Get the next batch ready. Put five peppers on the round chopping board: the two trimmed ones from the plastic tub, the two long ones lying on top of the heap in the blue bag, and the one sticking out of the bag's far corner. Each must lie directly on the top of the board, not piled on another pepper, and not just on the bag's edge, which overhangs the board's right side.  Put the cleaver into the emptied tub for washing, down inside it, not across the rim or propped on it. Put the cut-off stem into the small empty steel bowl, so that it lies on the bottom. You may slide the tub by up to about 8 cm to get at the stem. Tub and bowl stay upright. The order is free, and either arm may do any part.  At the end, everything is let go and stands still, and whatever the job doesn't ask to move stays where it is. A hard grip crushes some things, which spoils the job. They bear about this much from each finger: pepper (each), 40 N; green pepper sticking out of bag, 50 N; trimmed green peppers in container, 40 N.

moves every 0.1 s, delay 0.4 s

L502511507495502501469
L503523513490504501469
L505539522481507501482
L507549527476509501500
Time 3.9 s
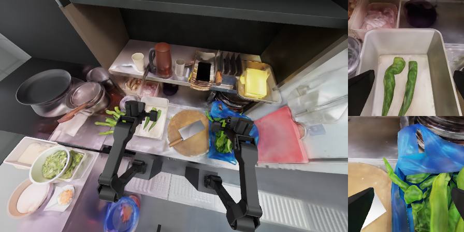C564 R580644311511565575599500485086 L456643331512565575599499484086

L508555529474510500500
L508556528473511498500
L507555525475510496500
L506556521478508495500
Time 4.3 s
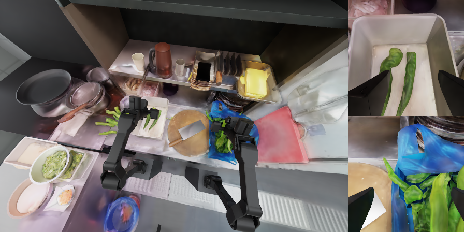C564 R580644311511565575599500485086 L458657339517580557597496477057

L505544511487505496500
L503532502493503498500
L501515499
L500505499
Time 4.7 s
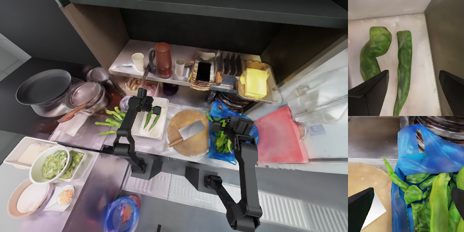C564 R580644311511565575599500485086 L460680348527593523593481469054

hold
hold
hold
hold
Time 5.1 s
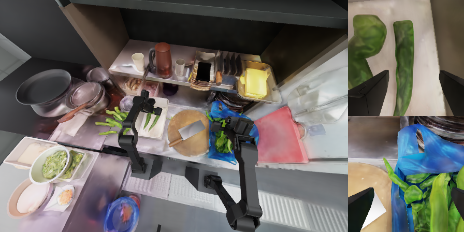C564 R580644311511565575599500485086 L461688349529594516592477468054

L500511496501500499500
L499522491
L500532490500499499500
L500534492
L501529496
L501523498
L501516499
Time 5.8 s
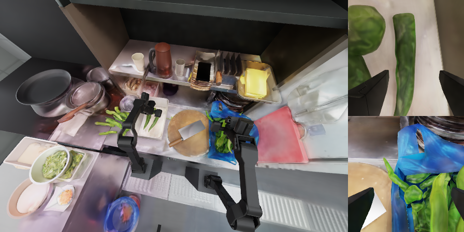C564 R580644311511565575599500485086 L461695346530594517592477468054

L500512499
L500506500
L500503500
hold
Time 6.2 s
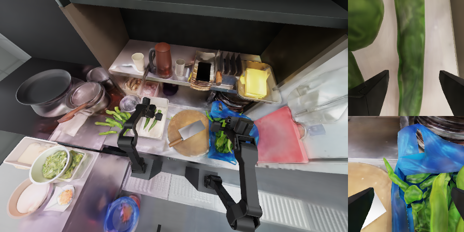C564 R580644311511565575599500485086 L461705345530594518592477468054

hold
L500502499500500500494
L500503499500500500494
L500503499500500500488
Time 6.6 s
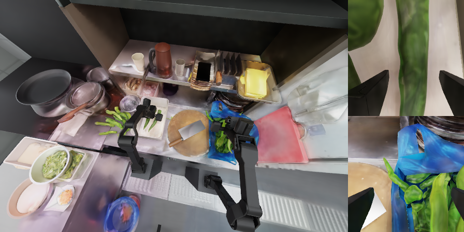C564 R580644311511565575599500485086 L461707345530594518592477468054

L500502500500500500488
L500502500500500500488
L500502501500500500488
L500502500500500500488
L500501500500500500488
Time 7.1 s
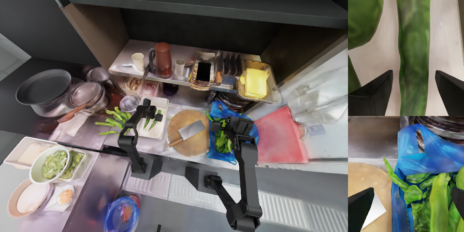C564 R580644311511565575599500485086 L461707344530594518592477468029

L500501500500500500488
L500500500500500500494
L500500500500500500489
L500500500500500500494
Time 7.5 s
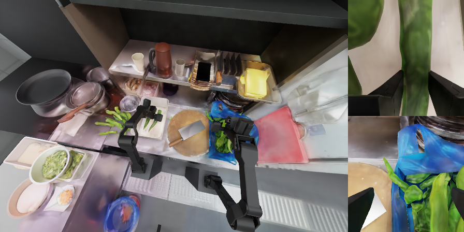C564 R580644311511565575599500485086 L461708344530594518592477468022

R508497490498503501500 L500487501500500500494
R517495480495507502500 L499473501500500500494
R523491472493509502500 L498461502501500500504
R525490469493510502500 L498458502
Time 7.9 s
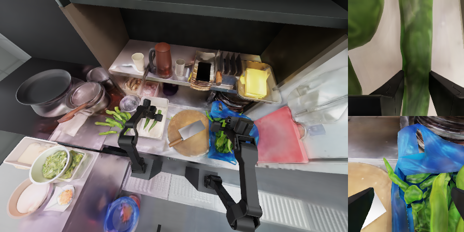C564 R580644311511565575599500485086 L461708344530594518592477468021

R526489468493510502500 L499453502
R526489468493511503500 L500451500500499500500
R526489468493511503500 L513447491500501500500
R526490468493510502500 L526445481500503501500
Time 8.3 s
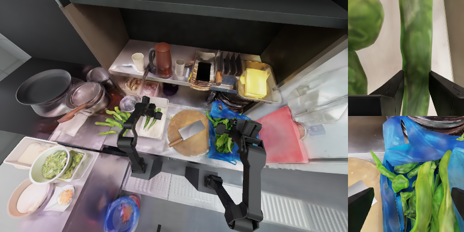C564 R589642301518572567596500473086 L461695345530594518592477469021

R523491472494509502500 L541454471500507501500
R520492476494508502500 L548465465500509502500
R511495487497504501500 L553478461500511502500
R503498496 L555484460500512501500
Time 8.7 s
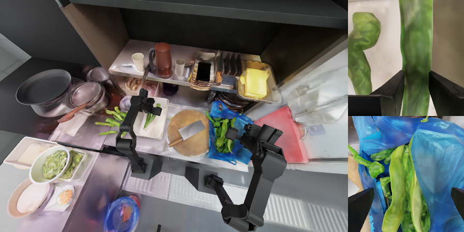C564 R600638288525579556591500459086 L466675342530594517591477467021

L556492459500513501500
L556496458501514501500
L556501458501514501500
L556503459501514501500
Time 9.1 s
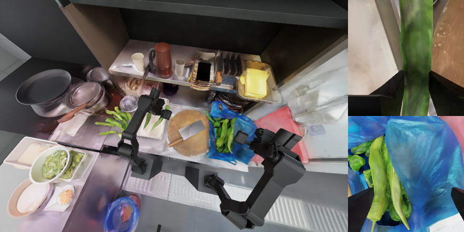C564 R605636282527582550588500453086 L486664328530595513586479453021

L556506459501514501500
L556509459501513501500
L555514460501512500500
L555517460501512500500
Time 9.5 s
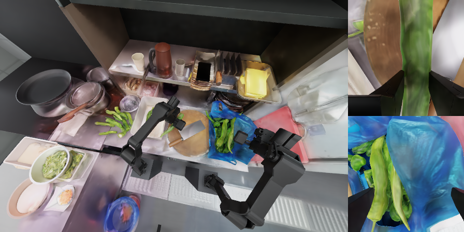C564 R605636282527582550588500453086 L509664311531595508575481437021

L548523465501510500500
L542527469501508500500
L525527482501504500500
L511524492
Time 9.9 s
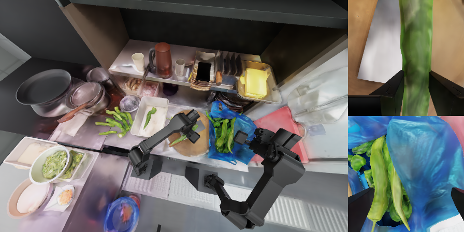C564 R605636282527582550588500453086 L532669295531595504563482424021

L502521500
L501518500
L500511500
L500503500
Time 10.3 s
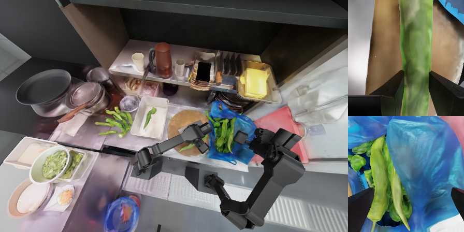C564 R605636282527582550588500453086 L543680287531595503557484420021

hold
hold
hold
hold
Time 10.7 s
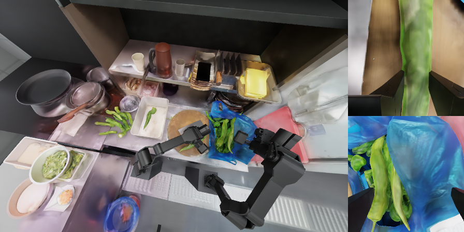C564 R605636282527582550588500453086 L543685287531595503558484420021

hold
L500499500500500500521
L500499500500500500521
L500498501500500500514
L500499500
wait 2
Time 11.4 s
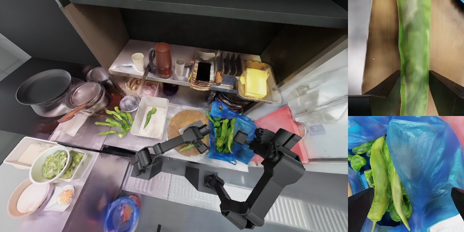C564 R605636282527582550588500453086 L543684287531595503558484420045

hold
L498488500
L495475500
L482468507502501501500
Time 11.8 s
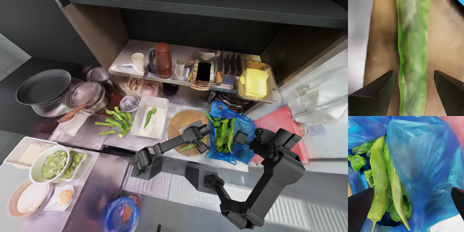C564 R605636282527582550588500453086 L543684287531595503558484420043

L469469515504502503500
L453477524506503506500
L444484530507502507500
L439490534506501508500
L439492535505501509500
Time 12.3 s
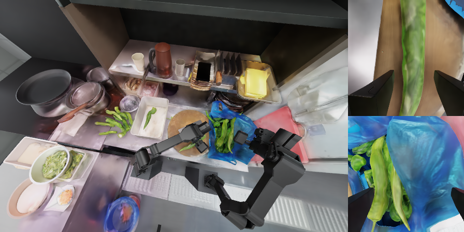C564 R605636282527582550588500453086 L536673289529596504557486419043

L439494535504502510500
L440496536504501510500
L440498536503501511500
L440500537501501511500
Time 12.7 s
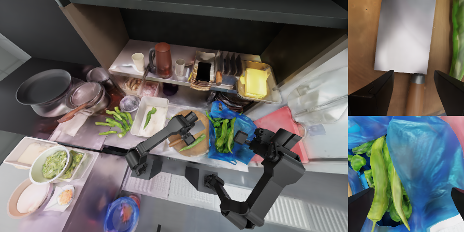C564 R605636282527582550588500453086 L513668302519597511556498417043

L441502538500501511500
L442505540499501510500
L444509541497501510500
L446511541496502509500
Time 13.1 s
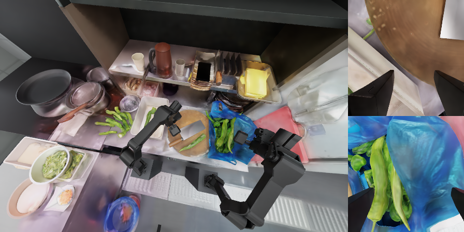C564 R605636282527582550588500453086 L489666317505599515554509416043

L449517543496504509500
L453521544496504508500
L461530544495504507500
L470536544495505505500
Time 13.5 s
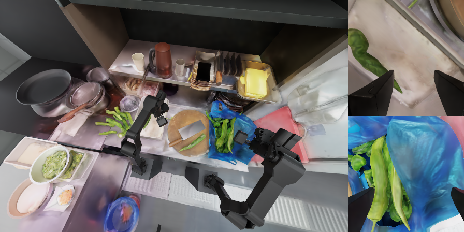C564 R605636282527582550588500453086 L466670333493599511551513415043

L483534530495504503500
L492529518496503502500
L499515507
L500505503
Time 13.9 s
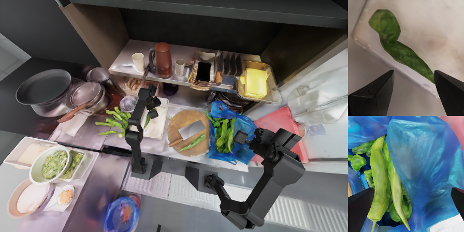C564 R605636282527582550588500453086 L450682350484599505545511412043

hold
hold
hold
L499511502500500499538
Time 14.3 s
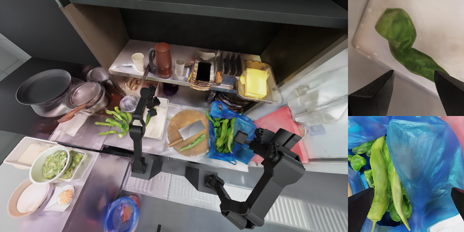C564 R605636282527582550588500453086 L448689355483599501542509410043

L499522505501501498538
L498531506501501498525
L498534507
L498529505
L498522504
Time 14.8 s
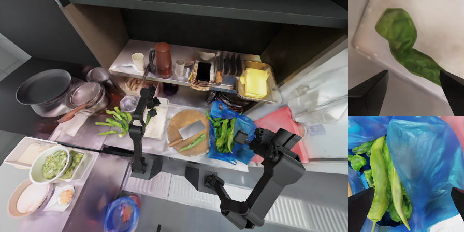C564 R605636282527582550588500453086 L448693356484599502542509410077

L498515503
L499511502
L499507501
L500503500
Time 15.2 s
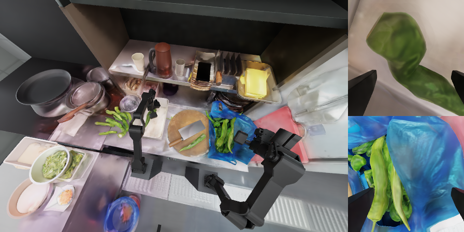C564 R605636282527582550588500453086 L447704357485599503542509410081

hold
hold
hold
hold
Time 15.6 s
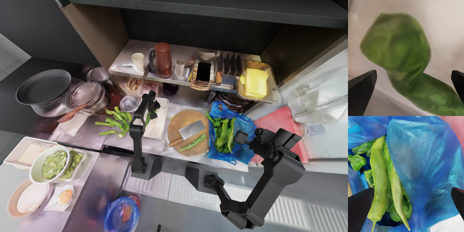C564 R605636282527582550588500453086 L446708358485599503542509410081

hold
L500501500500500500494
L501503500500500500494
L500503500500500500488
L500503499500500500488
L500501499500500500494
L500502499499500500488
L500501500500500500488
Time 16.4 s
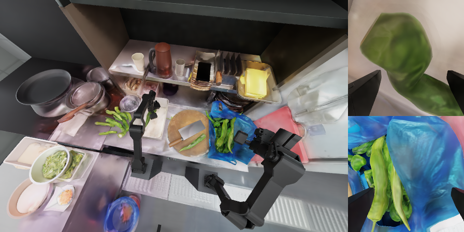C564 R605636282527582550588500453086 L446708358485599503542509410071

L500501500500500500488
L500502499500500500488
L500501500500500500488
L500501500500500500488
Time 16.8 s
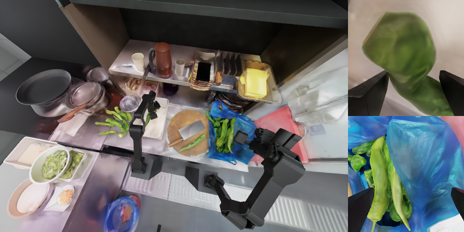C564 R605636282527582550588500453086 L446708358485599503542509410039

L500501500500500500494
L500500501500500500488
L500501500500500500488
L500500500500500500494
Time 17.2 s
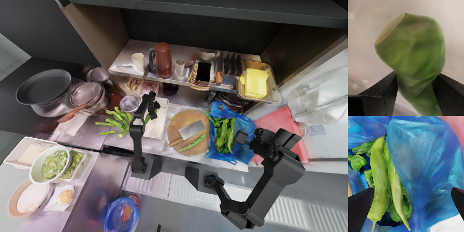C564 R605636282527582550588500453086 L446709358485599503542509410033

L500500500500500500488
L500500501500500500494
L500500500500500500494
L500500500500500500494
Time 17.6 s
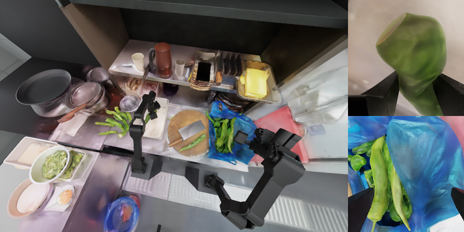C564 R605636282527582550588500453086 L446709358485599503542509410031

L500500499500500500504
L501486498
L503474495
L504463495
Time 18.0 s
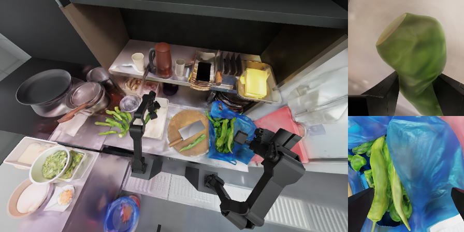C564 R605636282527582550588500453086 L446709358485599503542509410031

L504460494
L506457494504499497500
L507454493508497495500
L520448492518495486500
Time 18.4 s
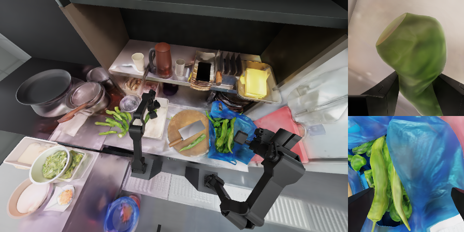C564 R605636282527582550588500453086 L447701356485599502541509409031

L530445491526493479500
L542448486519494475500
L548453481509497475500
L553463473495501480500
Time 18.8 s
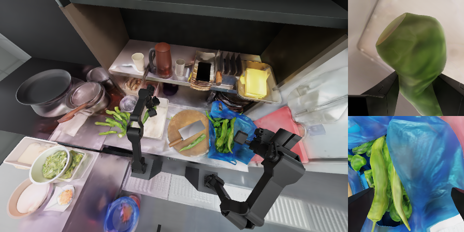C564 R605636282527582550588500453086 L451682354492599513546516412031

L555470468487504485500
L557482464486508490500
L557493461488511493500
L559511472490513496500
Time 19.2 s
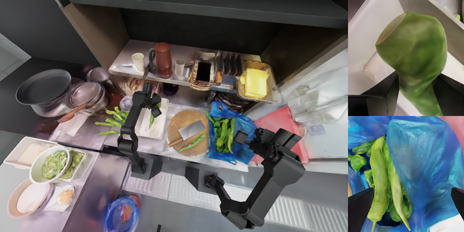C564 R605636282527582550588500453086 L470663348522592531556514419031

L560522481490513498500
L554531495493511500500
L547533505495509501500
L528529508496505501500
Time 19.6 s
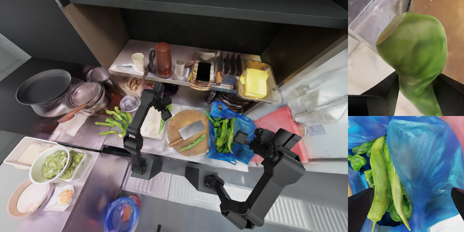C564 R605636282527582550588500453086 L493660334535593509545492411031

L514523505497502501500
L504518502497500501500
L502517501497500502500
L500511500
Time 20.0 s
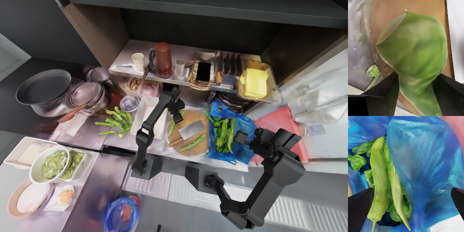C564 R605636282527582550588500453086 L511673334534594496533484407031

L500504500
hold
hold
hold
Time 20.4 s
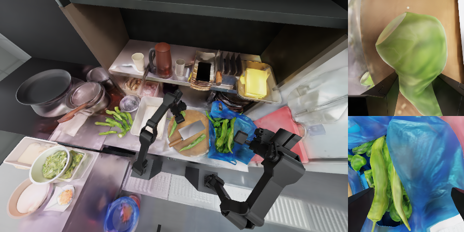C564 R605636282527582550588500453086 L512680334532594492534481408031

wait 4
L500499500500500500521
L500498500500500500521
L500498500500500500514
hold
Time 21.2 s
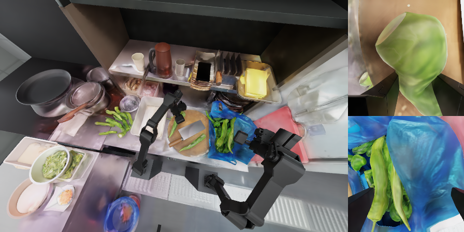C564 R605636282527582550588500453086 L512680334532594492534481408031

hold
hold
hold
hold
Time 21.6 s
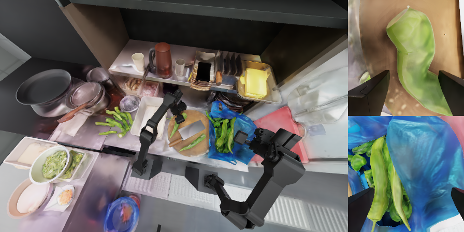C564 R605636282527582550588500453086 L512679334532594493534481408051

L498488501503500498500
L496475502506500497500
L493468489508498496500
L492468476509495496500
L492479456511492494500
L493488442512490492500
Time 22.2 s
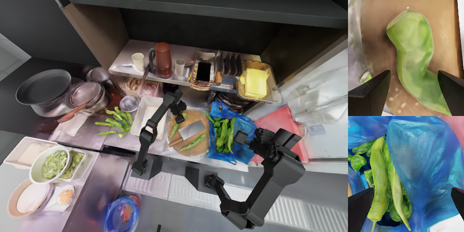C564 R605636282527582550588500453086 L511675335534594496534484407051

L494497435511491489500
L495498435511492487500
L496505437509495485500
L498510438507499485500
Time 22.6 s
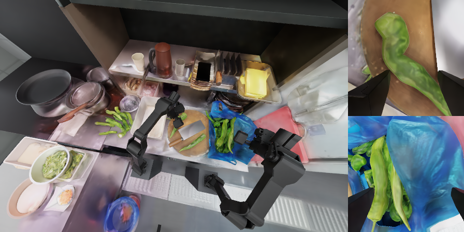C564 R605636282527582550588500453086 L508665319541590513542495409051

L503517462504500489500
L508521484502500494500
L505514498
L502505499
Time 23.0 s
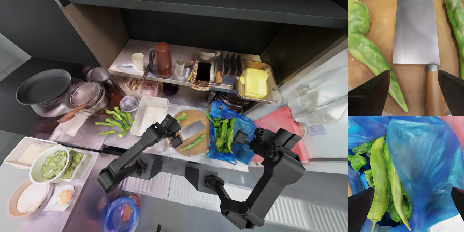C564 R605636282527582550588500453086 L507666293556578528547498412051

hold
hold
hold
L506509500500500500494
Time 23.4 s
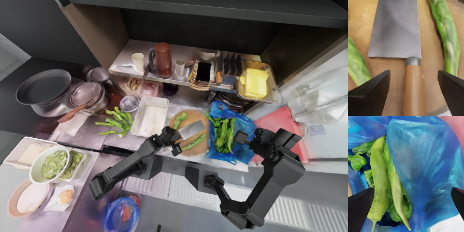C564 R605636282527582550588500453086 L509672290559575530548498412051

L511519501500499500494
L513527502
L513528505
L509521505
L505513503
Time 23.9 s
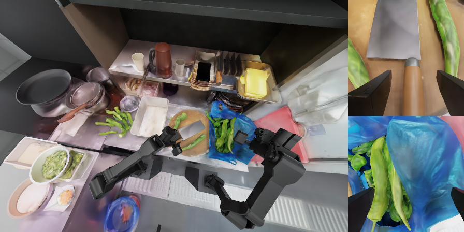C564 R605636282527582550588500453086 L511675289559574530547498412041

L503509501
L503508502
L502505501
L501502500
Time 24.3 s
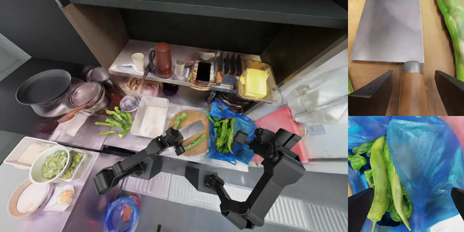C564 R605636282527582550588500453086 L515683291559575531548498412045

hold
L499502500
L499502500
hold
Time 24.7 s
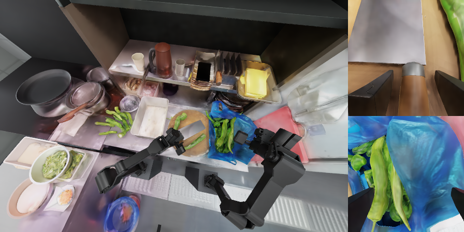C564 R605636282527582550588500453086 L516685291559575531548498412045

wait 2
L500501500500500500460
L500502500500500500460
L500501500500500500469
L500500500500500500477
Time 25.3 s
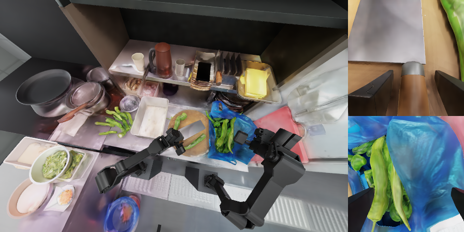C564 R605636282527582550588500453086 L516685291559575530548498412045

L499501500500500500477
L500500500500500500477
L500501500
L501487500
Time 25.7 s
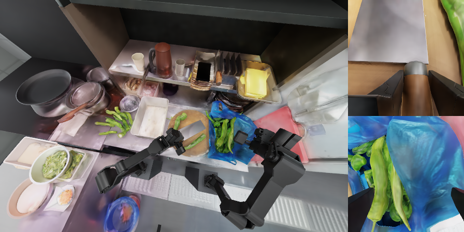C564 R605636282527582550588500453086 L516685292559574531548498412023

L501473501
L504462502500500499490
L507457504
L507456504502499498490
L506456503
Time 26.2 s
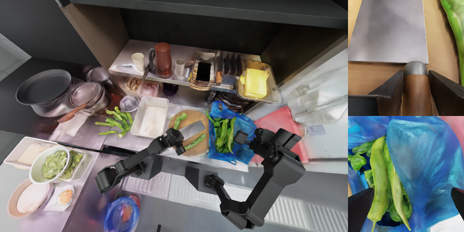C564 R605636282527582550588500453086 L516682291558576530548498412023

L493459509502494495490
L480460515503489491490
L465467523505481488490
L456472527505476487490
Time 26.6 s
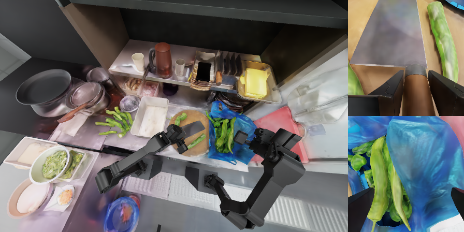C564 R605636282527582550588500453086 L518666292559575531549498413022

L451479530504473488490
L450481530502473489490
L449483529499472492490
L449483529497471494490
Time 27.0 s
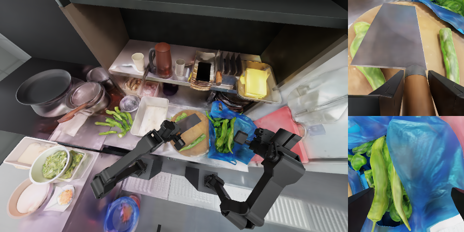C564 R605636282527582550588500453086 L506654300558566548567494426022

L448484529493471497490
L448486529490471498490
L447490529487471499490
L447492529486471500490
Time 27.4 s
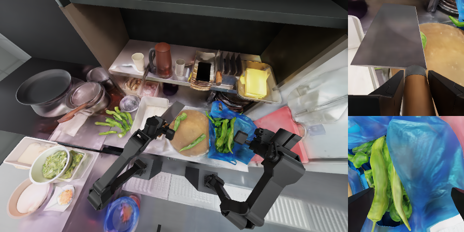C564 R605636282527582550588500453086 L485648312542561567590485458022

L457498523488477500490
L468504517490483500490
L485503509495492500490
L495498503
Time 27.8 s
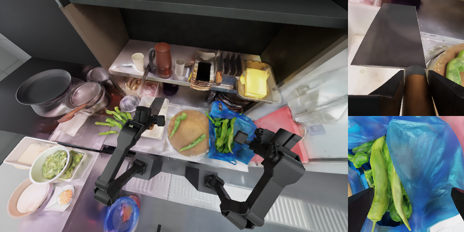C564 R605636282527582550588500453086 L464645323514573566598481500022

L500496501
L500496501
L500496501
L500496500
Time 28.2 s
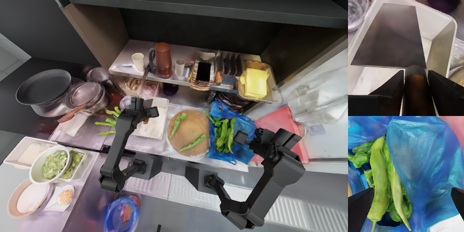C564 R605636282527582550588500453086 L456647327504580560597482517022

L500498501
hold
hold
hold
hold
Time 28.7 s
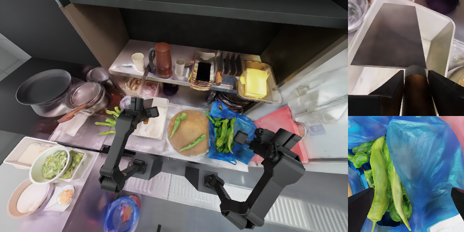C564 R605636282527582550588500453086 L456646327504579561597482516022

L500513500497499499490
L501526500493499498490
L501536500493499498490
L501538500494500498490
L501537500496500498490
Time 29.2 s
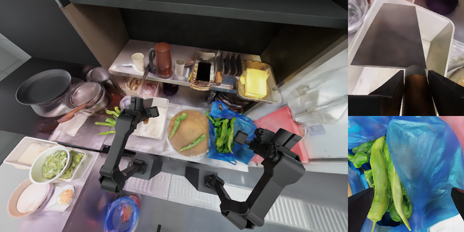C564 R605636282527582550588500453086 L456647327505579561597482516022

L500534500497500497490
L500530500497501498490
L500525500498501498490
L500523500498501499490
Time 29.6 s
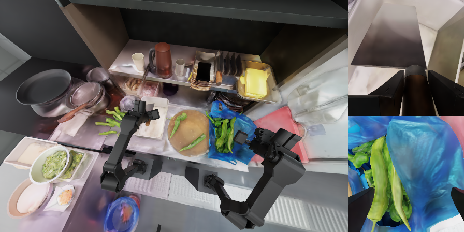C564 R605636282527582550588500453086 L457662327507584553596480519022

L500523500498500499490
L501522500497500498490
L501521499496501497490
L501521499495501497490
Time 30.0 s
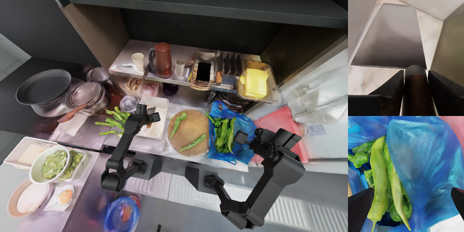C564 R605636282527582550588500453086 L457673327509586551596478519022

L502522498494502497490
L502522498495501496490
L502523498495501496490
L502524497494502496490
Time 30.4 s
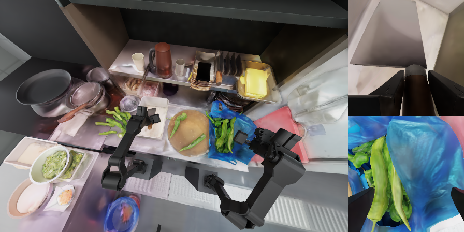C564 R605636282527582550588500453086 L457680327512587548595476519022

L502524497494502496490
L502524497494502496490
L503524497494502496490
L502522497494502496490
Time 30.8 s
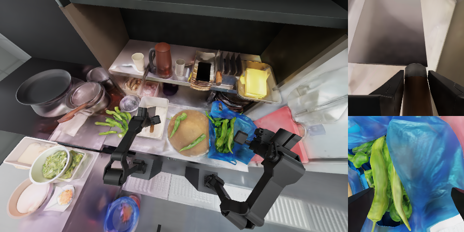C564 R605636282527582550588500453086 L458688327518589542594473519022

L501521498494502497490
L501519498495501497490
L502518497495501497490
L502517497495501497490
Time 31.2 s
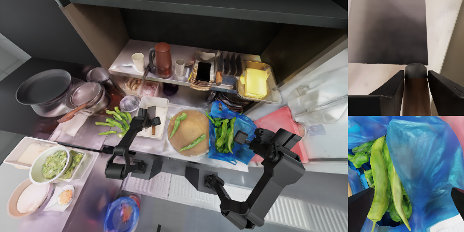C564 R605636282527582550588500453086 L458697326524591535593469518021

L501517497495501497490
L501511498497501498490
L500506497
L500502498
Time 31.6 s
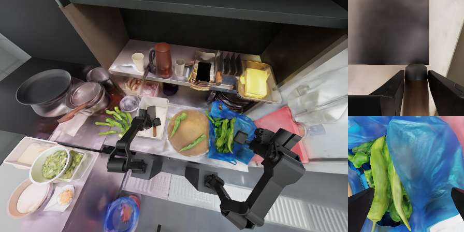C564 R605636282527582550588500453086 L459703326528591529592466518021

L500502498
L500502499
L500502499
hold
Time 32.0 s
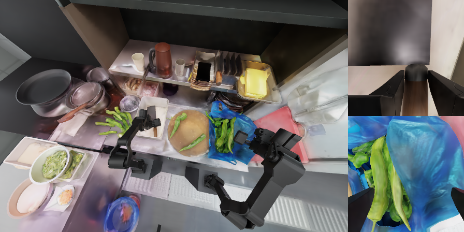C564 R605636282527582550588500453086 L459705325530591528592465517021

hold
hold
L500500499500500500520
L500499500500500500520
L500500499500500500519
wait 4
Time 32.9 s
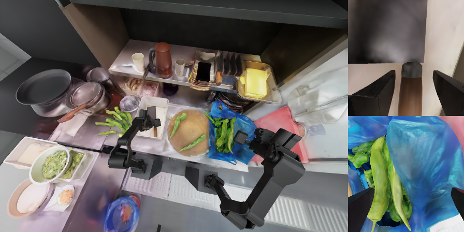C564 R605636282527582550588500453086 L459706325530592526592465518043

L499486503
L499473505
L498462508
L499460508
L501457509500501502500
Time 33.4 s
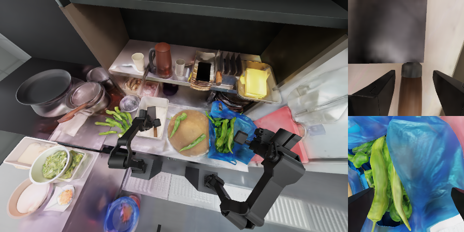C564 R605636282527582550588500453086 L459704325530592527592465518041

L503456511501502503500
L518455518503508509500
L532455525505513514500
L543459534507516516500
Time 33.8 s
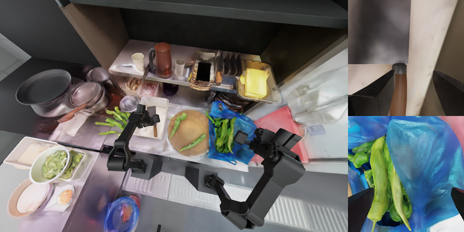C564 R605636282527582550588500453086 L459689329529592527592465518041

L544466539508515516500
L543481546508512515500
L539491550508508513500
L524506538503504509500
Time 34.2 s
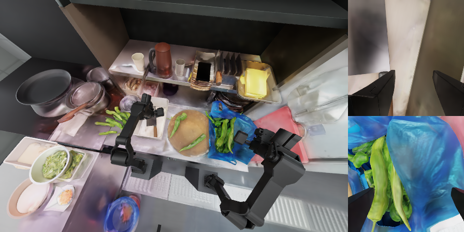C564 R605636282527582550588500453086 L469671338519594529598480502041

L512516522499502506500
L503513510
L501505503
hold
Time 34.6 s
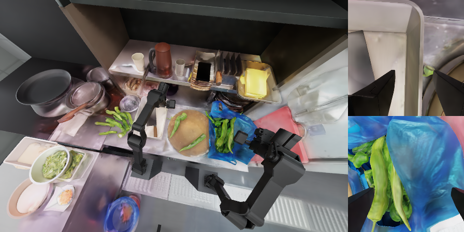C564 R605636282527582550588500453086 L484667356506593535599498488041

hold
hold
hold
L503512500499500500500
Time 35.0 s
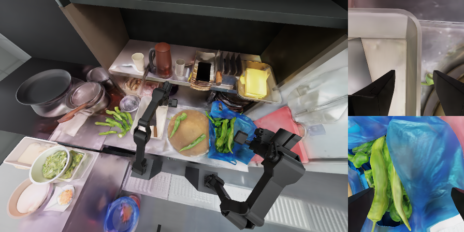C564 R605636282527582550588500453086 L485671359504594533599500487041

L506525498498500501500
L505529498
L502526499
L500514500
L500505500
hold
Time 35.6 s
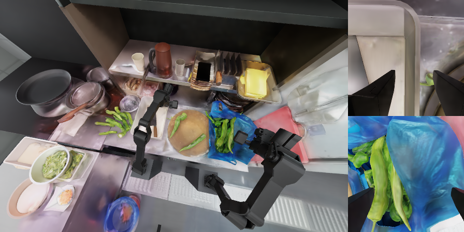C564 R605636282527582550588500453086 L487679358503595531599501487041

hold
hold
hold
L500500500500500500460
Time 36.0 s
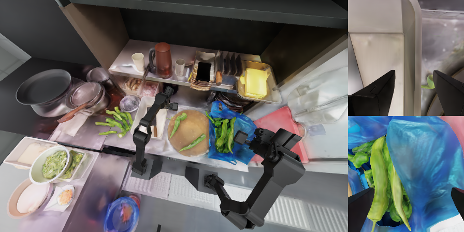C564 R605636282527582550588500453086 L486682358503595532599501487041

L500501500500500500460
L500500500500500500474
L500500500499500500495
hold
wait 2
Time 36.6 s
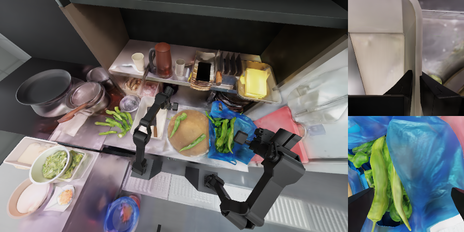C564 R605636282527582550588500453086 L486682358503595532599501487003

hold
L495501493
L489500487500499500497
L485501483
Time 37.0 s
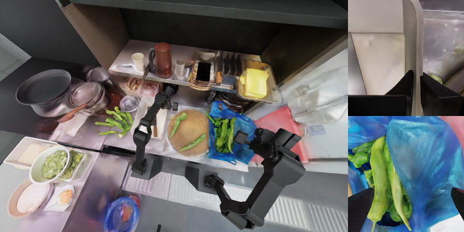C564 R605636282527582550588500453086 L486682358503595531599501487003

L485501483500498500497
L485501483
L485500483
L486501484500498500497
L487500485
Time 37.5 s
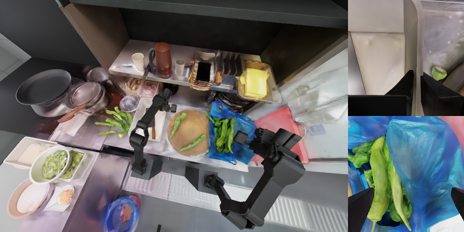C564 R605636282527582550588500453086 L482682352503595531599501488003

L492500491
L497500497
hold
hold
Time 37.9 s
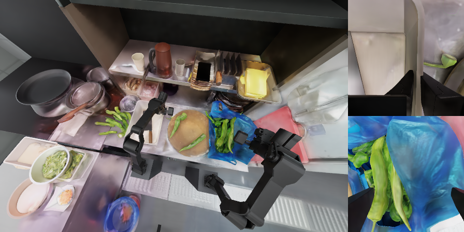C564 R605636282527582550588500453086 L477682345503595532599501490003

hold
L499499501500499500537
L500498501500500500537
L500499500500500500530
L500501500500500500509
hold
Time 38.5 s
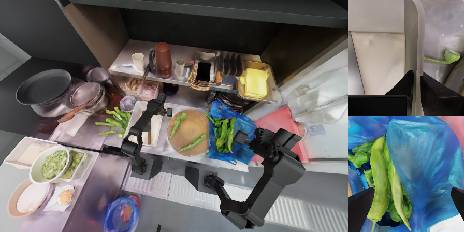C564 R605636282527582550588500453086 L476682344503595532600501490009

hold
hold
hold
L500487500500500500540
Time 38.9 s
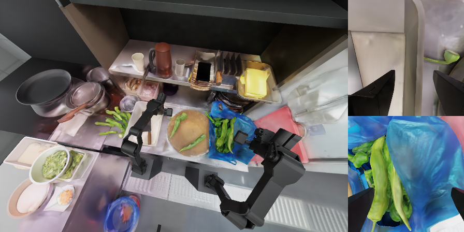C564 R605636282527582550588500453086 L476682345503595532600500491040

L500475500500500500540
L504463500500494498529
L507457500500488497507
L525471504500476493500
L541488507499467490500
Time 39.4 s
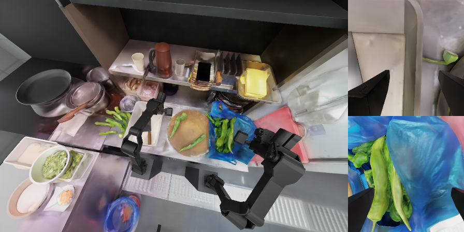C564 R605636282527582550588500453086 L476677345503595532600500491074

L546515512499463488500
L541530516500463489500
L533543522501467491500
L528545524501471492500
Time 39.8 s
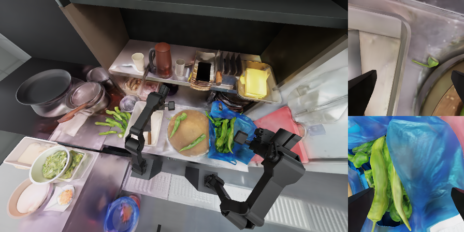C564 R605636282527582550588500453086 L485666346501595532598492520081

L517537516501482495500
L508529507500491498500
L503515502
L501505501
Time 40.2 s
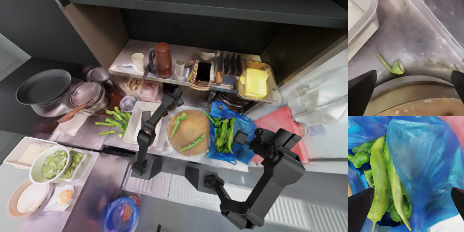C564 R605636282527582550588500453086 L499681354497594533576481562081

hold
hold
hold
hold
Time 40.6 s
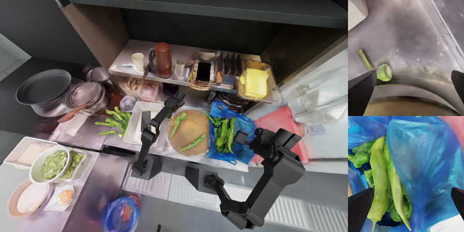C564 R605636282527582550588500453086 L501688356496595532571480567081

L500512501496501501500
L499522502491503501500
L497528499488502502500
L496527496488501502500
L496522494490499502500
L495518494492498501500
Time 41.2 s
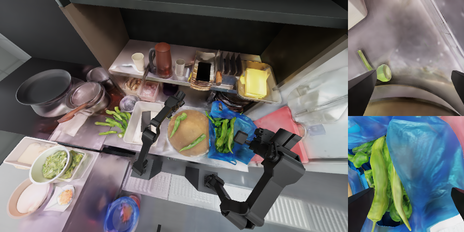C564 R605636282527582550588500453086 L501692356495596528572484568081

L496513495494498500500
L496511495496498501500
L497509495496498501500
L497508495496498501500
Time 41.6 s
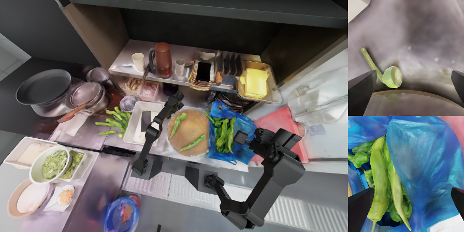C564 R605636282527582550588500453086 L499701354493599513572496569081

L497508495496497501500
L496509495496497501500
L496508495497497501500
L496507495497497501500
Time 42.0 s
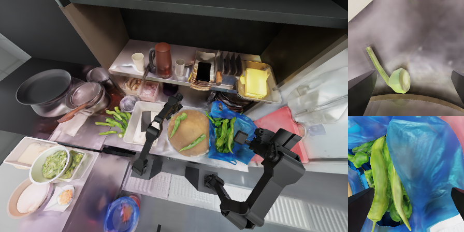C564 R605636282527582550588500453086 L498705352492599507570500571081

L496508494497496502500
L497506495497496501500
L498505497498498501500
L499502498
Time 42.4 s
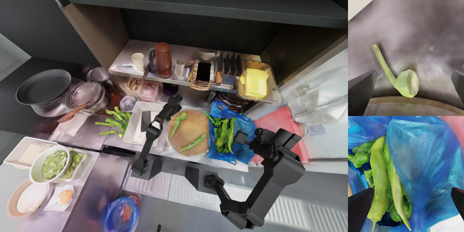C564 R605636282527582550588500453086 L496708350490599503567505574081

hold
hold
hold
hold
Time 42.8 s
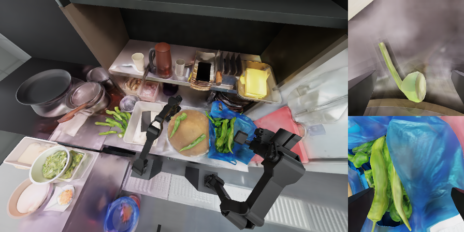C564 R605636282527582550588500453086 L496709349489599500565508576081

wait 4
L500501500500500499495
L500503500500500500495
L500502500500500500494
L500501500500500500494
L500501500500500500494
L500501500500500500494
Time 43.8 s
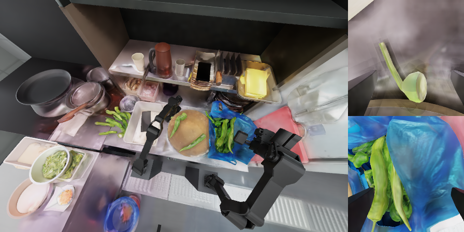C564 R605636282527582550588500453086 L496710349489599500565507576072

L500501500500500500494
L500501500499500500494
L500501500500500500494
L500501500500500500494
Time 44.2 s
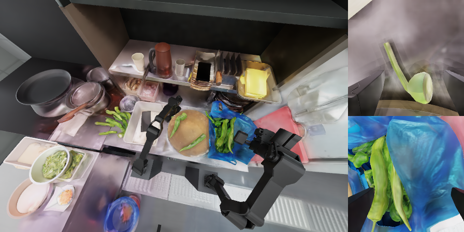C564 R605636282527582550588500453086 L496710349489599500565507576067

L499501499499500500494
L500500501500500500494
L500500501500500500494
L500501500500500500494
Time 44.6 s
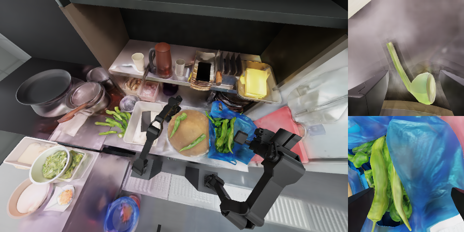C564 R605636282527582550588500453086 L496710349489599500565508576048

L500501500500500500495
L500501500500500500495
L500501500500500500507
hold
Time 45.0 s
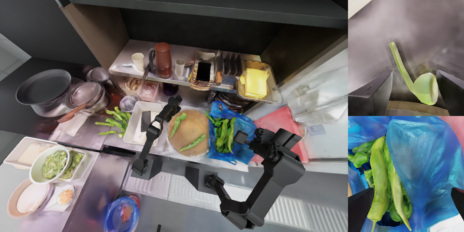C564 R605636282527582550588500453086 L496710349489599499565508576046

hold
L501496502502501499509
L502491503504502498500
L504487506506504497500
L505487508506505498500
L506488508506505498500
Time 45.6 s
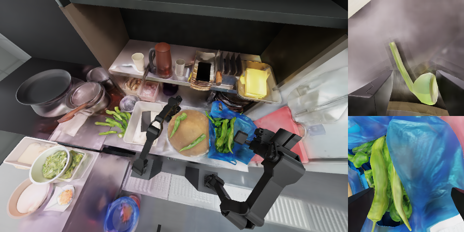C564 R605636282527582550588500453086 L496710349489599500565507576045

L506486508506505498500
L506482509507504498500
L507479509509504499500
L507471509512502499500
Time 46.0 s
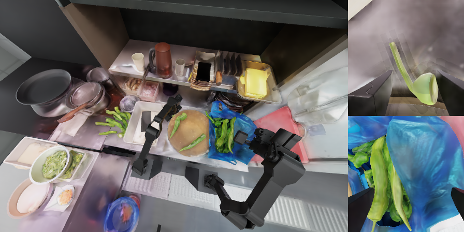C564 R605636282527582550588500453086 L497706352493599508569499572045

L506465507513500499500
L501458500512501498500
L496453494511503498500
L481449493510508498500
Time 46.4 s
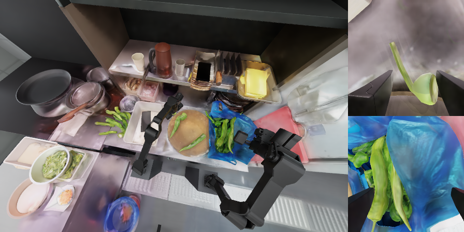C564 R605636282527582550588500453086 L500698355495598520573490568045

L467446495509512498500
L451454501509513499500
L444462504510513501500
L438473508511512504500
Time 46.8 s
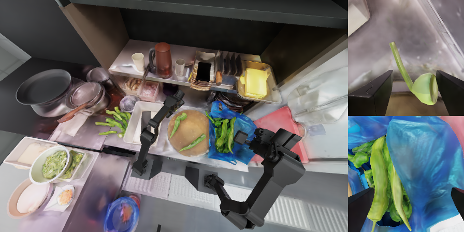C564 R605636282527582550588500453086 L499680354499594535575477562045

L435478510512511505500
L433485512510511507500
L432489513509511509500
L433494514507511511500
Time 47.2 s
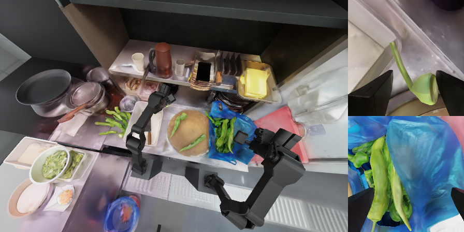C564 R605636282527582550588500453086 L477664356506588547585471544045

L433497514506511513500
L433500515504513513500
L433504516501513513500
L434510516499512512500
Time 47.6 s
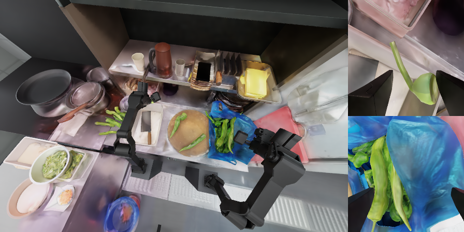C564 R605636282527582550588500453086 L449659361505582557593476527045

L436514516498512511500
L439520518497514510500
L440526518496514509500
L450536517496514507500
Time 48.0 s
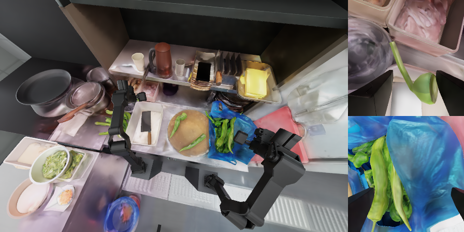C564 R605636282527582550588500453086 L422661367501582558599492509045

L459544516496514506500
L478540511497510503500
L492533507497507501500
L500517503498503499500
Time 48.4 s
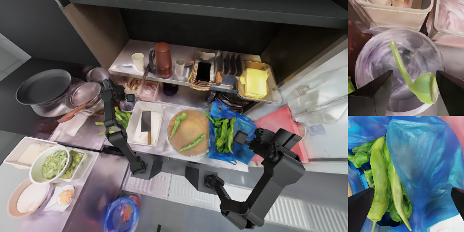C564 R605636282527582550588500453086 L398672373502585553599504490045

L500505502
hold
hold
hold
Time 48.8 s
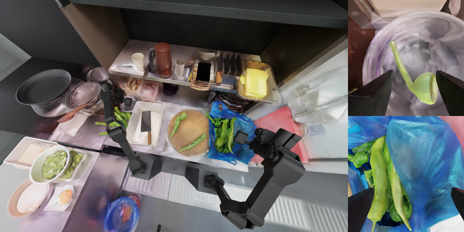C564 R605636282527582550588500453086 L393687376507587548598504479045

hold
hold
hold
L500509504500498500500
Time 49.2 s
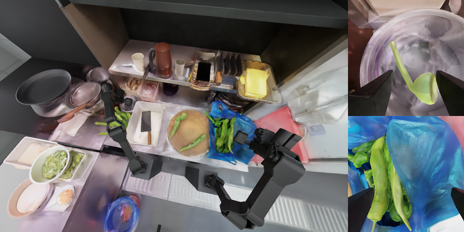C564 R605636282527582550588500453086 L393686376507587549598504479045

L499520508499496499500
L500529509498496499500
L501532507497497498500
L500527505497499499500
L501522503497500499500
L501515502
L501512501498500499500
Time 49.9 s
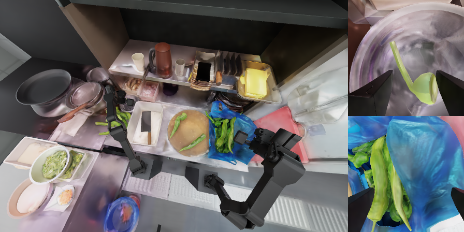C564 R605636282527582550588500453086 L393696379506588547599502484045

L500507501
hold
hold
hold
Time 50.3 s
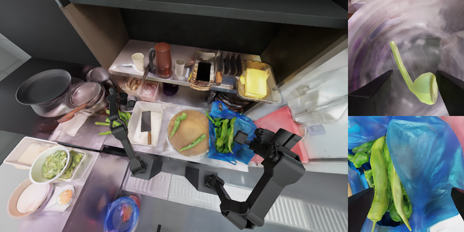C564 R605636282527582550588500453086 L393703380507589545599500484045

L500499500500500500515
L501499500500500500515
L500499500500500500509
hold
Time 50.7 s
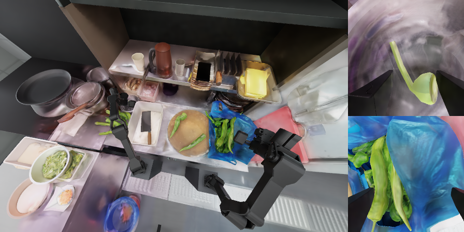C564 R605636282527582550588500453086 L393704380507590544599500484045

hold
hold
hold
R497503507497493498479 L500486498502500501500
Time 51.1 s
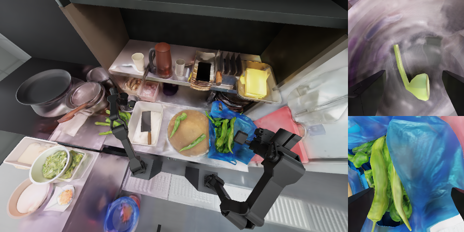C564 R605636282527582550588500453086 L393703380507590544599500484060

R493506514494486496479 L499472496504500502500
R488510525490476493491 L498460495506500503500
R485513531487469491509 L497456495507500503500
R484515534486465489500 L502452486505500502500
R484516532487465489500 L506448478503500501500
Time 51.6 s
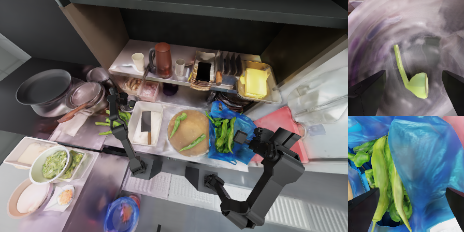C564 R603637285524583550592496462055 L393698379506589546599501484060

R485516532487465490500 L512447466499500500500
R485516532487465490500 L516446459497500499500
R484518533487464490500 L519448454496500498500
R485519533488464490500 L519451453496500498500
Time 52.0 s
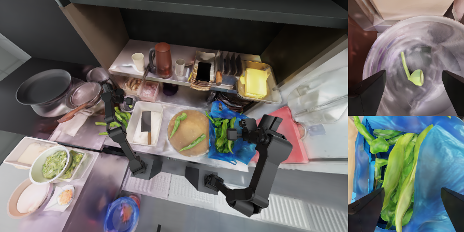C564 R597643298514589543598480508062 L394679375503585552599505485060

R485523533488465491500 L516470461495500498500
R485526533489466491500 L512487470495500498500
R490528522489477495500 L506497485497500498500
R496526511490487499500 L501499495
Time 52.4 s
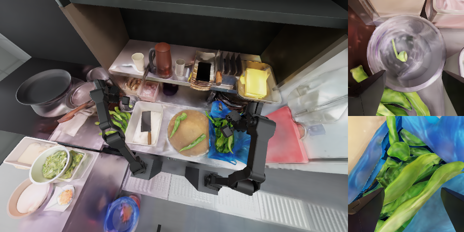C564 R591650311507594532578475557062 L401658358505588548599503484060

R500515503494496500500
R500505501
hold
hold
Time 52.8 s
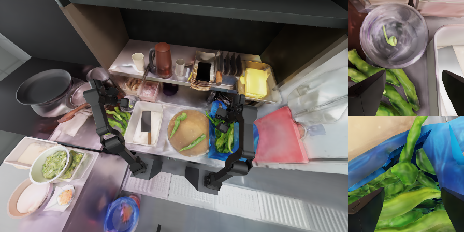C564 R587661320505598519552481583062 L404654350507589544599500484060

hold
R500504502499493499500
R501509503498486498500
R502513504497480497500
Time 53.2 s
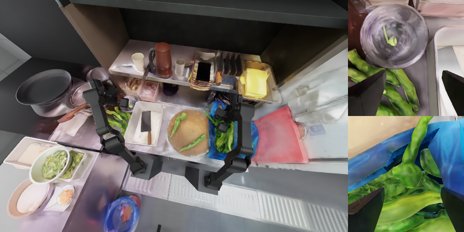C564 R586662320504598518550483585062 L404654350507589544599500484060

R502515504497478496500
R501520504498483497500
R501527504498488498500
R500525503499495500500
R500520501
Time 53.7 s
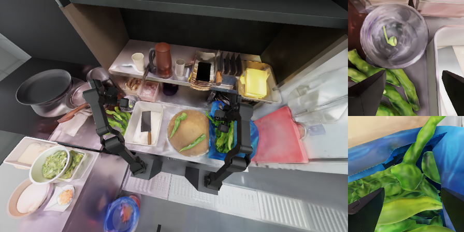C564 R587666321504599516529484594062 L404654350507589544599500484060

R500514500
R500511501
R500505500
hold
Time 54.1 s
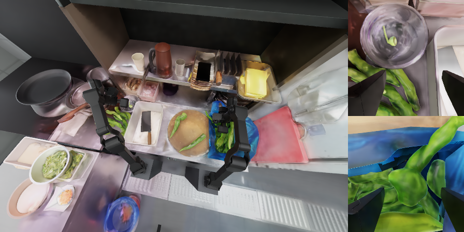C564 R588675323504599515518485597062 L404654350507589544599500484060

hold
hold
hold
hold
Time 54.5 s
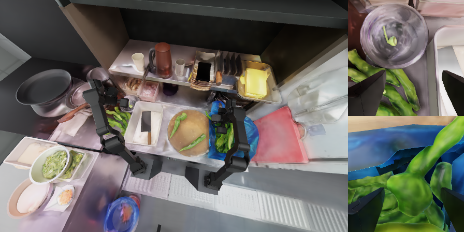C564 R588678323504599515518485597062 L404654350507589544599500484060

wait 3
R500501500500500500495
R500501500500500500495
R500501500500500500490
R500500501500500500490
R500500500500500500490
R500500500500500500490
R500501500500500500490
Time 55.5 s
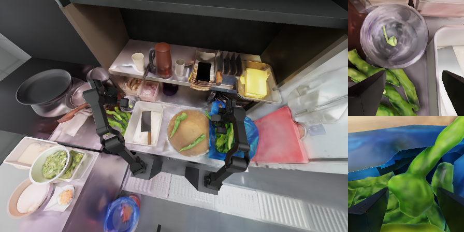C564 R588678323504599515518485597055 L404654350507589544599500484060

R500500500500500500490
R500500500500500500490
R500500500500500500490
R500500500500500500490
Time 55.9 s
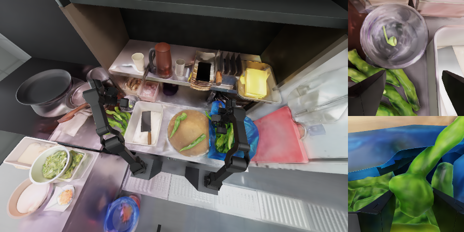C564 R588678323504599515518485597030 L404654350507589544599500484060

R500500500500500500495
R500500500500500500495
R500486499500500500495
R500473498500500500505
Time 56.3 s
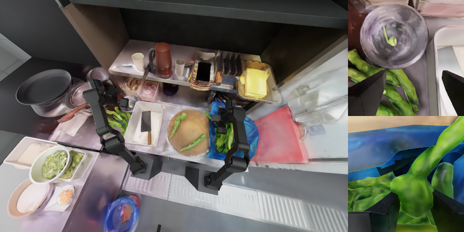C564 R588678323504599515518485597027 L404654350507589544599500484060

R490467496501509501500
R480471492500519502500
R466487491499531504500
R458500489498539505500
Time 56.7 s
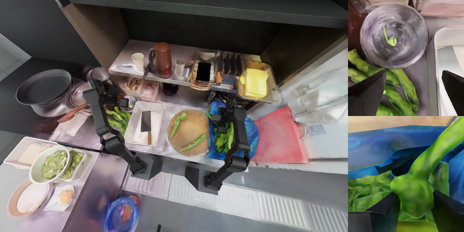C564 R588673322504599515518485597026 L404654350507589544599500484060

R454511489497542504500
R456514490497542503500
R459520490496541501500
R460524490496540500500
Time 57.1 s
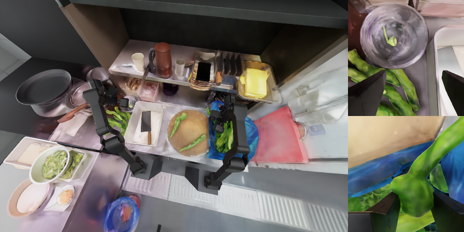C564 R576667319505599512554487583026 L404654350507589544599500484060

R474525493497528499500
R487525497499516499500
R497521500500506499500
R499519500
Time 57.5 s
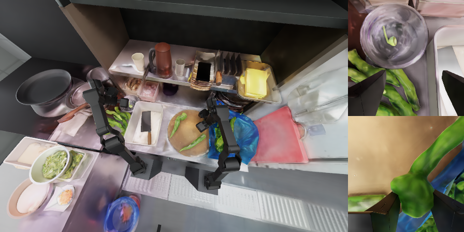C564 R558674315509600504590490542026 L404654350507589544599500484060

R500510500
R501505499
hold
hold
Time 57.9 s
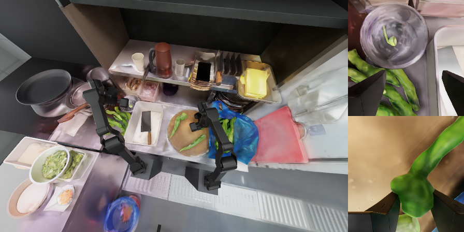C564 R555682314511599502596489527026 L404654350507589544599500484060

hold
hold
R500501500499500500528
R500499500500500500528
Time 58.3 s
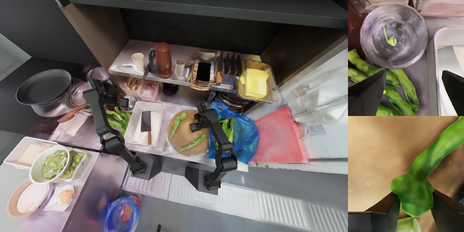C564 R555683314511599502595489528026 L404654350507589544599500484060

R500499501500500500518
hold
hold
hold
hold
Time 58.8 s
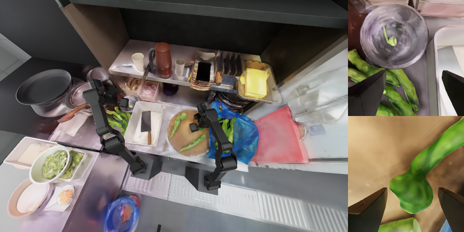C564 R555683314511599502595489528056 L404654350507589544599500484060

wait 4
R499486499
R499472499501500500500
R511460496507504499500
R524456493511508498500
R544460489512515495500
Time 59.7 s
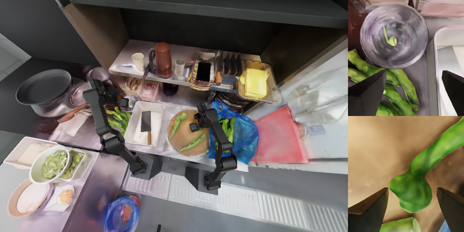C564 R555682314511599502595489527053 L404654350507589544599500484060

R557465485511520492500
R564475484509523491500
R566482485508524491500
R548500492505517494500
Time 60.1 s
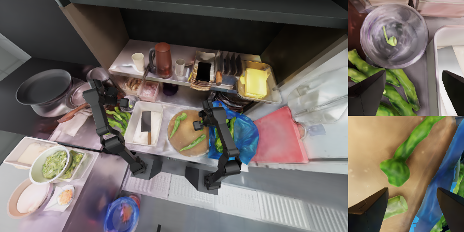C564 R563665312514598512597484517053 L404654350507589544599500484060

R529515499503510497500
R510514501501504499500
R503505500
hold
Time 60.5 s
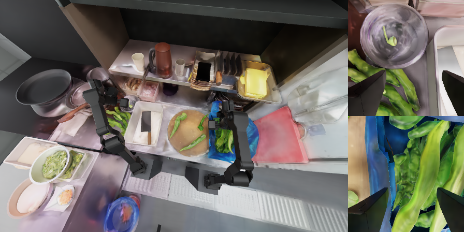C564 R589658306531594516595472484053 L404654350507589544599500484060

hold
hold
hold
hold
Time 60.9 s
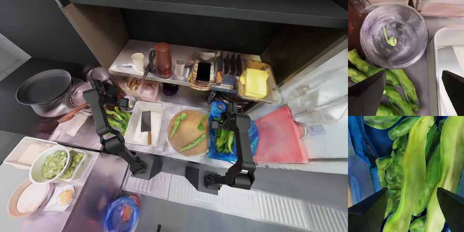C564 R591662307531594516594472481053 L404654350507589544599500484060

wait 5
R505509501
R509519502
R510526503
R509527505
R506520504
R505513502
R503509501
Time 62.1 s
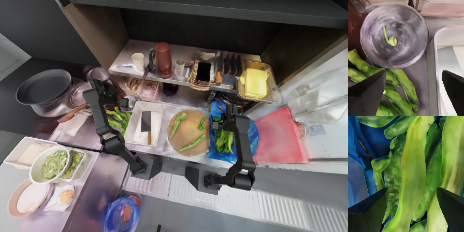C564 R594668307532594515594472480053 L404654350507589544599500484060

R502508502
R501504502
R500502501
hold
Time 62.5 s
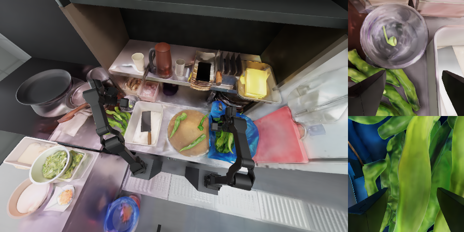C564 R596674308532594516594472480053 L404654350507589544599500484060

hold
hold
R500501500500500500494
R499501500500500500494
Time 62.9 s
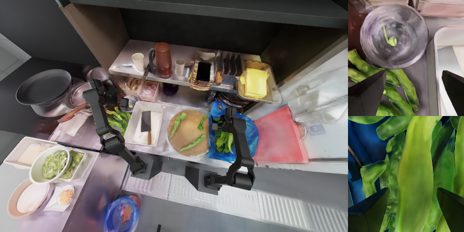C564 R596676309532594516594472480053 L404654350507589544599500484060

R500501499500500500489
R500500500500500500489
R500500500500500500494
R500500500500500500489
R500500500500500500489
R500500500500500500489
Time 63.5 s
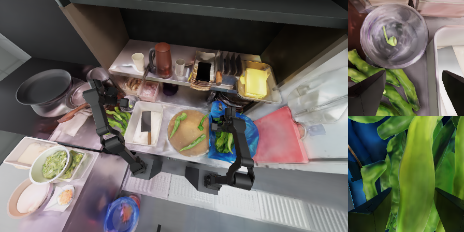C564 R596676308532594516594471480032 L404654350507589544599500484060

R500500500500500500489
R500500500500500500494
R500500500500500500489
R500500500500500500494
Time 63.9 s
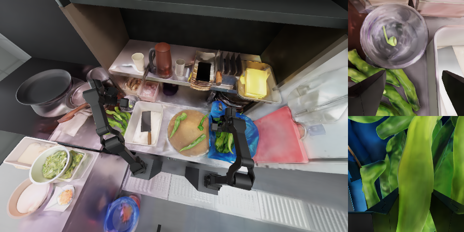C564 R596676308532594516594472480026 L404654350507589544599500484060

R500500500500500500494
R497495495500500500494
R495490490500499500505
R492483487
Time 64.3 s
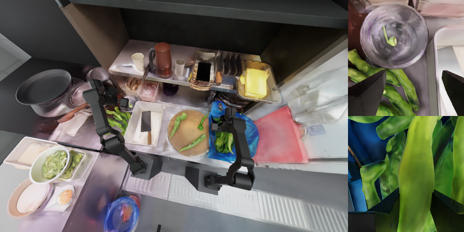C564 R596676308531594516594472480024 L404654350507589544599500484060

R491478488
R483476491500500501500
R476476494
R459486502501500503500
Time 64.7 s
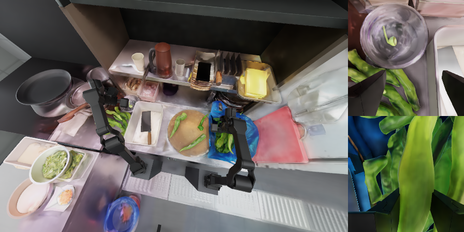C564 R594673305531594516594472482024 L404654350507589544599500484060

R445495510501500504500
R437504515500502503500
R438509515499504503500
R439512516499506502500
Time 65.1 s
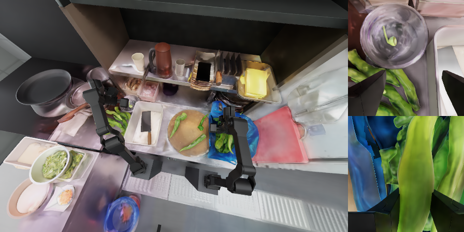C564 R584664303530594516595473482024 L404654350507589544599500484060

R441515517500507502500
R448519516500506501500
R455521514500505500500
R475521508499504500500
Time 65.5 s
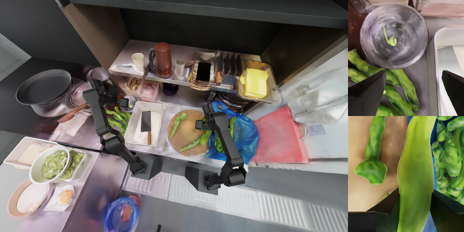C564 R559667309526595514595477478024 L404654350507589544599500484060

R490519503500503500500
R499517501
R500517500
R500509500
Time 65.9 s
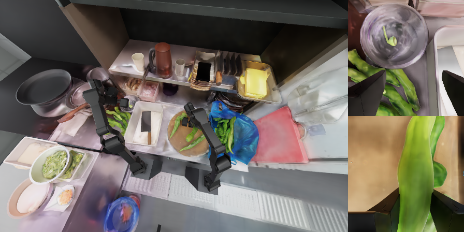C564 R541675314527596512593477471024 L404654350507589544599500484060

R501502500
hold
hold
hold
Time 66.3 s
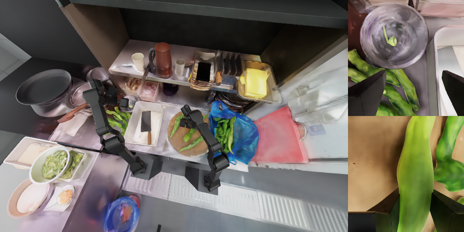C564 R541682314527596511593477470024 L404654350507589544599500484060

R500499500500500500521
R500499500500500500521
R500499500500500500513
hold
hold
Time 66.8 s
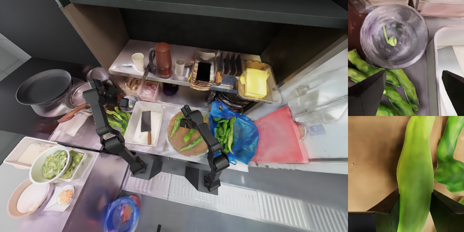C564 R541681314527596511593477470032 L404654350507589544599500484060

hold
hold
hold
hold
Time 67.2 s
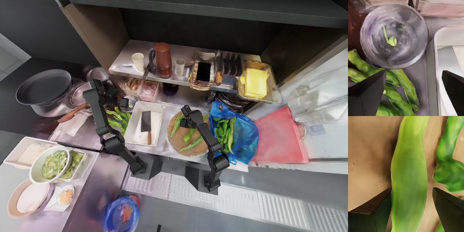C564 R541681314527596511593477470044 L404654350507589544599500484060

hold
R498487500501500501500
R496475499502500501500
R506466492504498501500
R516464484505495500500
R533469475503494498500
R546474467501493496500
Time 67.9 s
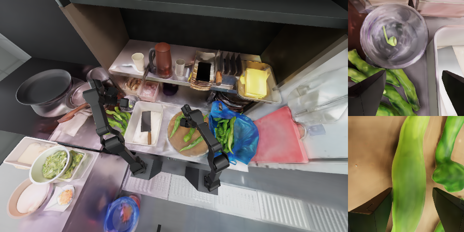C564 R541676315527596513593478470044 L404654350507589544599500484060

R553480463499495495500
R554482464499496495500
R554486464499498494500
R556487463499500494500
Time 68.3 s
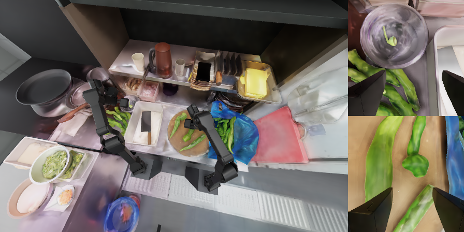C564 R552664305527594518594478476044 L404654350507589544599500484060

R556493465498504494500
R555496467497507495500
R540508479496506497500
R524516492497504498500
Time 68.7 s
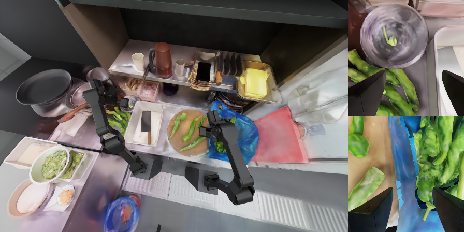C564 R574657291533592519593471478044 L404654350507589544599500484060

R509513499
R503504499
R500500500
hold
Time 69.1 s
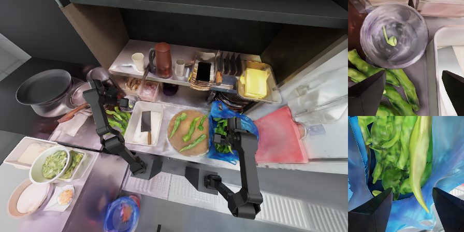C564 R591659282539591512590465473044 L404654350507589544599500484060

hold
R506508505500500501506
R513516510500500500506
R515525510
R514528508
R511522504
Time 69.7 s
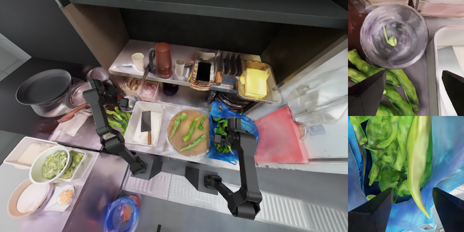C564 R592660283539591512589465472046 L404654350507589544599500484060

R507515503
R504511502
R503509501
R502505500
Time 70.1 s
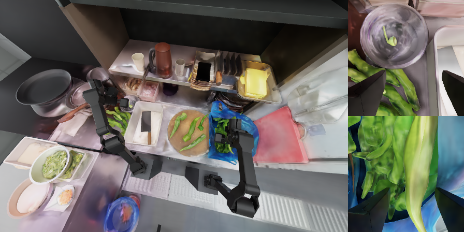C564 R598670286539591511589465472049 L404654350507589544599500484060

R501502500
hold
hold
hold
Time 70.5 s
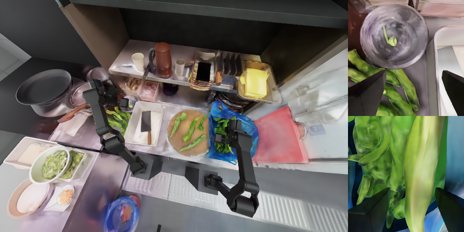C564 R599673286539591511589465472049 L404654350507589544599500484060

R500501500500501501494
R500502500500501501494
R500501500500500500489
R499500500500500500489
R500500500500500500494
R501500500500500500489
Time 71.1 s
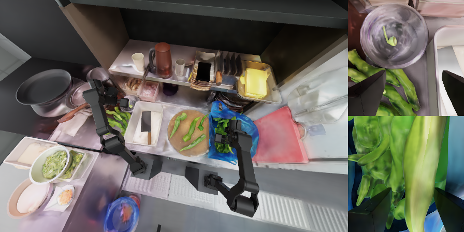C564 R599673286539592511590466472040 L404654350507589544599500484060

R500500500500500500489
R500500500500500500489
R500500500500500500490
R500500500500500500494
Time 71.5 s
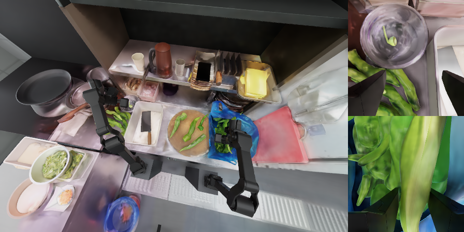C564 R599674286539592511590466472025 L404654350507589544599500484060

R500500500500500500491
R500500500500500500494
R492496500500500500494
R484492499500500500504
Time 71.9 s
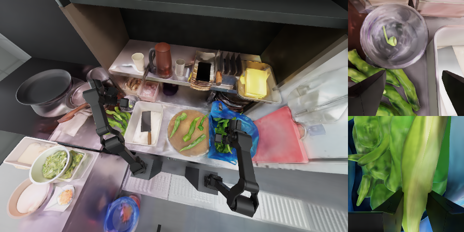C564 R599674286539592511590466472018 L404654350507589544599500484060

R481491499
R481490499
R480485499
R480480499
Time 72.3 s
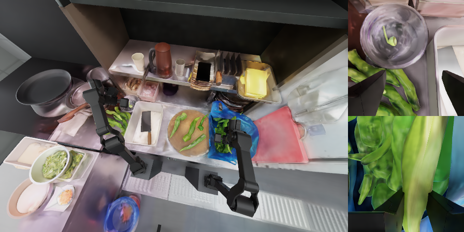C564 R596672286538592511590466472017 L404654350507589544599500484060

R475477501501499501500
R470477503502498502500
R452485510503496504500
R438493516504495507500
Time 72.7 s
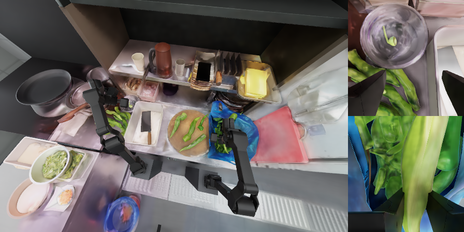C564 R588666286539592511590465472017 L404654350507589544599500484060

R431501519504498509500
R432504520504502510500
R431508520503506510500
R431510519502509510500
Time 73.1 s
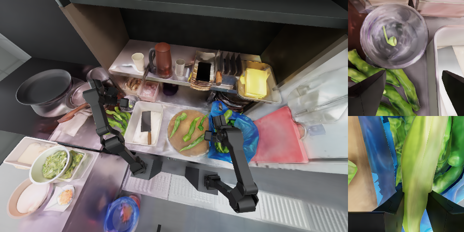C564 R570660290533593517593471476017 L404654350507589544599500484060

R432514520501511509500
R434517520500512509500
R442525517499512507500
R448530516499511506500
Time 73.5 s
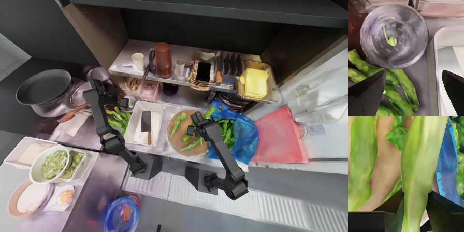C564 R543663298522596519594485468017 L404654350507589544599500484060

R469530509499508504500
R487526504499505502500
R499522501
R500519500
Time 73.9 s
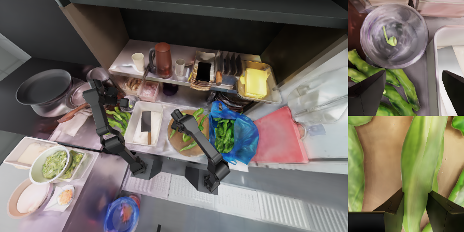C564 R519673304516598515588493453017 L404654350507589544599500484060

R500512500
R500503500
hold
hold
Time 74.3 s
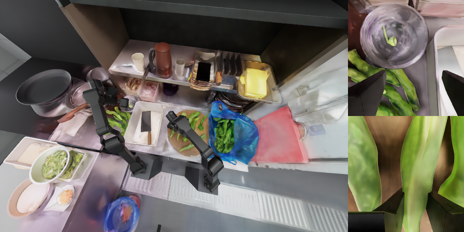C564 R516682305515598514586494450017 L404654350507589544599500484060

R500499500500501500521
R500499500500501500521
R500499500501500500514
hold
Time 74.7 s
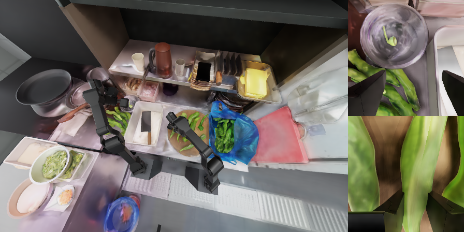C564 R516683305515598514586494450017 L404654350507589544599500484060

hold
hold
hold
hold
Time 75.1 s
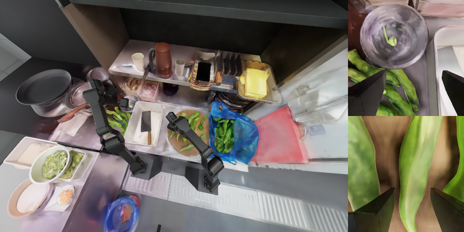C564 R515683305514598515586495449038 L404654350507589544599500484060

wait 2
R499487498
R499474498
R508464495501495502500
R518461493502491504500
R536462491504486504500
R548463488506484505500
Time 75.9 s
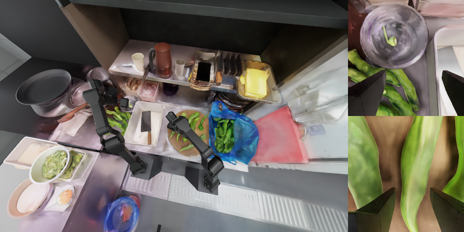C564 R515678305514598515586495449038 L404654350507589544599500484060

R556467487508483503500
R557468487510483502500
R557470487512485499500
R559471487514487497500
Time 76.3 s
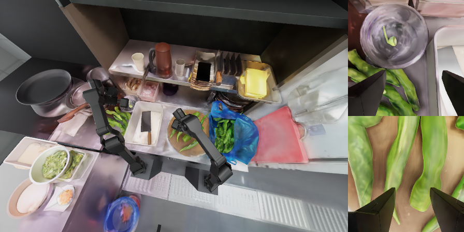C564 R528663302506597521593502464038 L404654350507589544599500484060

R558475487514490495500
R558478487513494493500
R545489490510497493500
R533499493507498494500
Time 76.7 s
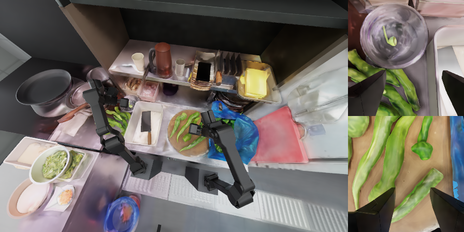C564 R552650297500593537599506485038 L404654350507589544599500484060

R515503497503499497500
R505501499
hold
hold
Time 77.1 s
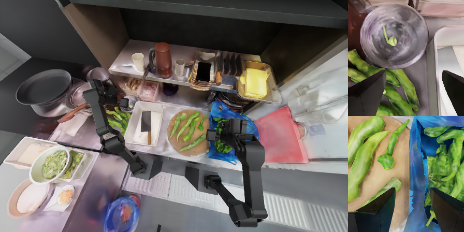C564 R570645293504586550600500491038 L404654350507589544599500484060

hold
hold
hold
hold
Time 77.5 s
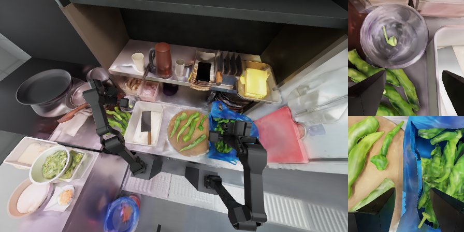C564 R572645292505586551600499492038 L404654350507589544599500484060

hold
hold
hold
hold
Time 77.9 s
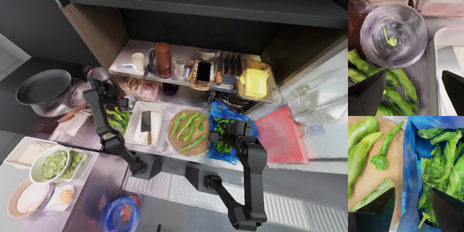C564 R572645292505586551600499492038 L404654350507589544599500484060

hold
hold
hold
hold
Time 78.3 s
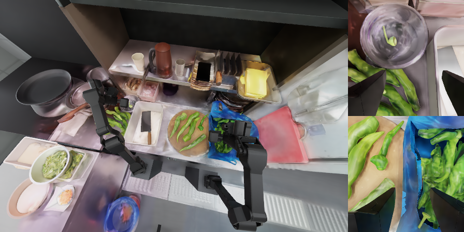C564 R572645292505586551600499492038 L404654350507589544599500484060

done
